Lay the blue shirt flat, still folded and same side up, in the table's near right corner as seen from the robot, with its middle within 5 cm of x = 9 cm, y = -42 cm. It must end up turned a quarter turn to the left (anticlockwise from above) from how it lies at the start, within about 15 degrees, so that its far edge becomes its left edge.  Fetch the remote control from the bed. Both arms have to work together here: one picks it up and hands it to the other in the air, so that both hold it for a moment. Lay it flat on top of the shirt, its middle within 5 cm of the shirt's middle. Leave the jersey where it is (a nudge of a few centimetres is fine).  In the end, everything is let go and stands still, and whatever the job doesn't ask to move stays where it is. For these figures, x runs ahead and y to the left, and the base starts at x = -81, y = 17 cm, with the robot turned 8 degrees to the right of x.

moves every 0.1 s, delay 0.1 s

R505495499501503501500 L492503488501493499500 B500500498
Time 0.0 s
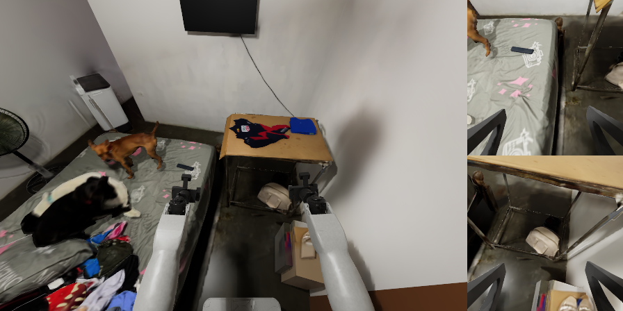C547 R591680362508559580599486500089e581654210 L445685362493562578599513498089e455654209 E500547

R510493496502506502500 L484504476502487499500
R508494496502505501500 L489506476502489498500
R503495495502504502500 L494510473501490497500
R506495494502505502500 L488508472502487498500
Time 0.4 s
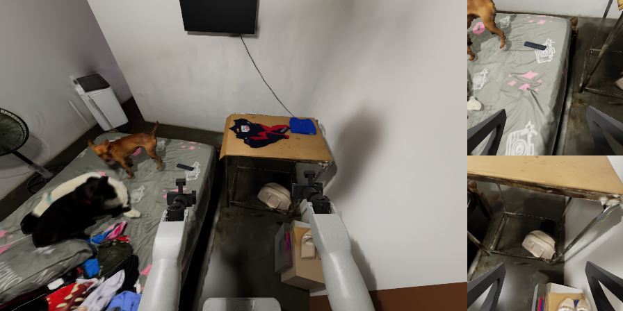C547 R595676362512556582599487494089e579654210 L439688353482561577598512513089e461654204 E500547

R505496495501505502500 L488503478503488498500
R507495495501505502494 L491505476502489498500
R508494495502506502494 L487506472503486498500e514497479
R507495495502505501500 L489505477502488498500e506498482
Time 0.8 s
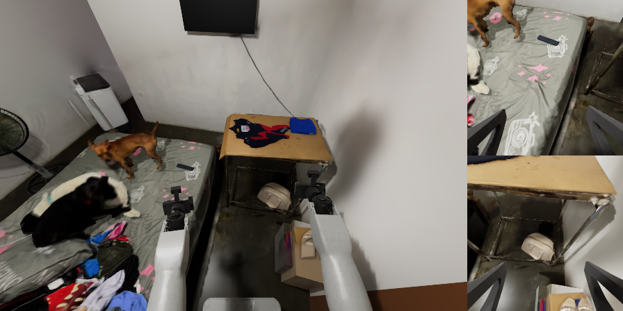C547 R598673361516554583599490487085e576654209 L433689346470559575595510529089e469654198 E500547

R505496495501505502500 L489508475501490498500
R508494495502506503500 L482506472502487499500
R507495496501505502500e499500497 L485502478503488499500
R506495496501505502500e502500496 L492507476502489497500e504497484
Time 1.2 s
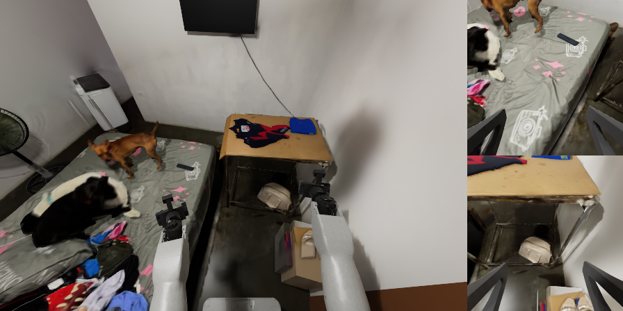C547 R603669360522551583597494477083e572654209 L424691335456557570587509548089e473652191 E500547

R508494495502505501500 L489507473503487497500e499497482
R508495495502505501500 L487505477502490499500
R508496495501505502494 L482504475501489500500
R505497495501504502494e499500497 L485503477502488499500e498497488
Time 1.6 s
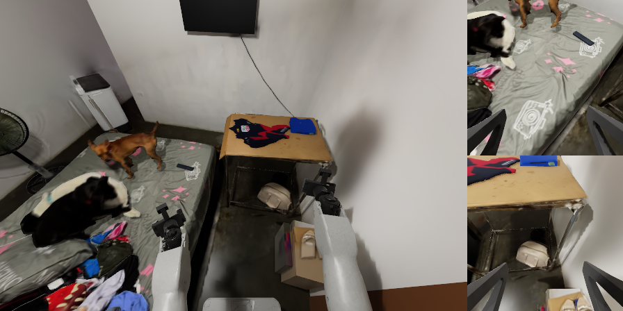C547 R607666359527549583596495472082e572654209 L421694326450557565581505558089e475651187 E500547

R505495496501504502500e502500497 L490503480503488498500e494498488
R503499497 L497502489501495499500
R503500497500502500500 L490500488501495501500
R503500497500503501500 L491500489501494500500e489499492
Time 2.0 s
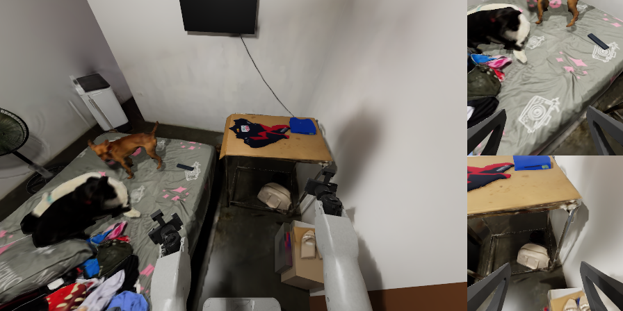C547 R608663359529548583595498468077e571654208 L418696320443557559573502568089e475651183 E500547

R503499497501503501500e505500497 L493501488501494499500e487499491
R502499497e509500496 L494501491501497500500
R500500498500501500500 L491498492501496501500
R503501497 L494499492501496500500
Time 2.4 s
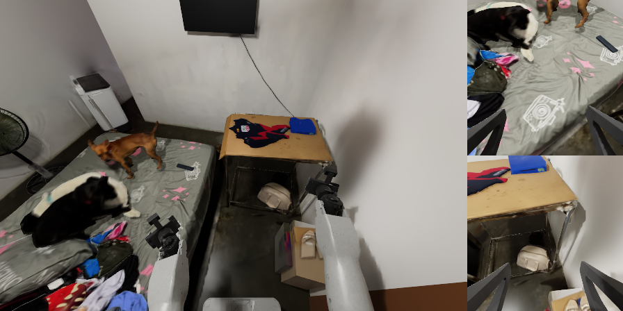C547 R610662359531546583594500465077e572654208 L414697316439557555568502573089e472650181 E500547

R502501497 L496500493501496499500e495499495
R501500497500501501500 L497500493501496499500e494499495
R501501498e508500497 L498500494
R500503497e508500497 L497498497
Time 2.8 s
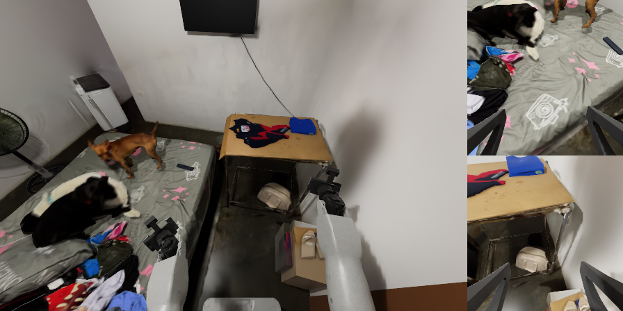C547 R611661358533546583593501463077e573654208 L413697314438557553565500576089e471650180 E500547

R499504498 L499498498
R499504498 L499498499
R499504498 L499498499
R499504498
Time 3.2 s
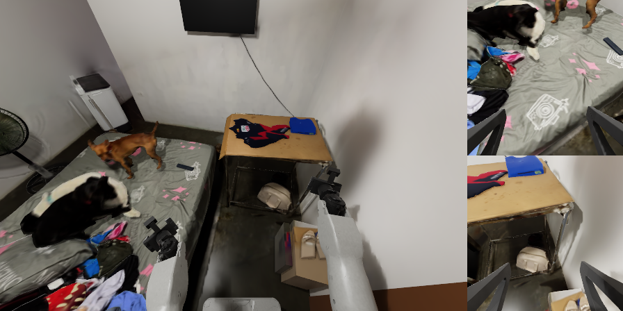C547 R611660358532546583593501463077e575654208 L413697313437557553565500576089e471650180 E500547

R499504498
R499503498
hold
hold
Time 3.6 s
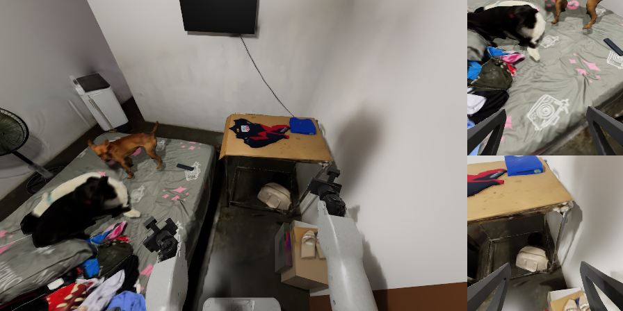C547 R611661358533546582593500463077e575654208 L413697313437557553564500576089e471650180 E500547

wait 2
B505501499
B510502498
B514503498
B518503497
B520504497
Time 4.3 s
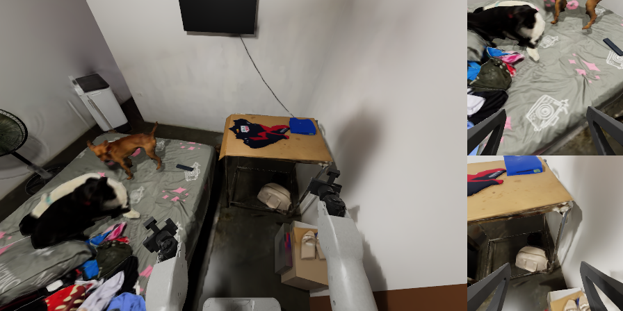C547 R611661358533547582593500463077e575654208 L413697314437557553564500576089e471650180 E500547

B520504497
B520505497
B520505497
B520505497
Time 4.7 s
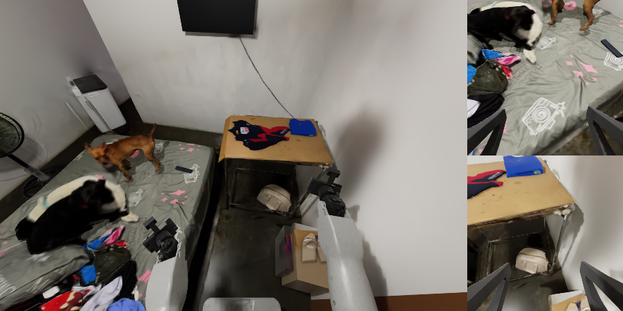C546 R609662360533547582593500462077e572655210 L410698317437557553565500576089e467651183 E500547

B520505497
B520505498
B520505498
B520505497
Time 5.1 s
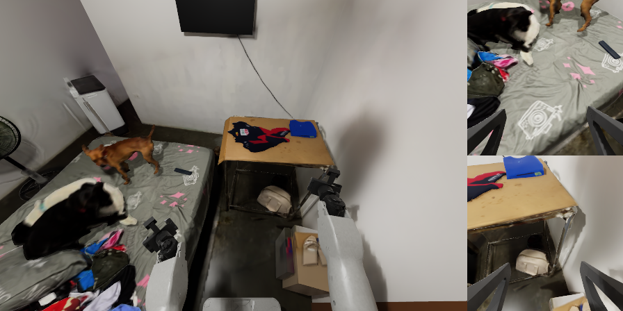C547 R608663361532547583593500464077e573656211 L410699315437557552564500577089e470651182 E500547

B520505497
B520504497
B520504497
B520504497
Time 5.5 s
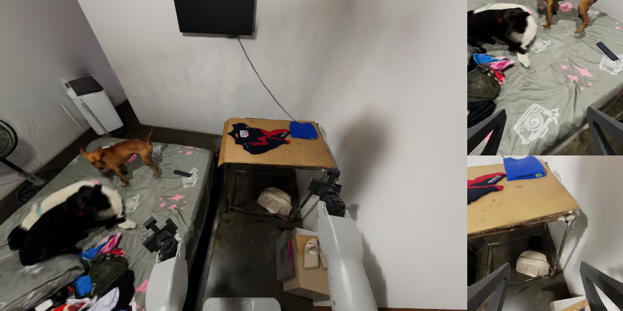C547 R610663361532547582593500463077e574656211 L412699316437557553564500577089e470652183 E500547

B520505498
B520505498
B520505497
B520505497
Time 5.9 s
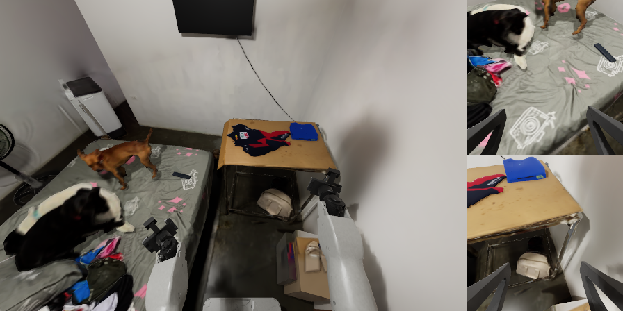C546 R608659363532547583593500464077e573652212 L410695317437557552564500577089e469648184 E500547

B520505497
B520505497
B520505497
B519505497
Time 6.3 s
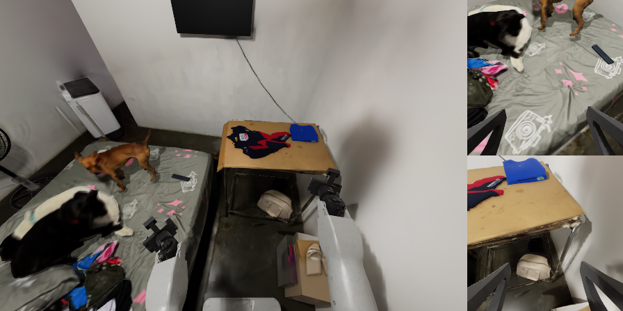C547 R607663360533547582593500463077e570655210 L408698316437557553565500576089e466651182 E500547

B519505498
B519505498
B520504497
B520504497
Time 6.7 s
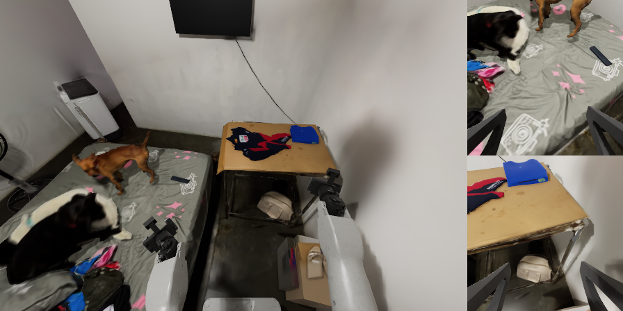C547 R608662359533547582593500462077e571655209 L409698316437557553565500576089e467651182 E500547

B520504497
B520505497
B520505498
B520505497
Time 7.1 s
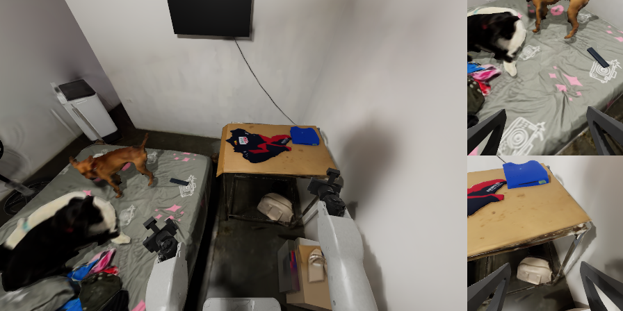C547 R609664360533547582593500463077e572656209 L410699315437557553564500576089e468652182 E500547

B520505497
B520505497
B520505497
B520505498
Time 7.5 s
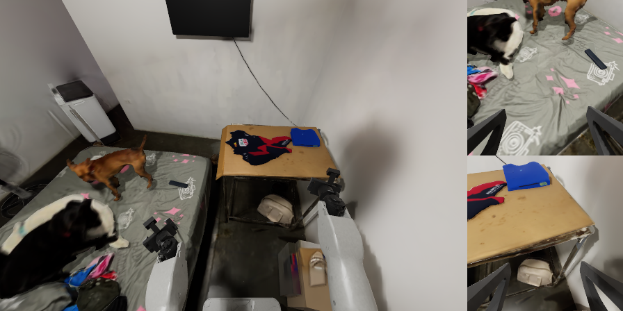C547 R606665359533547582593500463077e569658209 L407701315437557553565500576089e465654182 E500547

B520505498
B520505498
B519505497
B519505497
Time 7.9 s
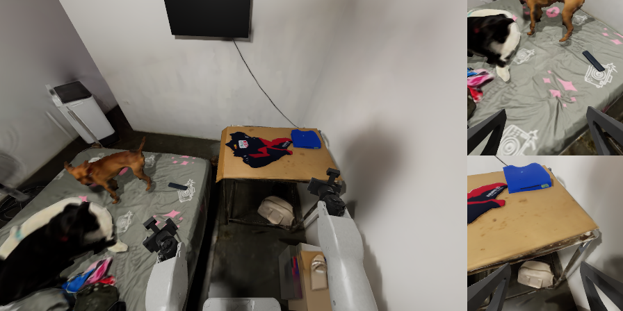C547 R604659359532547582593500463077e568652208 L406695314437557553564500577089e464648181 E500547

B519504497
B520504497
B520504497
B520505497
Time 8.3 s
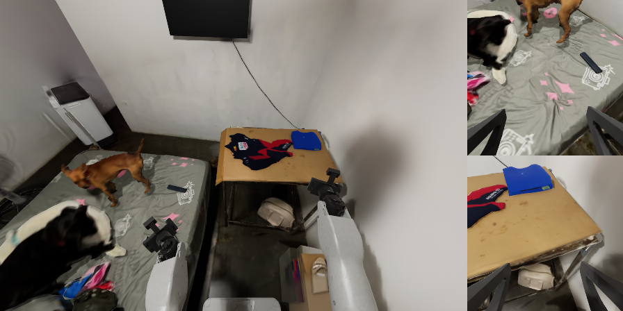C547 R608661361533547582593500463077e571654211 L409697317437557553564500577089e468649183 E500547

B520505497
B520505497
B520505498
B520505498
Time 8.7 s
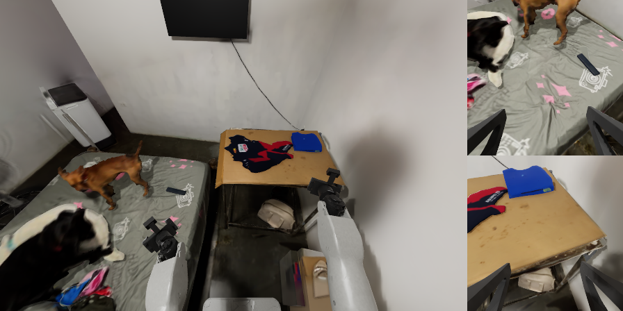C546 R607660362533547582593500463077e570653212 L409696318437557553565500576089e466649184 E500547

B520505498
B520505497
B520505497
B520505497
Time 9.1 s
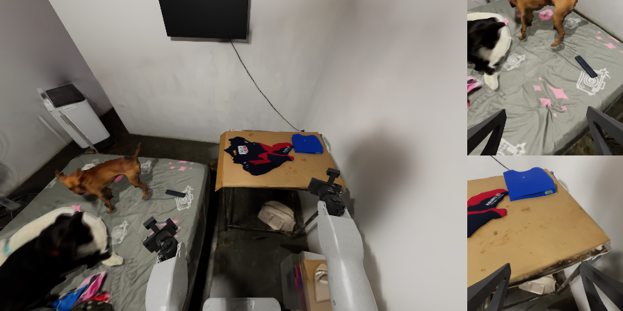C547 R604663361533547582593500463077e567656211 L405698317437557553565500576089e463651184 E500547

B520505497
B519505497
B519505497
B519505498
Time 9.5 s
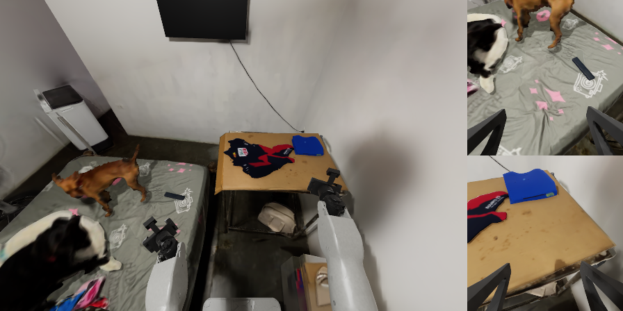C547 R608663363533547582593500462077e571656213 L409699320437557553565500576089e466652186 E500547

B520504498
B520504497
B520504497
B520505497
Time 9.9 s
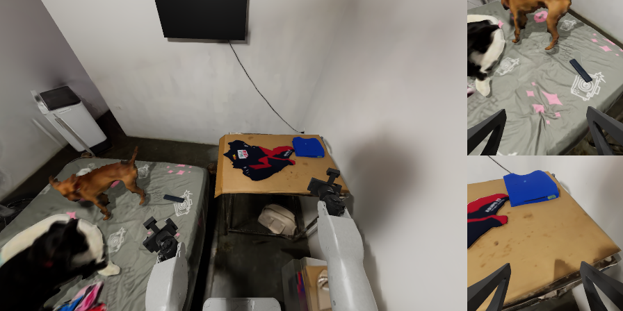C546 R610660363532547583593500464077e575653212 L412695317437557552564500577089e471648184 E500547

B520505497
B520505498
B520505498
B520505497
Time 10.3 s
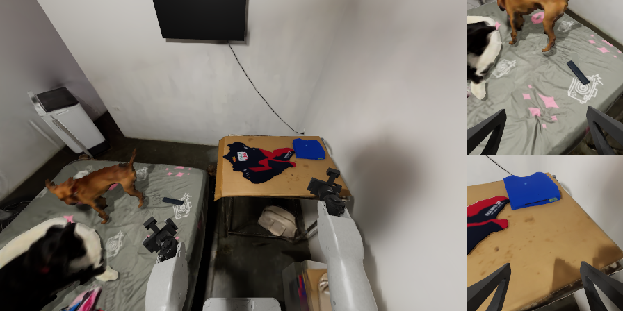C547 R606666359533547582593500463077e570659208 L408702314437557553564500577089e466655181 E500547

B519505497
B519505497
B519505497
B520505497
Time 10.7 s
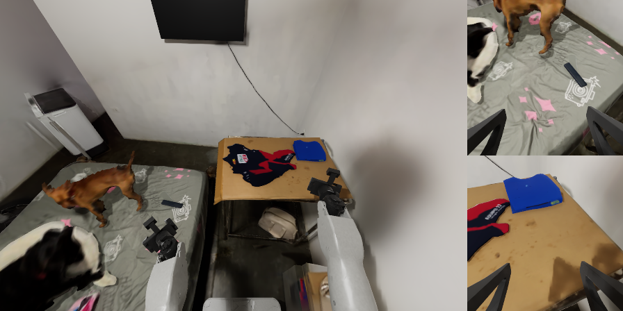C547 R607662360533547582593500463077e570655210 L408698316437557553565500576089e466650183 E500547

B520505497
B520505497
B520505498
B520505498
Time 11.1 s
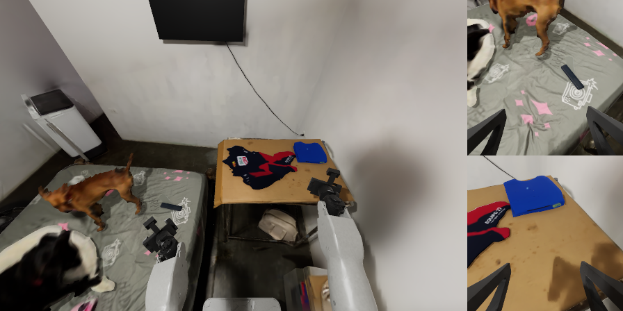C547 R607663361532547582593500463077e572655211 L409698315437557553564500577089e468651182 E500547

B520505498
B520505497
B520504497
B520504497
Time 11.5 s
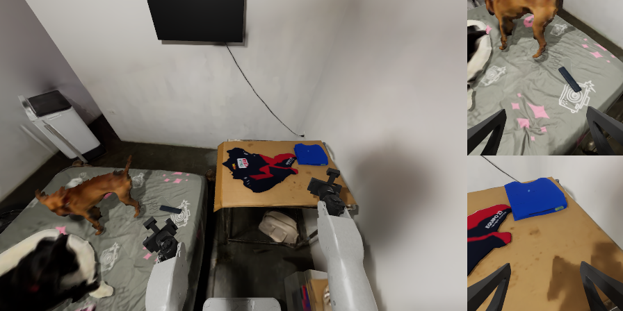C546 R608660362533547582593500462077e571653212 L410696319437557553565500576089e467649185 E500547

B519504497
B519505497
B519505497
B520505497
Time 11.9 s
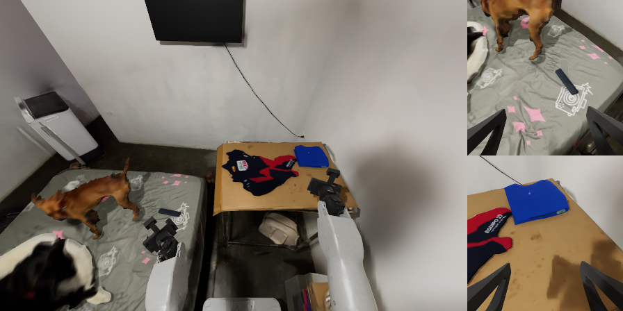C547 R611660358533547582593500462077e573653208 L412696315437557553565500576089e469649181 E500547

B520505497
B520505498
B520505498
B520505498
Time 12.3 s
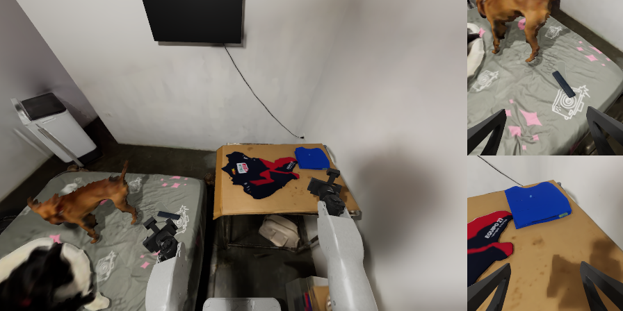C547 R610662360533547582593500463077e574655209 L412698315437557553564500577089e470651182 E500547

B520505497
B520505497
B520505497
B519505497
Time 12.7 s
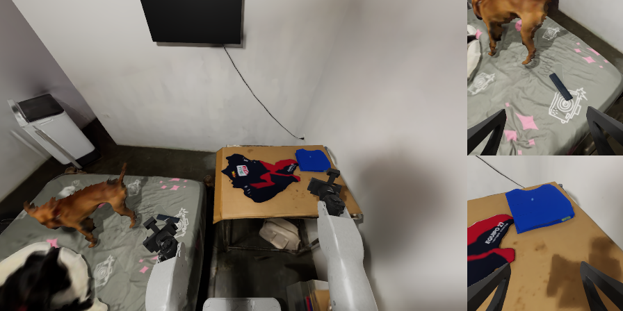C547 R607663359533547582593500463077e570656209 L408699315437557553564500576089e466652181 E500547

B519505497
B519505497
B520505498
B520505498
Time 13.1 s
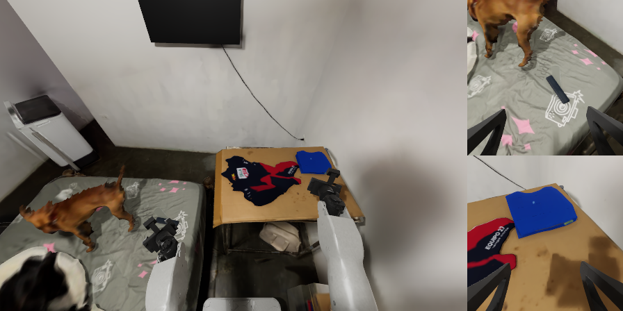C546 R608663364532547583593500464077e574656213 L410698317436557552563500577089e470651184 E500547

B520505497
B520505497
B520504497
B520504497
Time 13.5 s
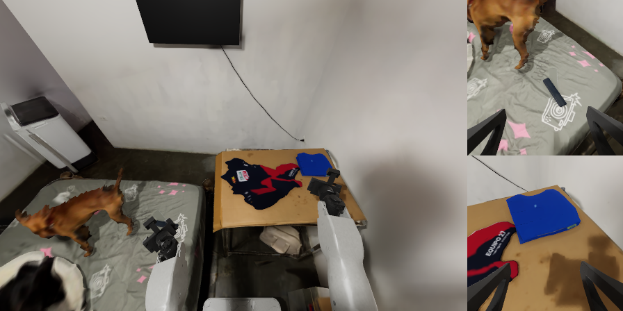C547 R610661359532547582593500463077e574654209 L412697314437557553564500577089e470650181 E500547

B520504497
B520505497
B520505497
B519505498
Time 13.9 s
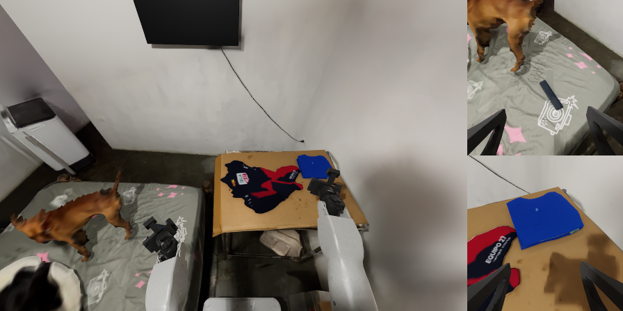C546 R609661362532547582593500463077e573654212 L411697317437557553564500577089e469650183 E500547

B519505498
B519505497
B515504498
B510503499
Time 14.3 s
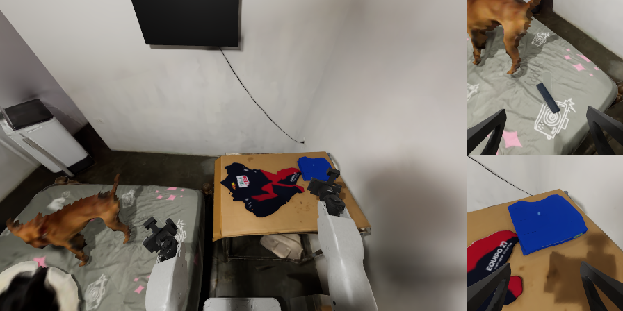C547 R609663361533547582593500463077e572656211 L410699317437557553565500576089e468652183 E500547

B506502499
hold
hold
hold
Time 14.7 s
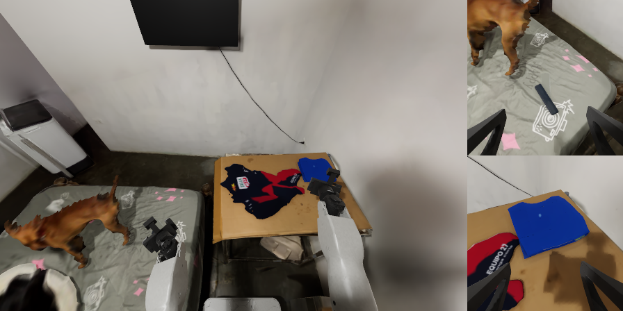C547 R607662359532547582593500463077e571654211 L409697314437557553564500577089e468650181 E500547

hold
R503502515499501500495
R507505529498501500495
R509503539498500501500
R508499541
R509501539498499501500
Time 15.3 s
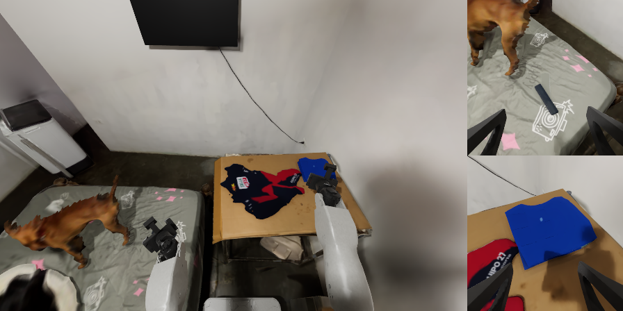C547 R609664371533549581593500463072e573654221 L409697314437557553564500577089e468650181 E500547

R509504538e513493539
R508503539498499501500
R510502539498500500500
R510501539498500501500
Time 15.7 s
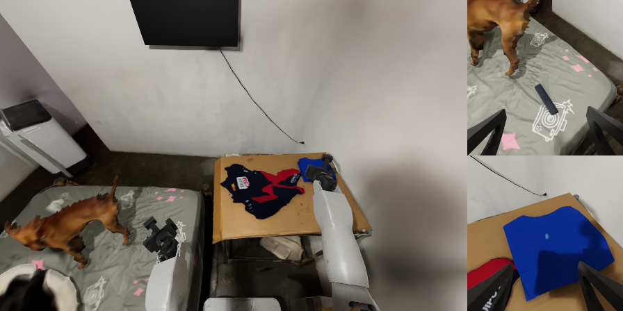C547 R612667385531553579593500463072e576651236 L409697314437557553564500577089e468650181 E500547

R508501539498499501494
R508502539498499501494
R509502539
R509501539499500501500
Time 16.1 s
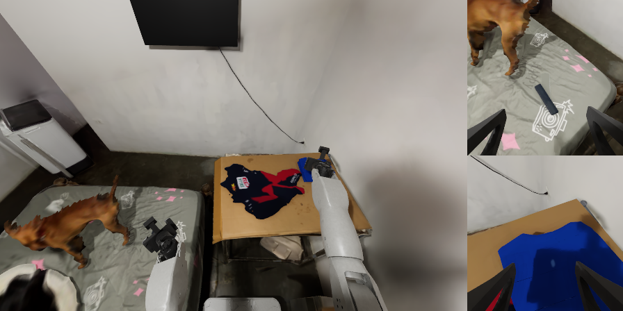C547 R615669399530556577593500464066e579646251 L409697314437557553564500577089e468650181 E500547

R508501539498500501500
R508500537
R506497526500499501500
R505498520499499501500
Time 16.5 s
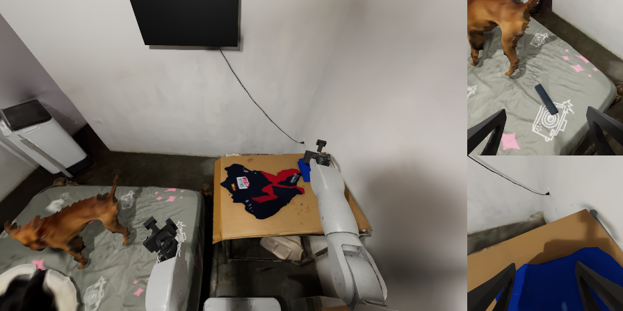C547 R617670413529558576593501464066e580639264 L409697314437557553564500577089e468650181 E500547

R506501517
R505505517
R503500516
R503498513500500500500
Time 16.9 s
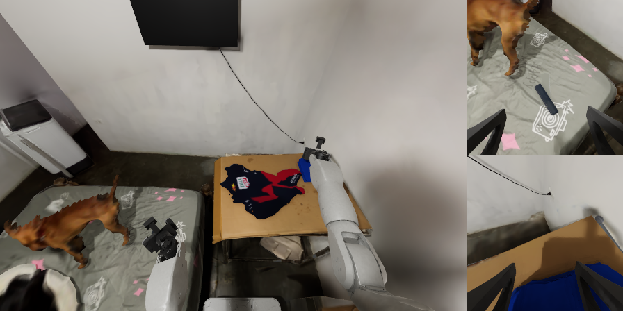C547 R619672418528559576594501465066e581635270 L409697314437557553564500577089e468650181 E500547

R503498510
R503499509
R502500509499499500500
R502500509
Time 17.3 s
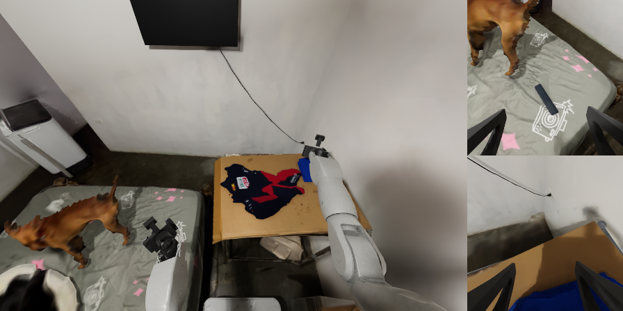C547 R619672421528560575594501465066e582632274 L409697314437557553564500577089e468650181 E500547

R503499508
R502498505
R501499502
hold
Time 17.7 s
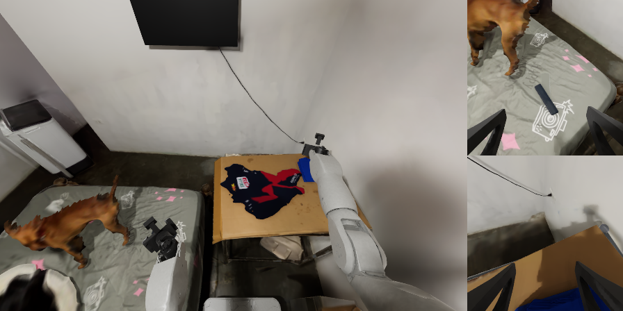C547 R620672424528560575594501465066e582630277 L409697314437557553564500577089e468650181 E500547

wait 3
R500512500
R500524500
R499528499
R499522499
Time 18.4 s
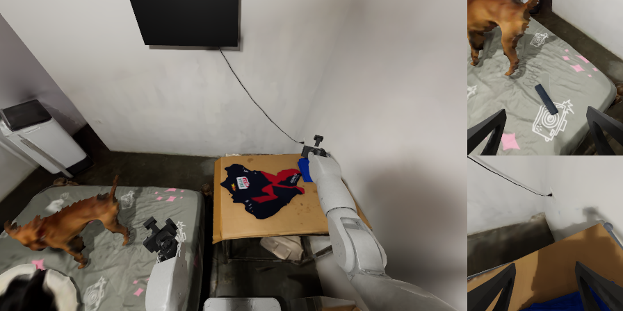C547 R620679424528560575594500465066e582629278 L409697314437557553564500577089e468650181 E500547

R499516499
R499515498
R496512492
R494511486
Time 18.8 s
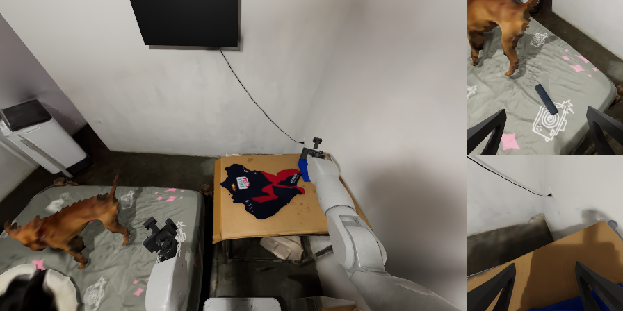C547 R621680425529557577594500465066e582629277 L409697314437557553564500577089e468650181 E500547

R494511479498495501500
R494511475497489501500
R493512474497486501500
R499512474497487500500
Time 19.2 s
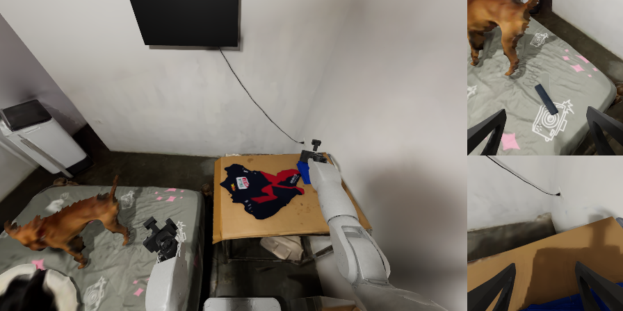C547 R616680419517558580598501478066e586634270 L409697314437557553564500577089e468650181 E500547

R498511475498487499500
R496511474497486499500
R495511474497486500500
R496512475497487500500
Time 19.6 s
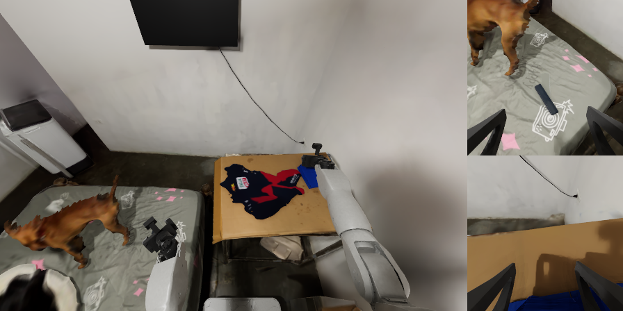C547 R613679412501557582600501499066e595638261 L409697314437557553564500577089e468650181 E500547

R496513475497487499500
R495513475497486499500
R495514474497486499500
R495514474496486499500
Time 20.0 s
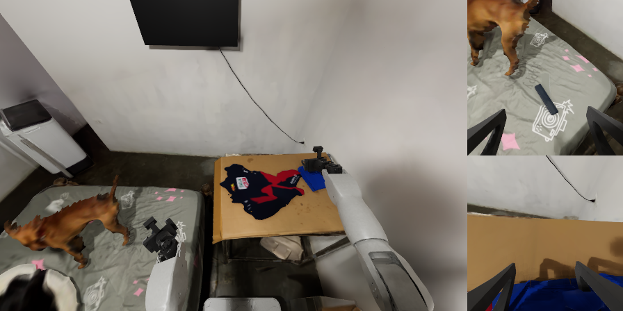C547 R610679406485556581598499519066e604638255 L409697314437557553564500577089e468650181 E500547

R497514476496488499500
R497513478497490499500
R497513481497492499500
R498514485497495500500
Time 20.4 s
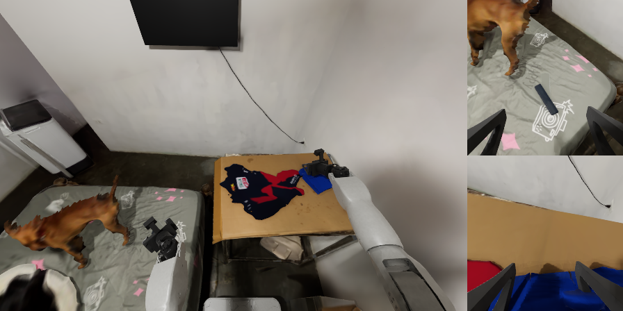C547 R609679401475557578595498532066e610637251 L409697314437557553564500577089e468650181 E500547

R497513487496496500500
R496514486496495500500
R495514484496494500500
R495514484497494500500
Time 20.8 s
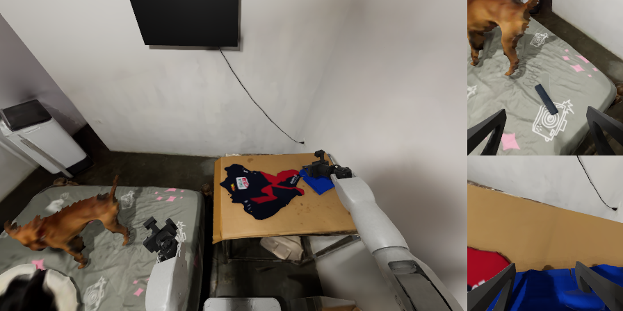C547 R608679398468557576592498540066e614636249 L409697314437557553564500577089e468650181 E500547

R495514485497494500500
R496513488497496500500
R498513490496498500500
R498513492497500500500
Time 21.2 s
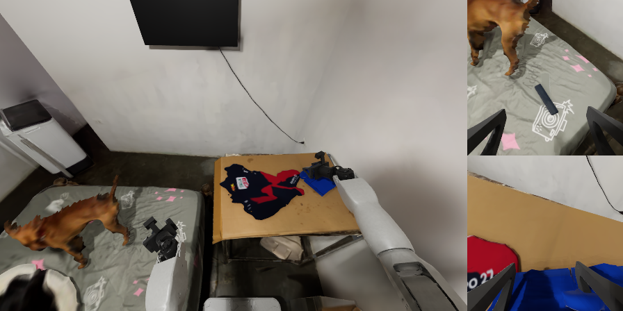C547 R608679396465557574590498544066e616636248 L409697314437557553564500577089e468650181 E500547

R498513492497500500500
R498513492497500500500
R498513493497500500500
R499512493497500500500
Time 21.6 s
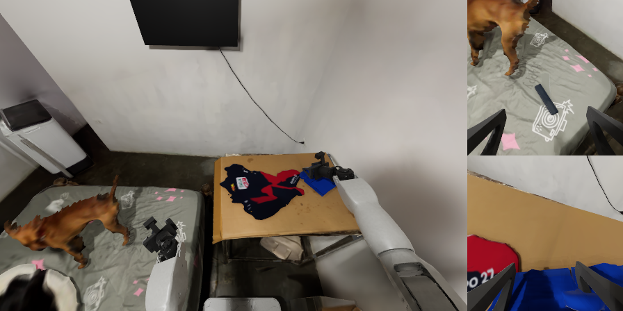C547 R608679396465557574589497545066e616636248 L409697314437557553564500577089e468650181 E500547

R499511494
R498511494
R499510494
R499510494
R499510494
R499510494
R499510494
R498510494
R499510494
R499510494
R498510494
R499510494
R497493497
R496476500
R495461504
R497448511
R498457512504500500500
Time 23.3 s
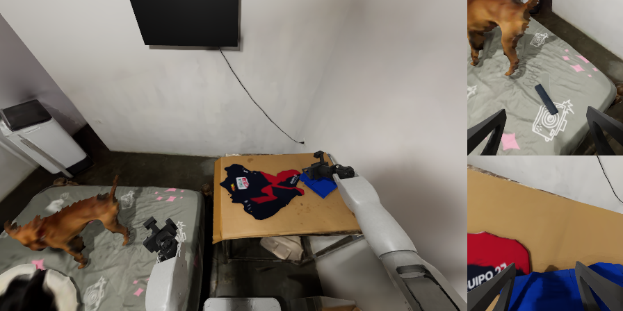C547 R604675393464563569589501545066e617636247 L409697314437557553564500577089e468650181 E500547

R503471511504500500500
R502483509504500500500
R503487507503500501500
R502487507503500501500
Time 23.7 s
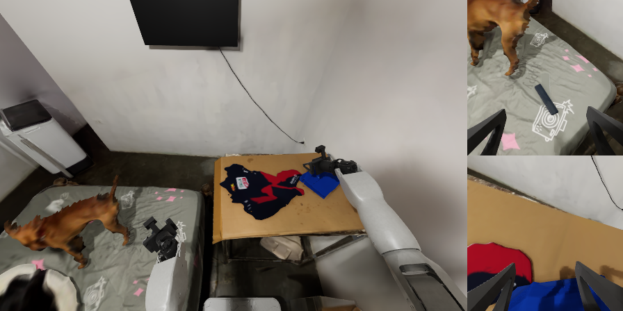C547 R605669395464562570589500545066e618635248 L409697314437557553564500577089e468650181 E500547

R502486507503500501500
R501489505
R501492504
R501495503
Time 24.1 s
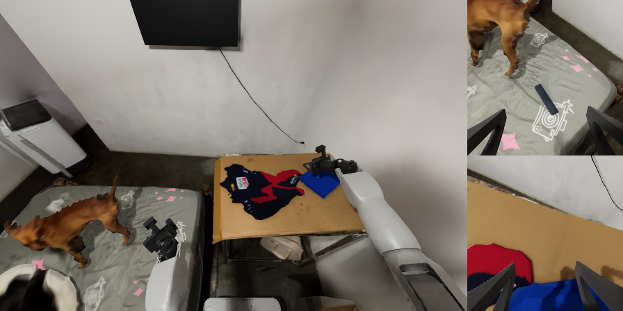C547 R605668395464561571589500545066e618634248 L409697314437557553564500577089e468650181 E500547

R500497502
R500498501
hold
hold
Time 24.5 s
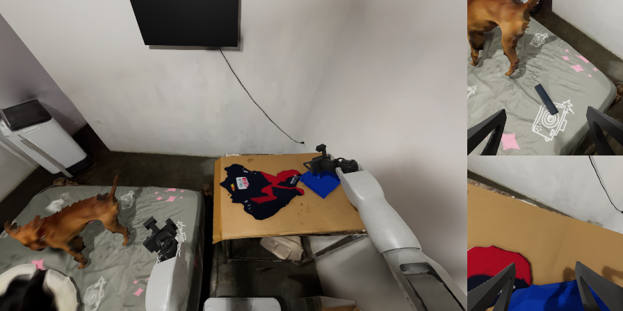C547 R605668396464560571589500545066e618635248 L409697314437557553564500577089e468650181 E500547

R508500501500508500500
R516500502500516500500
R519501502500520500500
R509509498499518501500
R506510498499517502500
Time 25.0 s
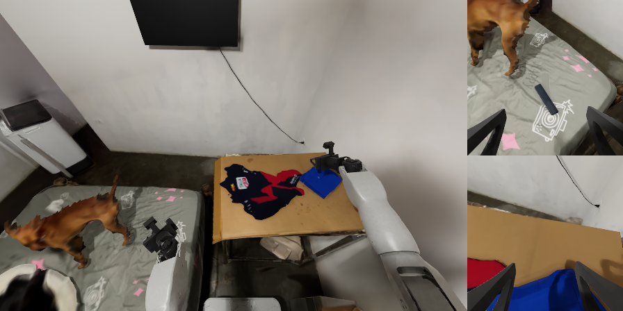C547 R616665398485559579598498521066e612638247 L409697314437557553564500577089e468650181 E500547

R509507499499518502500
R514504501499519501500
R513503501499518501500
R511503502499518501500
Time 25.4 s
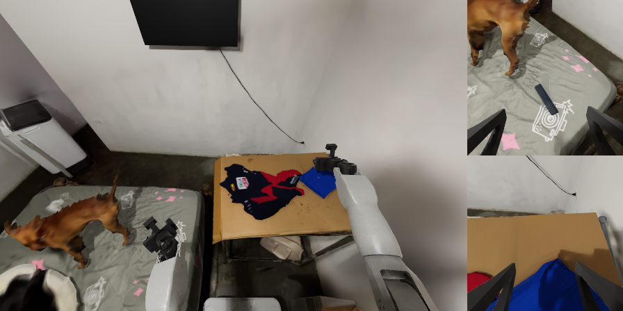C547 R623667397506560580600499494066e600642248 L409697314437557553564500577089e468650181 E500547

R510502503500518501500
R510502504500518501500
R511503503500518501500 Le495500499
R512503503500518501500e473498517 Le495500499
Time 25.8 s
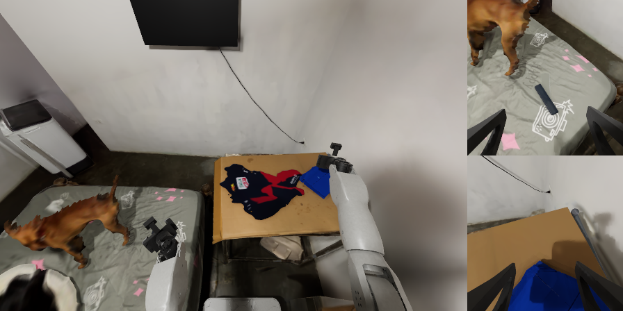C547 R629666398524559577596499470066e590644252 L409697314437557552564500577089e467650181 E500547

R512502504500518501500e475495519
R513501504500518501500
R515500504500519501500
R511501505500518501500
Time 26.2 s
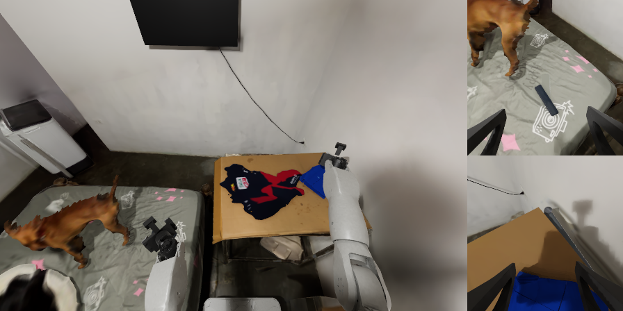C547 R639667398547559565582499442066e579641260 L408697314436557553564500577089e466650181 E500547

R509502506500518501500
R508502505500518501500
R506502504500518501500
R505513505500512501500
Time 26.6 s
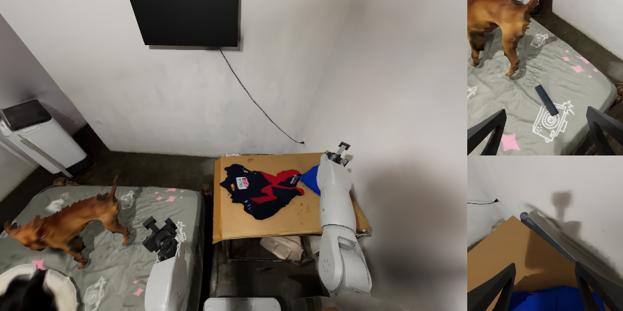C547 R645668398562560551563500423066e572636269 L408697314436557553564500577089e466650181 E500547

R506525506500506501500
R504533502
R504537497
R501529497
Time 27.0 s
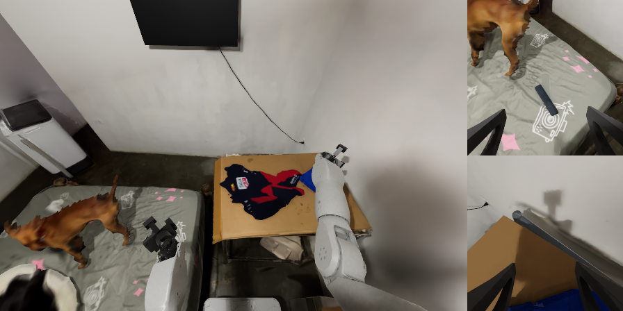C547 R646678400564560548559501419066e571633274 L409697314436557553564500577089e466650180 E500547

R499523498
R495513495
R491509492
R488508490499493500500
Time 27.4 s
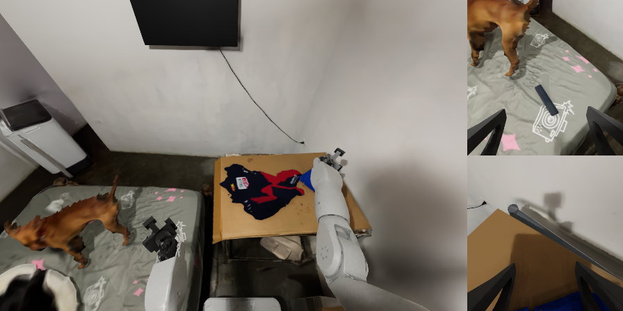C547 R646681400565559548559502419066e572634273 L408697314436557553564500577089e466650180 E500547

R487508491498486500500e508519472
R487511490498484500500e514520468
R491510488498485499500
R496509487498487499500 L497514505500496498500
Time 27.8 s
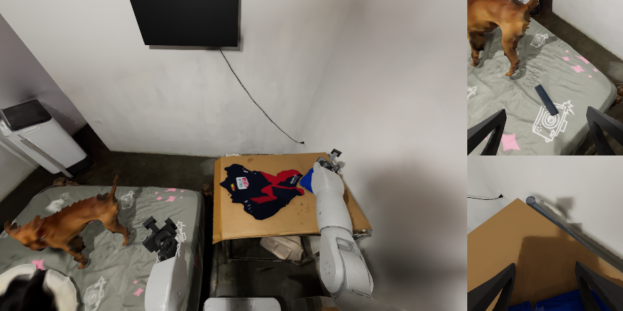C547 R639681400555558560572503431066e574639266 L408697314436557553564500577089e466650181 E500547

R496509487497488499500 L495528509499493496500
R495510489497490500500 L495534512498493495500
R493510489497490500500 L497531515499493495500
R491510489497489500500 L496532514498492495500
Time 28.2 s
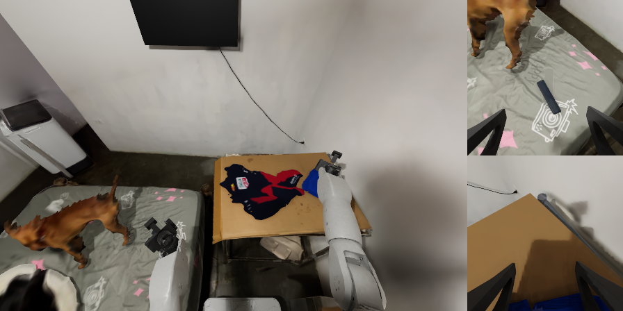C547 R637681398544558568583502445066e580643257 L406708317435560546557499582089e468652189 E500547

R491510488497490499500 L496532513498492495500
R493509488497490499500 L496532514499493495494
R491510488497489500500 L496533515499493495494
R492510488498490500500 L496532514498493496500
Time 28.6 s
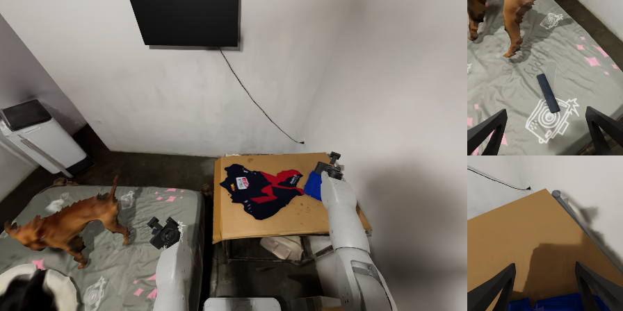C547 R633681396535558574590501456066e584645252 L404720320434565538549498587085e470654200 E500547

R493509486498490500500 L496532514498492496500
R490509485497489499500 L497533515498492495500
R491510486497490499500 L497532515498493494500
R492509485498490499500 L497530516499493495495
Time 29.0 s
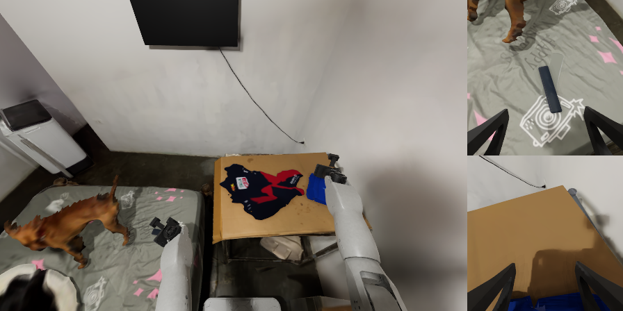C547 R629681393523558578596501472066e591646245 L401736324435571528538499592083e469654215 E500547

R491509484498489500500 L496532516499493495495
R491510484497490500500 L496531515498493495500
R493510483497491499500 L496530516499493495500
R491509482497490499500 L492530517499493496500
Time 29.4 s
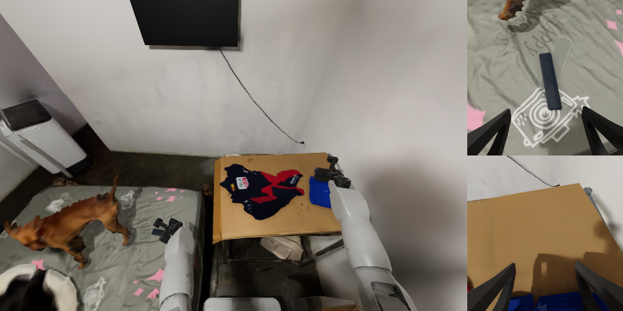C547 R625680389512558581599500485066e597647238 L401749327438576519528499596078e467652231 E500547

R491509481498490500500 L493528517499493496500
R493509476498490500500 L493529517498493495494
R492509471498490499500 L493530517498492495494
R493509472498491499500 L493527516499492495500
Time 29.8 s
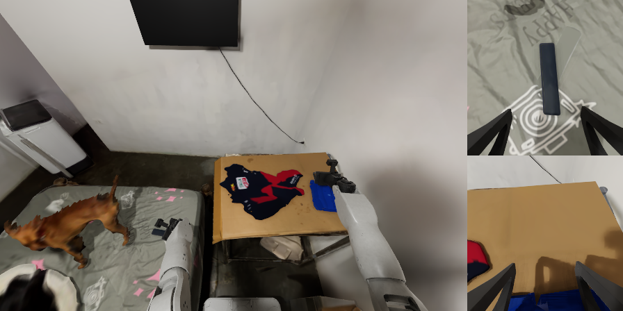C547 R621680382500557582600500500066e603647232 L399762331441580511519501598072e461647249 E500547

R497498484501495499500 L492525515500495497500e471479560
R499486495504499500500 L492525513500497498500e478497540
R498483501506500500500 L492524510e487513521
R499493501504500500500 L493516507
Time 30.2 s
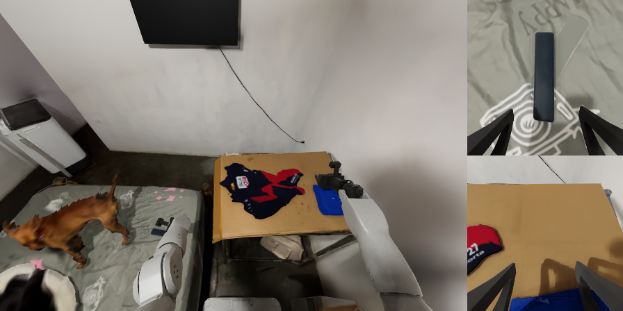C547 R622671375498554584600499503066e606645222 L396765335443582508515500599072e452638263 E500547

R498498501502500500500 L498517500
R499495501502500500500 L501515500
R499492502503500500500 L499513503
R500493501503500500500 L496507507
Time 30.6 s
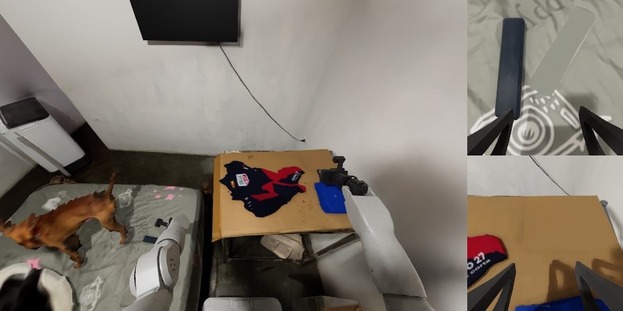C547 R622664382496550586600499505066e610646228 L399769334444582506514502599072e454637270 E500547

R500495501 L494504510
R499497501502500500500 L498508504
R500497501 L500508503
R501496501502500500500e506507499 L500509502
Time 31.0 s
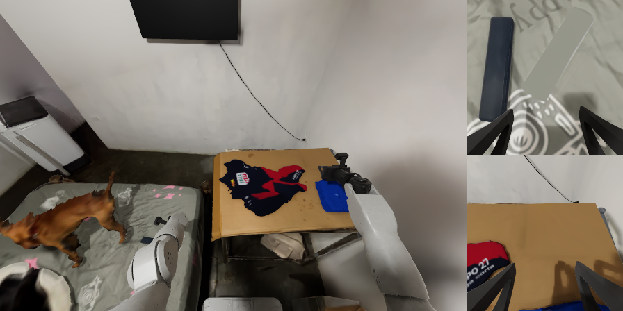C547 R620659381497547588600500503066e605647226 L394767340443582509515500599072e447636275 E500547

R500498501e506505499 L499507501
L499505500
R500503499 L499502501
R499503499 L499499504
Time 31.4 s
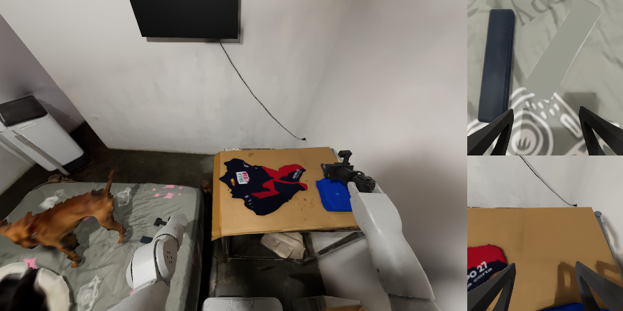C548 R621652378497546589600499504066e609643224 L395765333443582507514501599072e448632270 E500547

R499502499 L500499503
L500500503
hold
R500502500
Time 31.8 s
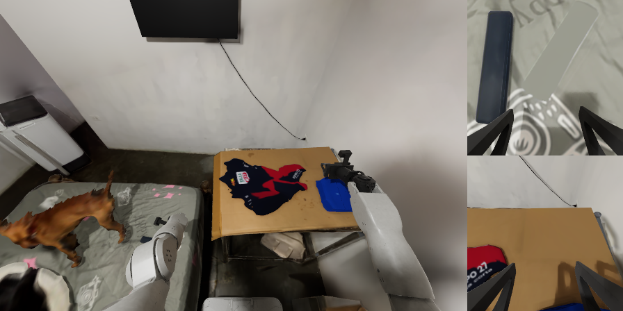C548 R621652378497546589600499504066e609643224 L394764335443582508514500599072e448631271 E500547

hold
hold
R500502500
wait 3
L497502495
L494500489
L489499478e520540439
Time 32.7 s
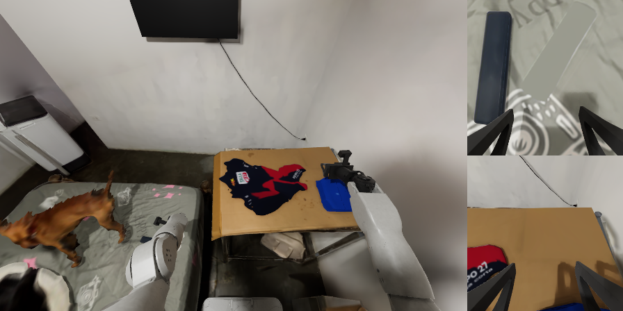C548 R621652378497546588600499504066e609643224 L394764335443582509515499599072e448633268 E500547

Re499503500 L485498470e524549424
L485500459e524550417
R499502499 L488503451e520541424
L492506450e515532435
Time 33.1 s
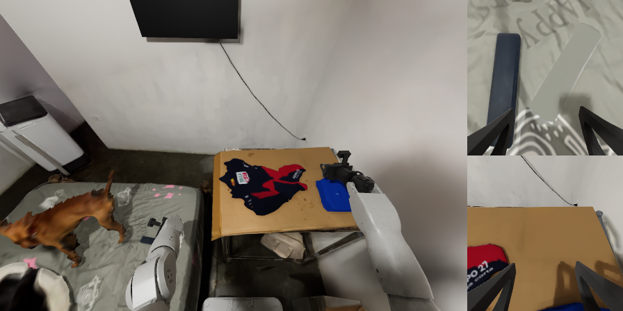C548 R620653378496547588600499504066e609643224 L386762329442581510514498599072e450640256 E500547

L492505459e509522452
L494511471e501510478
L498515485
L501512499
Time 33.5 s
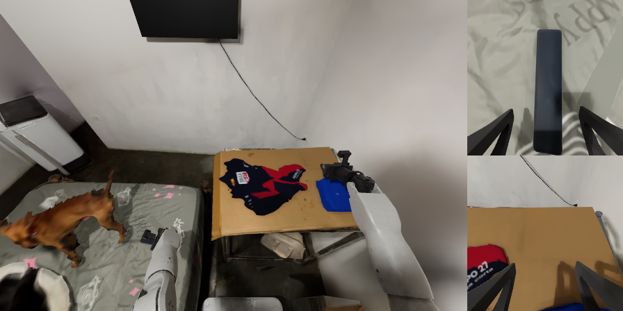C548 R620652378497546589600499504066e609643224 L385767315443582507514502599072e452646244 E500547

L501504506
L498502506501500501494
L498506502500500501494
L500509499
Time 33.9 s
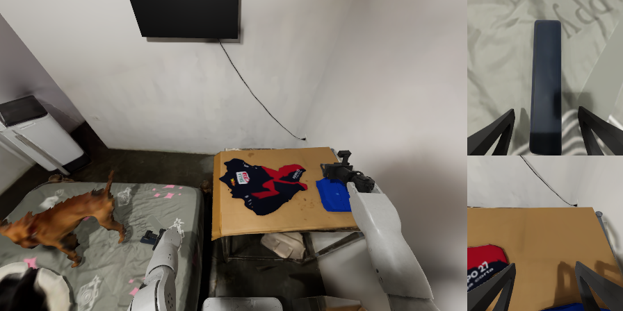C548 R620652378497546589600499504066e609643224 L385769317442581508514500599066e451644249 E500547

L501509500
L500507502
L499504502e495497509
L499501503
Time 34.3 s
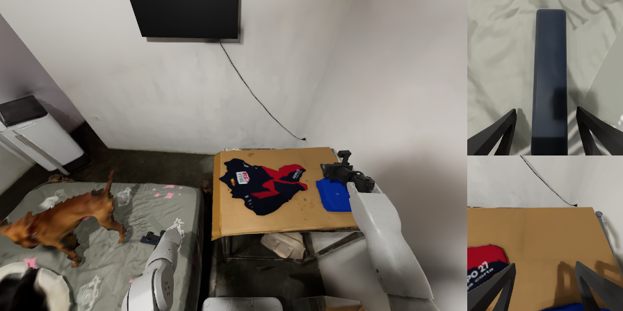C548 R620652378497546589600499504066e609643224 L386771316442581506513501599066e448641254 E500547

L499501503
L500501502501501499460
L499501502501501499460e503503497
L501501506502502499472
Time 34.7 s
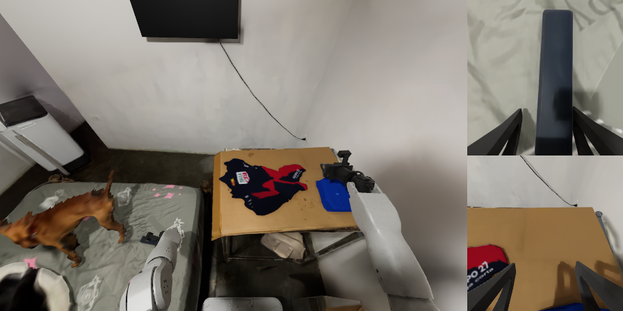C548 R620652378497546589600499504066e609643224 L385771314442581503510504599038e447641254 E500547

L500500500500500500488 B500500500
L500500500500500500488
L502501501500500500488
L502502499
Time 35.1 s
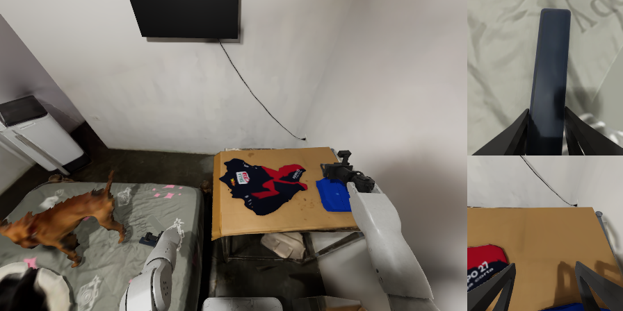C548 R620652378497546589600499504066e609643224 L384771315442582504511503599037e447641253 E500547

hold
hold
hold
L499486500500506500490
L498471500500512500490
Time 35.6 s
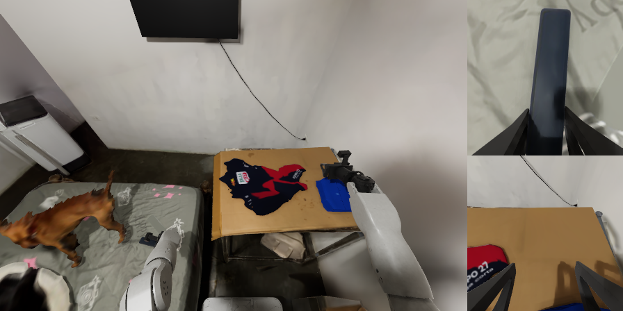C548 R621652378497546589600499504066e609643224 L384770316443582504512503599037e448643249 E500547

L497473498500512501490e516525437
L499477489499516500490e510522436
L500480489499520500490e503517439
L495479490499521501490e494512444
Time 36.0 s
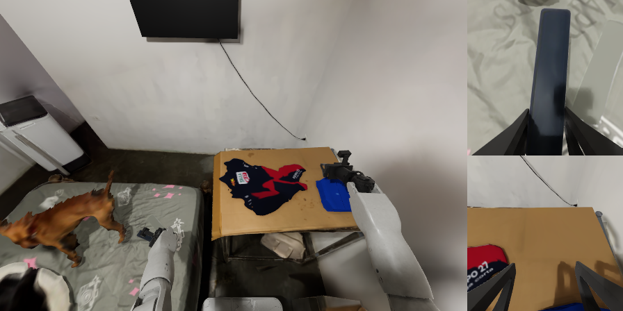C548 R620652378497546589600499504066e609643224 L383760317445582516531502595037e450649232 E500547

L492477494499521501490
L487476495499520501490
L484472498500519502490
L487469500500519502490
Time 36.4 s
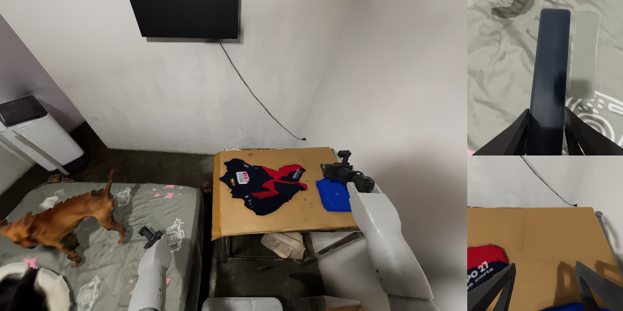C548 R620652378497546589600499504066e609643224 L381751316452582531557503582037e446651214 E500547

L491469500500520501490
L496469502501520503490
Re506499499 L496468502502519506490
Re507498499 L498471502503517508490
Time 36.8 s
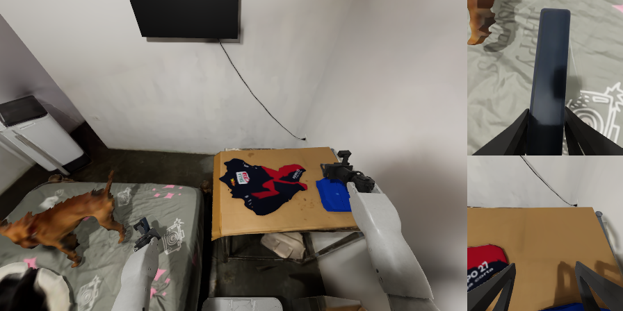C548 R620652378496546589600500504066e609643224 L380738319460580545577503564037e436649202 E500547

L501473504504516510490
R502501500 L504471506505516511490
L507468508505516510490
L503478505504510506490
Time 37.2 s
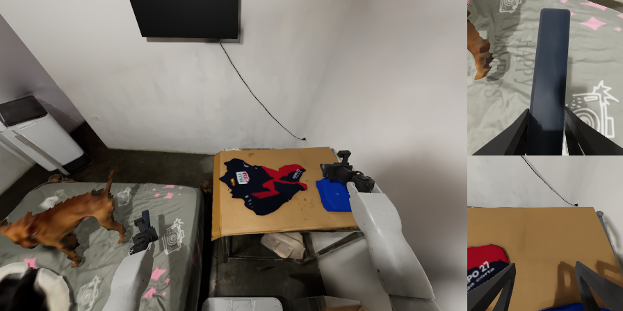C548 R620652378496547588600500504066e610643224 L383727322462571559589510545037e428646193 E500547

L503477506504509507490e489495488
L506473508504512508490e486493487
L507476509504510506490
L505476507504510507490
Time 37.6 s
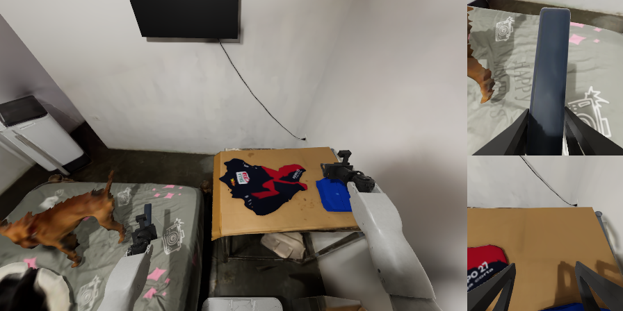C548 R621652378497546588600500504066e610642224 L386717325465564568593515533037e422643188 E500547

L507472508504513509490
L506477506503511507490
R485499498504496496505 L503476507504510506490
R470498495507491492505e511498486 L505473508504511508490
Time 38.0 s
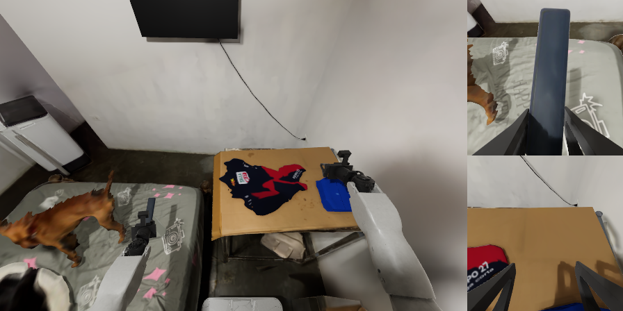C548 R619651379496544590600498505067e611642222 L387708328469558576595523521037e415639185 E500547

R470500494505491493500e511498487 L507475508504510507490
R475500493505491493500 L506475508504511507490
R474495495508491491500 L508473508504512508490
R476495496506492492500 L506477506503510507490
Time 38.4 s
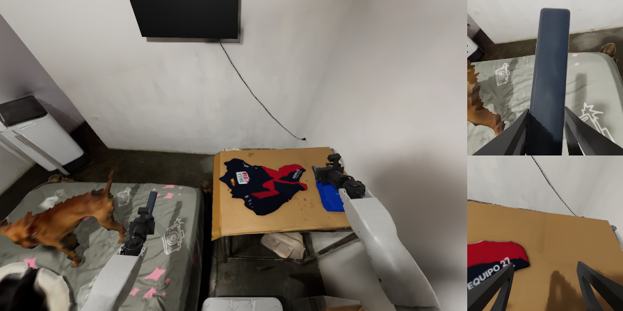C548 R607651377489537592597485517070e614641218 L391697332476550583594532507037e409635184 E500547

R470497495506491493500 L506475508504511507490
R468497494507490491500 L508473509505513508490
R472499494506491493500 L506475508504510507490
R473497495506491492505 L507477507503510507490
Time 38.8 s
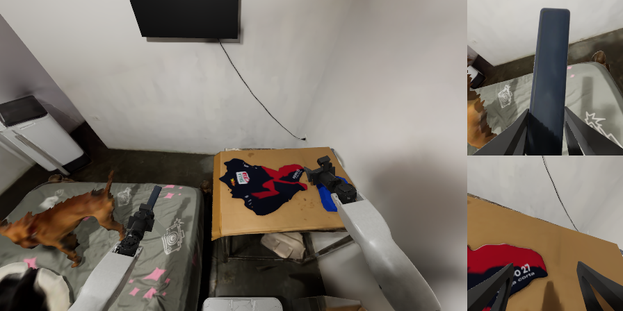C548 R593650374480530593592474528070e616640216 L393687335485544589591541496037e401630183 E500547

R470496495507490490505 L510475508504512508490
R474496496506491492500 L508478507504511506490
R473496496506491493500 L508478508504511506490
R470495496507490491500 L510477509504512508490e485490504
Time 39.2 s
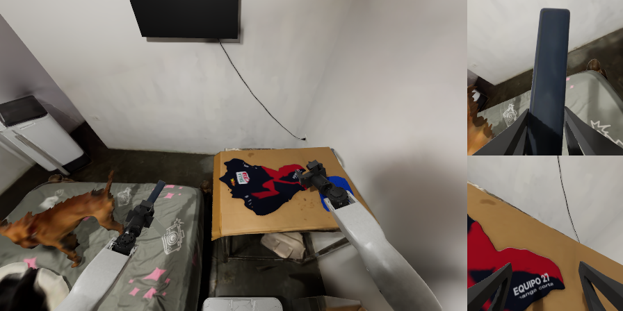C548 R583649372473525593585461535074e619639215 L397679338495538592586549485037e394625184 E500547

R474495496506492493500 L510480507504510507490e488492503
R472495496507491493500 L511481507504510506490
R469494496508490491500 L514481508505512507490
R474495498506492492500 L511483508504510507490
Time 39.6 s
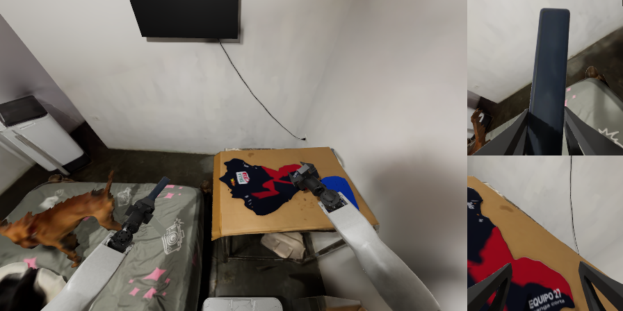C548 R571648370463520591574447542074e620638216 L402671341506533594577558475037e389622186 E500547

R473494498506492493500 L512483508504510507490
R468493497508490491500 L516481510505513508490
R475493498507491492500 L514483509504511507490
R476494498506492493505 L516481512504509506490
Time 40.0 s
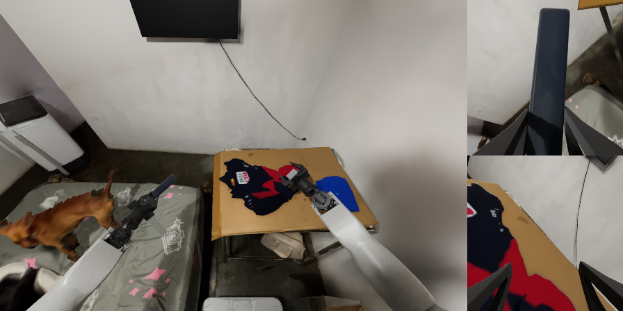C548 R558647368453517587562437546074e622637218 L408665344518530594566566466037e384618190 E500547

R474495497507492492505 L523478514505510507490
R473494498507491492500 L527477514505511506490
R472494497507491493500 L528478514505511506490
R471493498508491492500 L528481514505511507490
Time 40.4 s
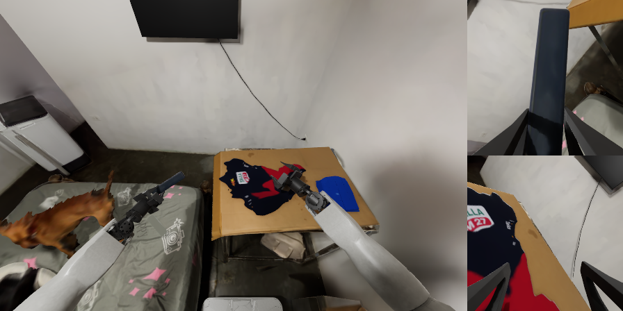C548 R548646366445514582550427546078e622636222 L417658348529527592555574461037e381616195 E500547

R474494498507492492500 L528483514505510507490
R473495498506491492500 L530484514505510506490
R472494498507491492500 L533486515505511506490
R473494498507491492500 L532486514505511506490
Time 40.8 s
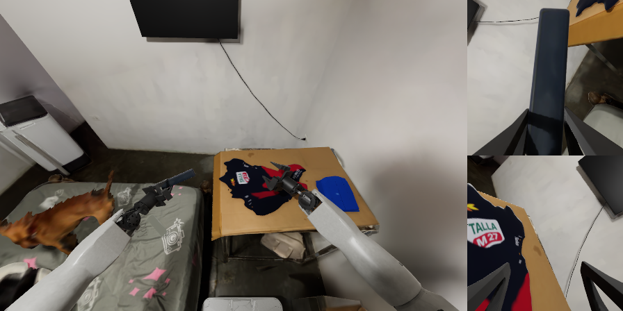C548 R536644364437513576535417544078e622636226 L430654353540525588542581458037e380616202 E500547

R473495498507492492505 L531486515505510506490
R472496498507491492505 L532488515505510506490
R471496498507491492500 L533488516505510506490
R472495499507491492500 L533488516505510506490
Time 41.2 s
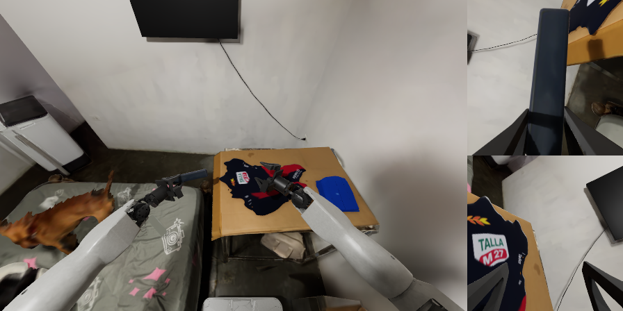C548 R526643362429514569520410539082e622635232 L442651357551526582526586457037e382617211 E500547

R471494498507491492500 L535489515505511506490
R471495498506492492500 L535489514505510505490
R483496500504495496500 L534488515506510505490
R494497502 L534489515505510505490
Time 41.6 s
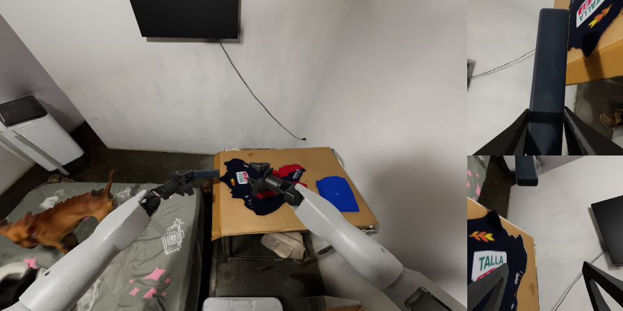C548 R515642360423516562508406534082e620634236 L456648361561526575512590459037e385620220 E500547

R501500502 L532489515505509505490
R502501502 L521490511504506503490
R501501502 L517492508503505502490
R501500502 L516495507502505502490
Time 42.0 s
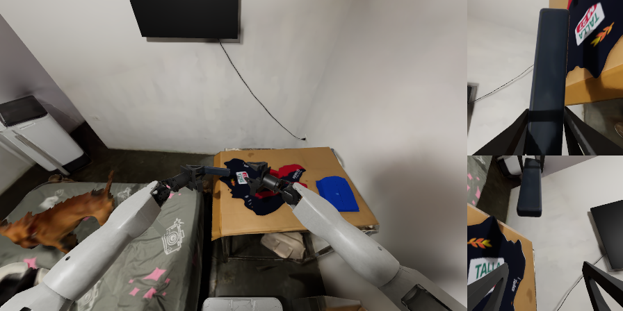C548 R514641360423515562508406533082e619634238 L466645365567526570502593463037e388622227 E500547

L516496508502504502490
L515495507502504501490
L513496504502503501490
L509497504501502501490
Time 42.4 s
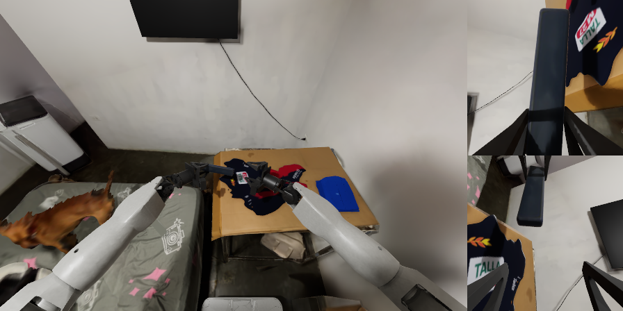C548 R515641360423515562508406533082e619634238 L471645367570528566497593464037e390622231 E500547

L509498503501502501490
L509497504501503501490
L509497504
L508497504502502500490
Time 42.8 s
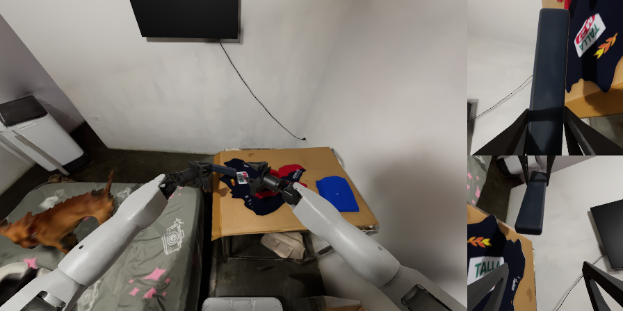C548 R515641360423515562508406533082e619634238 L474644368571529564493593465037e391623233 E500547

L505498502
L503498501
hold
hold
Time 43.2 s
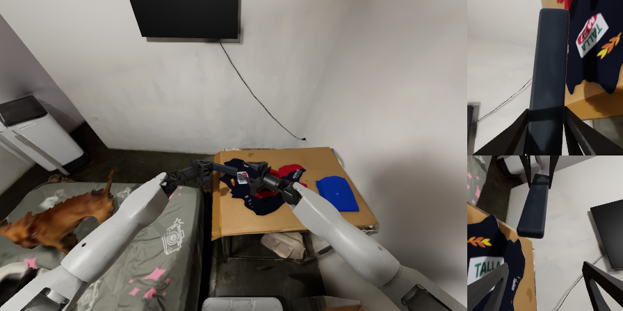C548 R515641360423515562508406533082e618635238 L475644369572529563492594466037e392623234 E500547

R487507500500503502500
R474512501501505504500
R464512501501505505500
R459513496499502504500
R476506500499502503500
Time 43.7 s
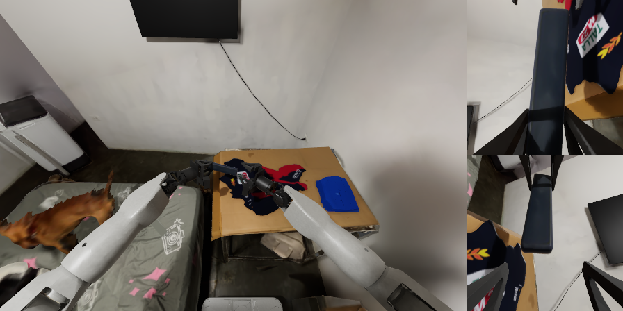C548 R504646361426512566513406532082e611639238 L475644369572528564493594466037e392623235 E500547

R483500504500501502491
R487499507501501500491
R485499507501500500494
R487497503
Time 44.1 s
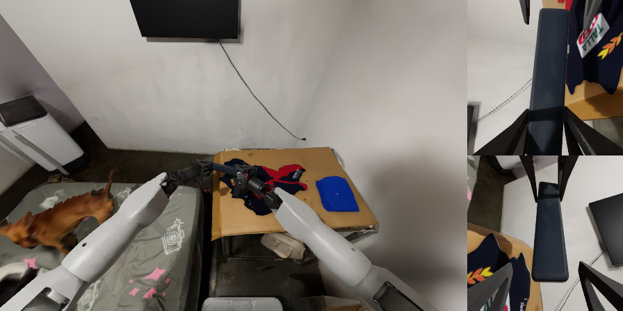C548 R499647363427512567514406532073e605641239 L475644369572528564493594467037e392623235 E500547

R488498501500500501493
R491500502500500500492
R491500502500500500495
R492499503
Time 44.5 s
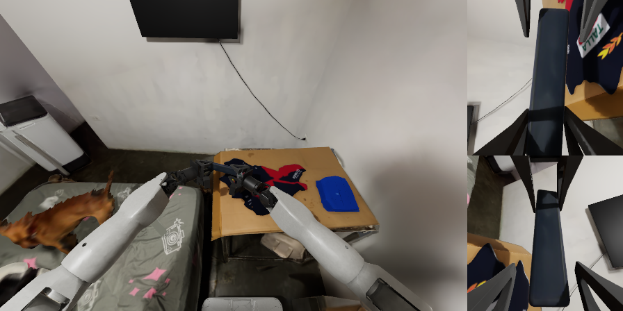C548 R496646363427511567515406532065e602641241 L475644369572528564493594467037e392623235 E500547

R491499502
R490500502
R492500502
R495500502
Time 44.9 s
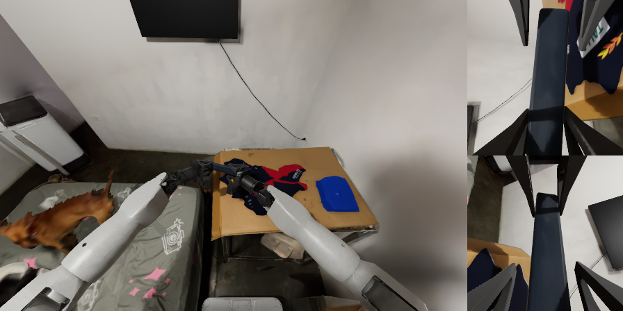C548 R493646364427511567515406531065e600641242 L475644369572528564493594467037e392623235 E500547

R498500501
R499501500500500500460
R499501500500500500460
R499501500500500500472
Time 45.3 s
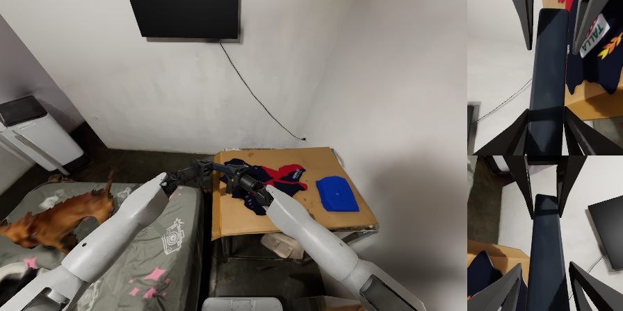C548 R492645365427510567515406531037e600642242 L475644369572528564493594466037e392623235 E500547

R499501500500500500488
R499501499500500500488
R499501499500500500488
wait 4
L500501500500500500530
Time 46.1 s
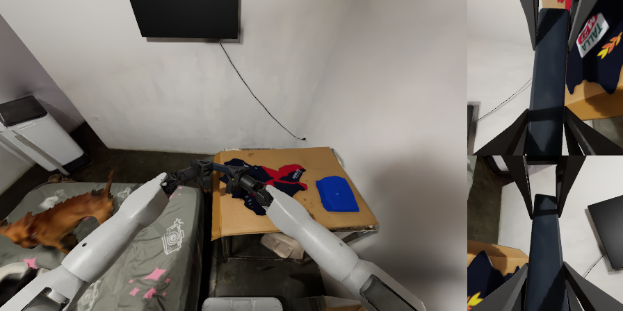C548 R492645365427511567515406531037e600642242 L475644369572528564493594466037e392623235 E500547

L500501500500500500530
L500502500499500501523
R502499502 L499503500499500501505
L499503500
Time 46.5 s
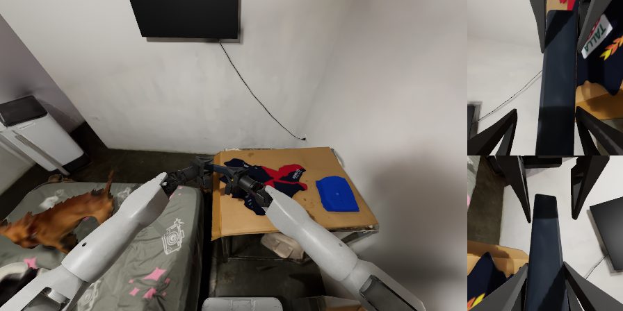C548 R491646364426512567514406532037e600642242 L475643369572527564493594467064e392623235 E500547

L499503500
L499503500
R516501497499504503490 L491500497500500500510
R530502493497508506490 L483499495500500501510
R537505489496509508490 L478497494500500500506
R538511487495510508490 L470497492500499501509
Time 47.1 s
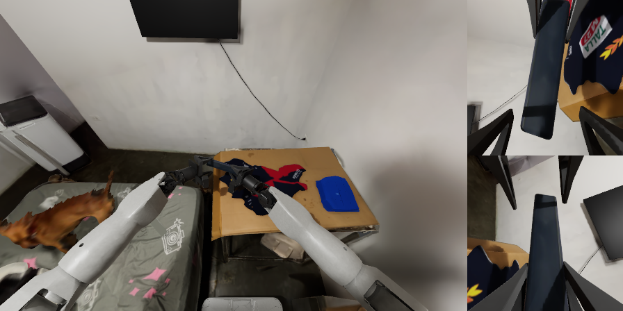C548 R498644364431507572523408531037e601642238 L473642368572527563494594467073e390622234 E500547

R537508489495511509490 L467496491500499501509
R529504490494513510490 L466497489499500501514
R522504491494514511490 L465497490499500501510
R518503491494514513490 L478499493500500501506
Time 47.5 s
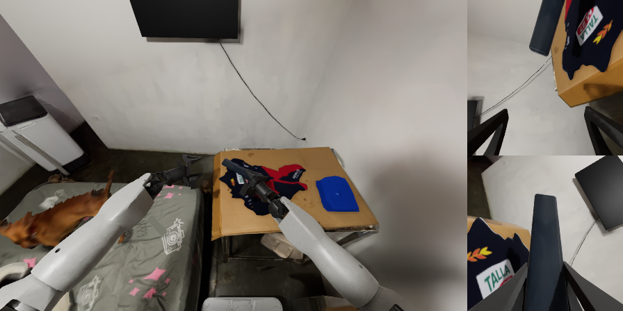C548 R515647361446505584542415532037e604645224 L459639365572528564493594466088e383616229 E500547

R520502491494513513490 L491502496
R525503492494514513490 L499502498
R528503492494514512490 L502502498
R527504492494514512490 L501502499
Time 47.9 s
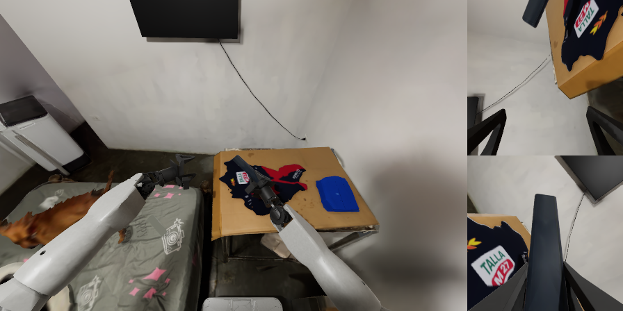C548 R526647359464504593562427527037e598647214 L456638364571529564492594467089e380613227 E500547

R525503491494514513490 L501502499
R526502492494514513490 L501502499
R526502492495514513490 L501502499
R526502492495514512490
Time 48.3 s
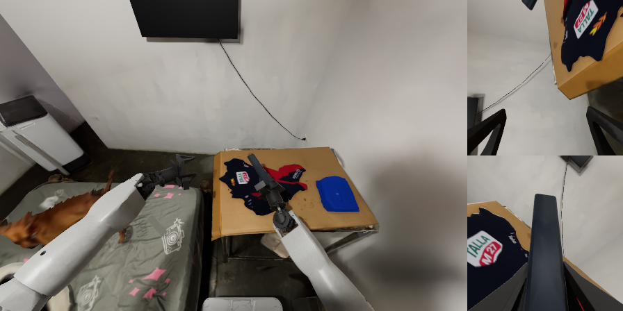C548 R538647357483506598579441517037e591649204 L456639364571529564492594467089e380613227 E500547

R526503492494514513490
R525502492494514513490
R526501492495514513490
R526501492495514513490
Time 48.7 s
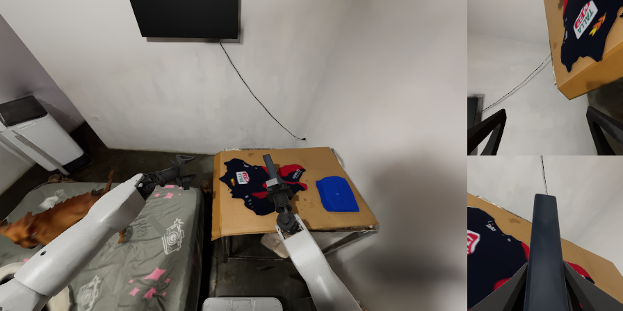C548 R550648355502513599590456504037e581651198 L456639364571528564492594467089e380613227 E500547

R526501493495514513490
R528501493495514512490
R530501492495514512490
R533500492496511510490
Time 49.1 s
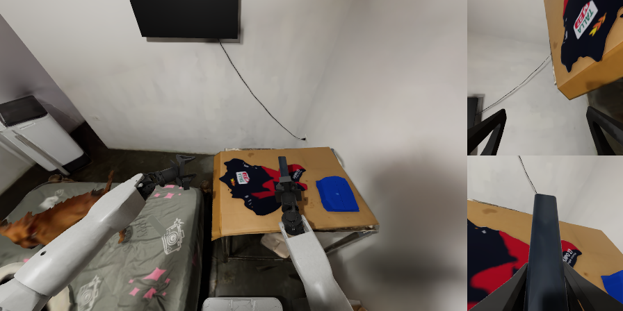C548 R564649352520522595595471487037e571651194 L456639364571528564492594467089e380613227 E500547

R533500493497509509490
R532501493498507507490
R523500495499505504490
R521501494498505505490
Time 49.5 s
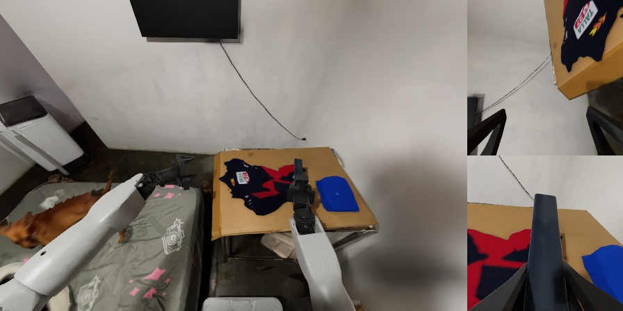C548 R578649349529528592595479476037e566651192 L456639364571528564492594467089e380613227 E500547

R526501494498506507490
R533500493498507507490e503501500
R523499495499504504490e510501500
R523500496498504504490
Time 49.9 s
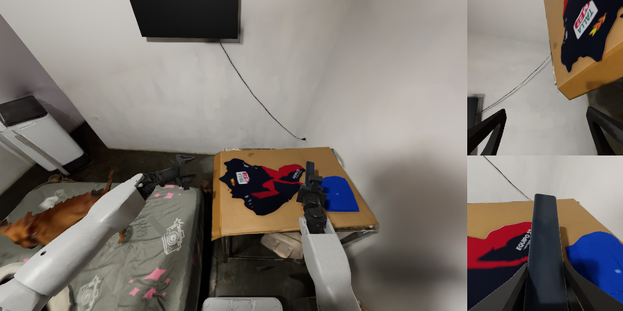C548 R588650347534534588594487469037e565651192 L456639364571528564492594467089e380613227 E500547

R530500494498506505490
R536500493497508506490
R521499496499505505490
R520499497499505505490e507502504
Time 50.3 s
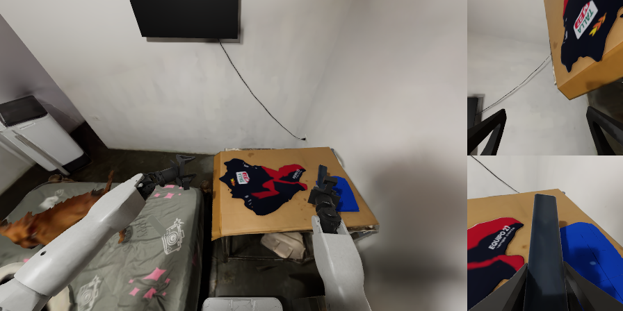C548 R600651344539539583592491461037e566651193 L456639364571528564492594467089e380613227 E500547

R527499497499506506490e510502506
R535498495498507506490
R529496497499506503490
R517502499499504504490
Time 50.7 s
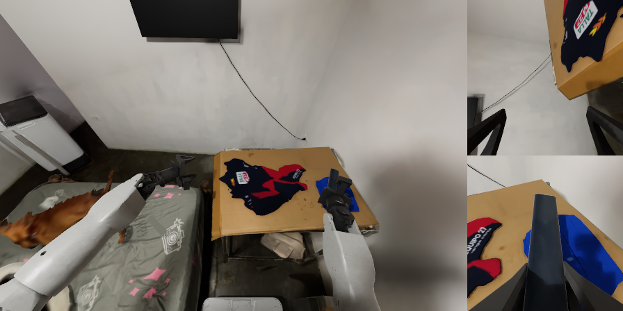C548 R615652340546545577587496451037e567651195 L456639364571528564492594467089e380613227 E500547

R511508500499502505490e509501503
R513508499499503504490e512501501
R512510499
R507512500
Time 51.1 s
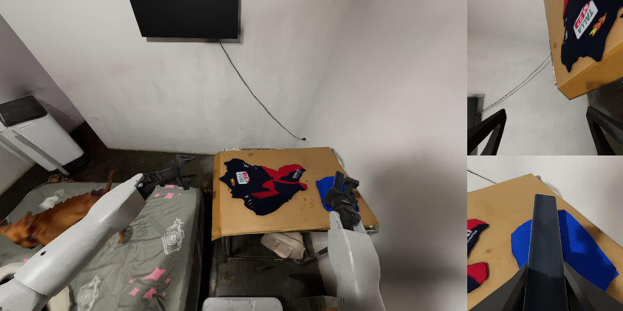C548 R618655340545549575585500448037e569651196 L456639364571528564492594467089e380613227 E500547

R501513501
R499509501e511500495
R498508501e512500495
R499506502
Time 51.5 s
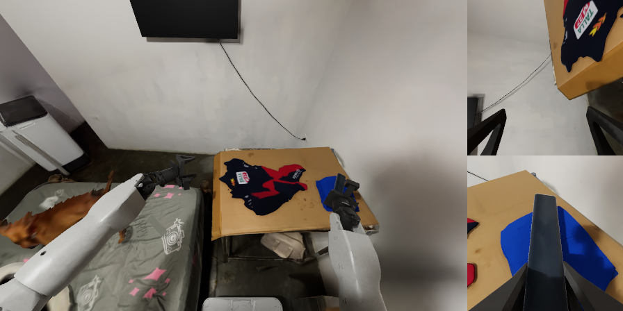C548 R618659340544549575586501448037e571651195 L456639364571528564492594467089e380613227 E500547

R502506501
R500508501
R499508501
R499507501
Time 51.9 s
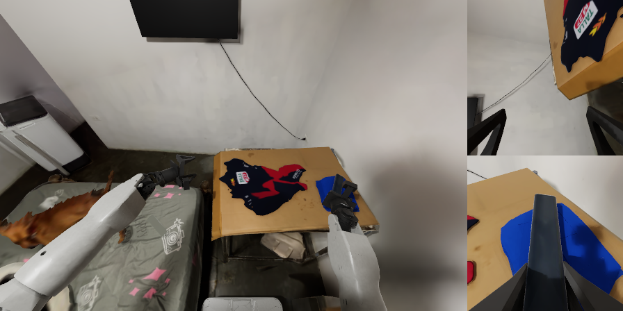C548 R618661340545549575585501448037e573651195 L456639364571528564492594467089e380613227 E500547

R499503501
Re506500498
Re506500498
hold
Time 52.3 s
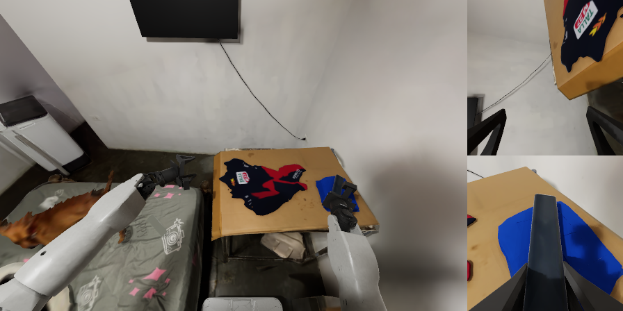C548 R619662340545548575585500448037e573651194 L456639364571528564492594467089e380613227 E500547

hold
hold
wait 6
R500501500501500500522
R500501500501500500522
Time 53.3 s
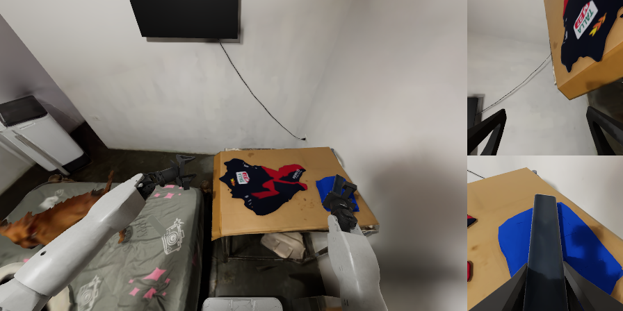C548 R619661341546547575585501448040e574651194 L456639364571528564492594467089e380613227 E500547

R500502500500500500517
R500502500
R499502500
hold
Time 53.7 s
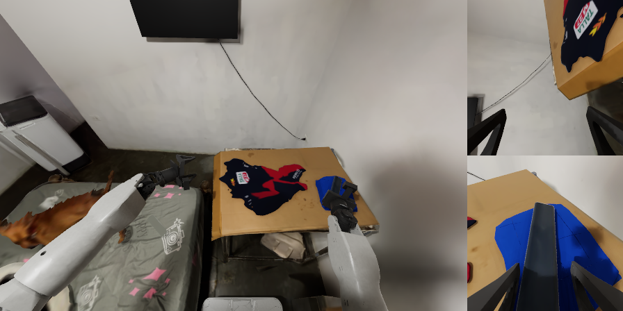C548 R619661341546547575585501448056e574651194 L456639364571528564492594467089e380613227 E500547

hold
R497486495
R494471489
R489461480503500498514
R485463474506500497514
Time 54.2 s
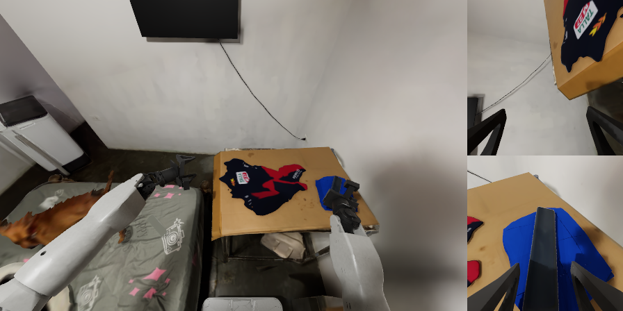C548 R617652338545546577586501449062e574650190 L456639364571528564492594467089e380613227 E500547

R481468464508500495528
R479470459510501494521e498487448
R488483472506501496512e501491465
R498497488
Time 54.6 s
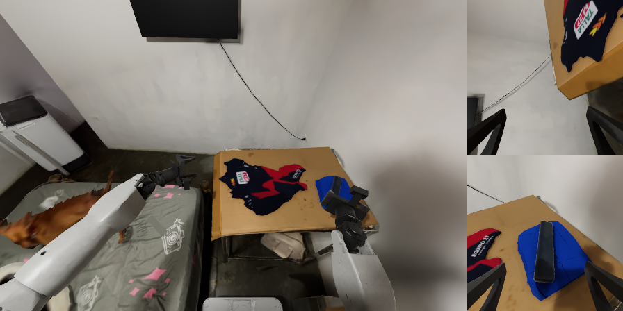C548 R608641325547534581586502450089e572648178 L456639364571528564492594467089e380613227 E500547

R504500499
R503498501
R502499500
hold
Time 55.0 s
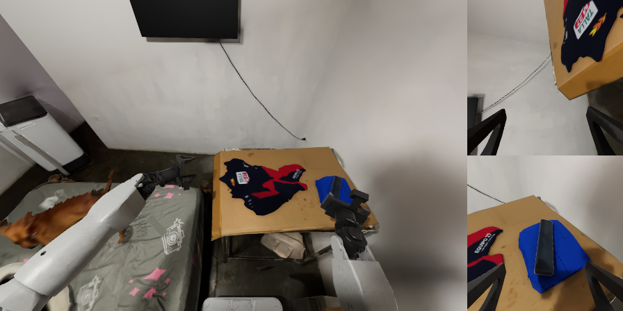C548 R608641325547534581586501449089e572647175 L456639364571528564492594467089e380613227 E500547

hold
hold
hold
hold
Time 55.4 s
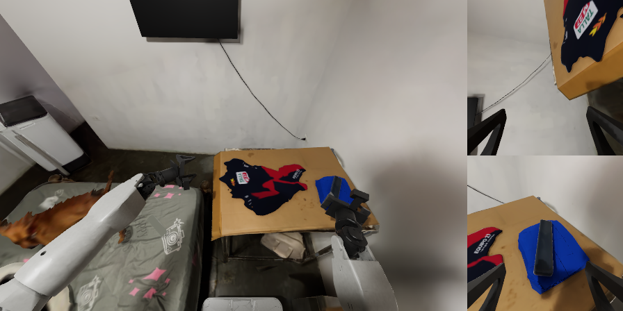C548 R609641324548534581586501449089e572647175 L456639364571528564492594467089e380613227 E500547

hold
hold
hold
hold
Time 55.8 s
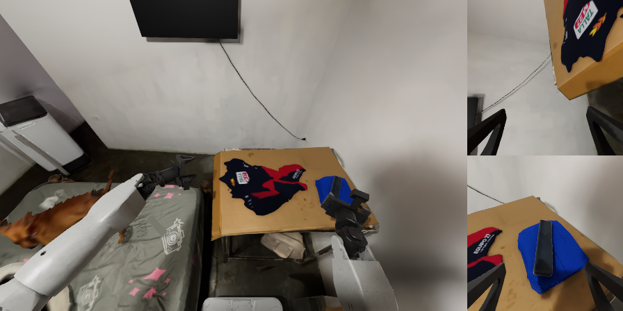C548 R609641324548534581586501449089e572647175 L456639364571528564492594467089e380613227 E500547

hold
hold
hold
hold
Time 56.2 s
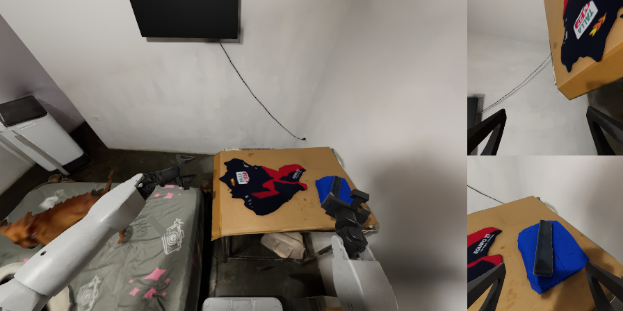C548 R609641324548534581586501449089e572647175 L456639364571528564492594467089e380613227 E500547

done
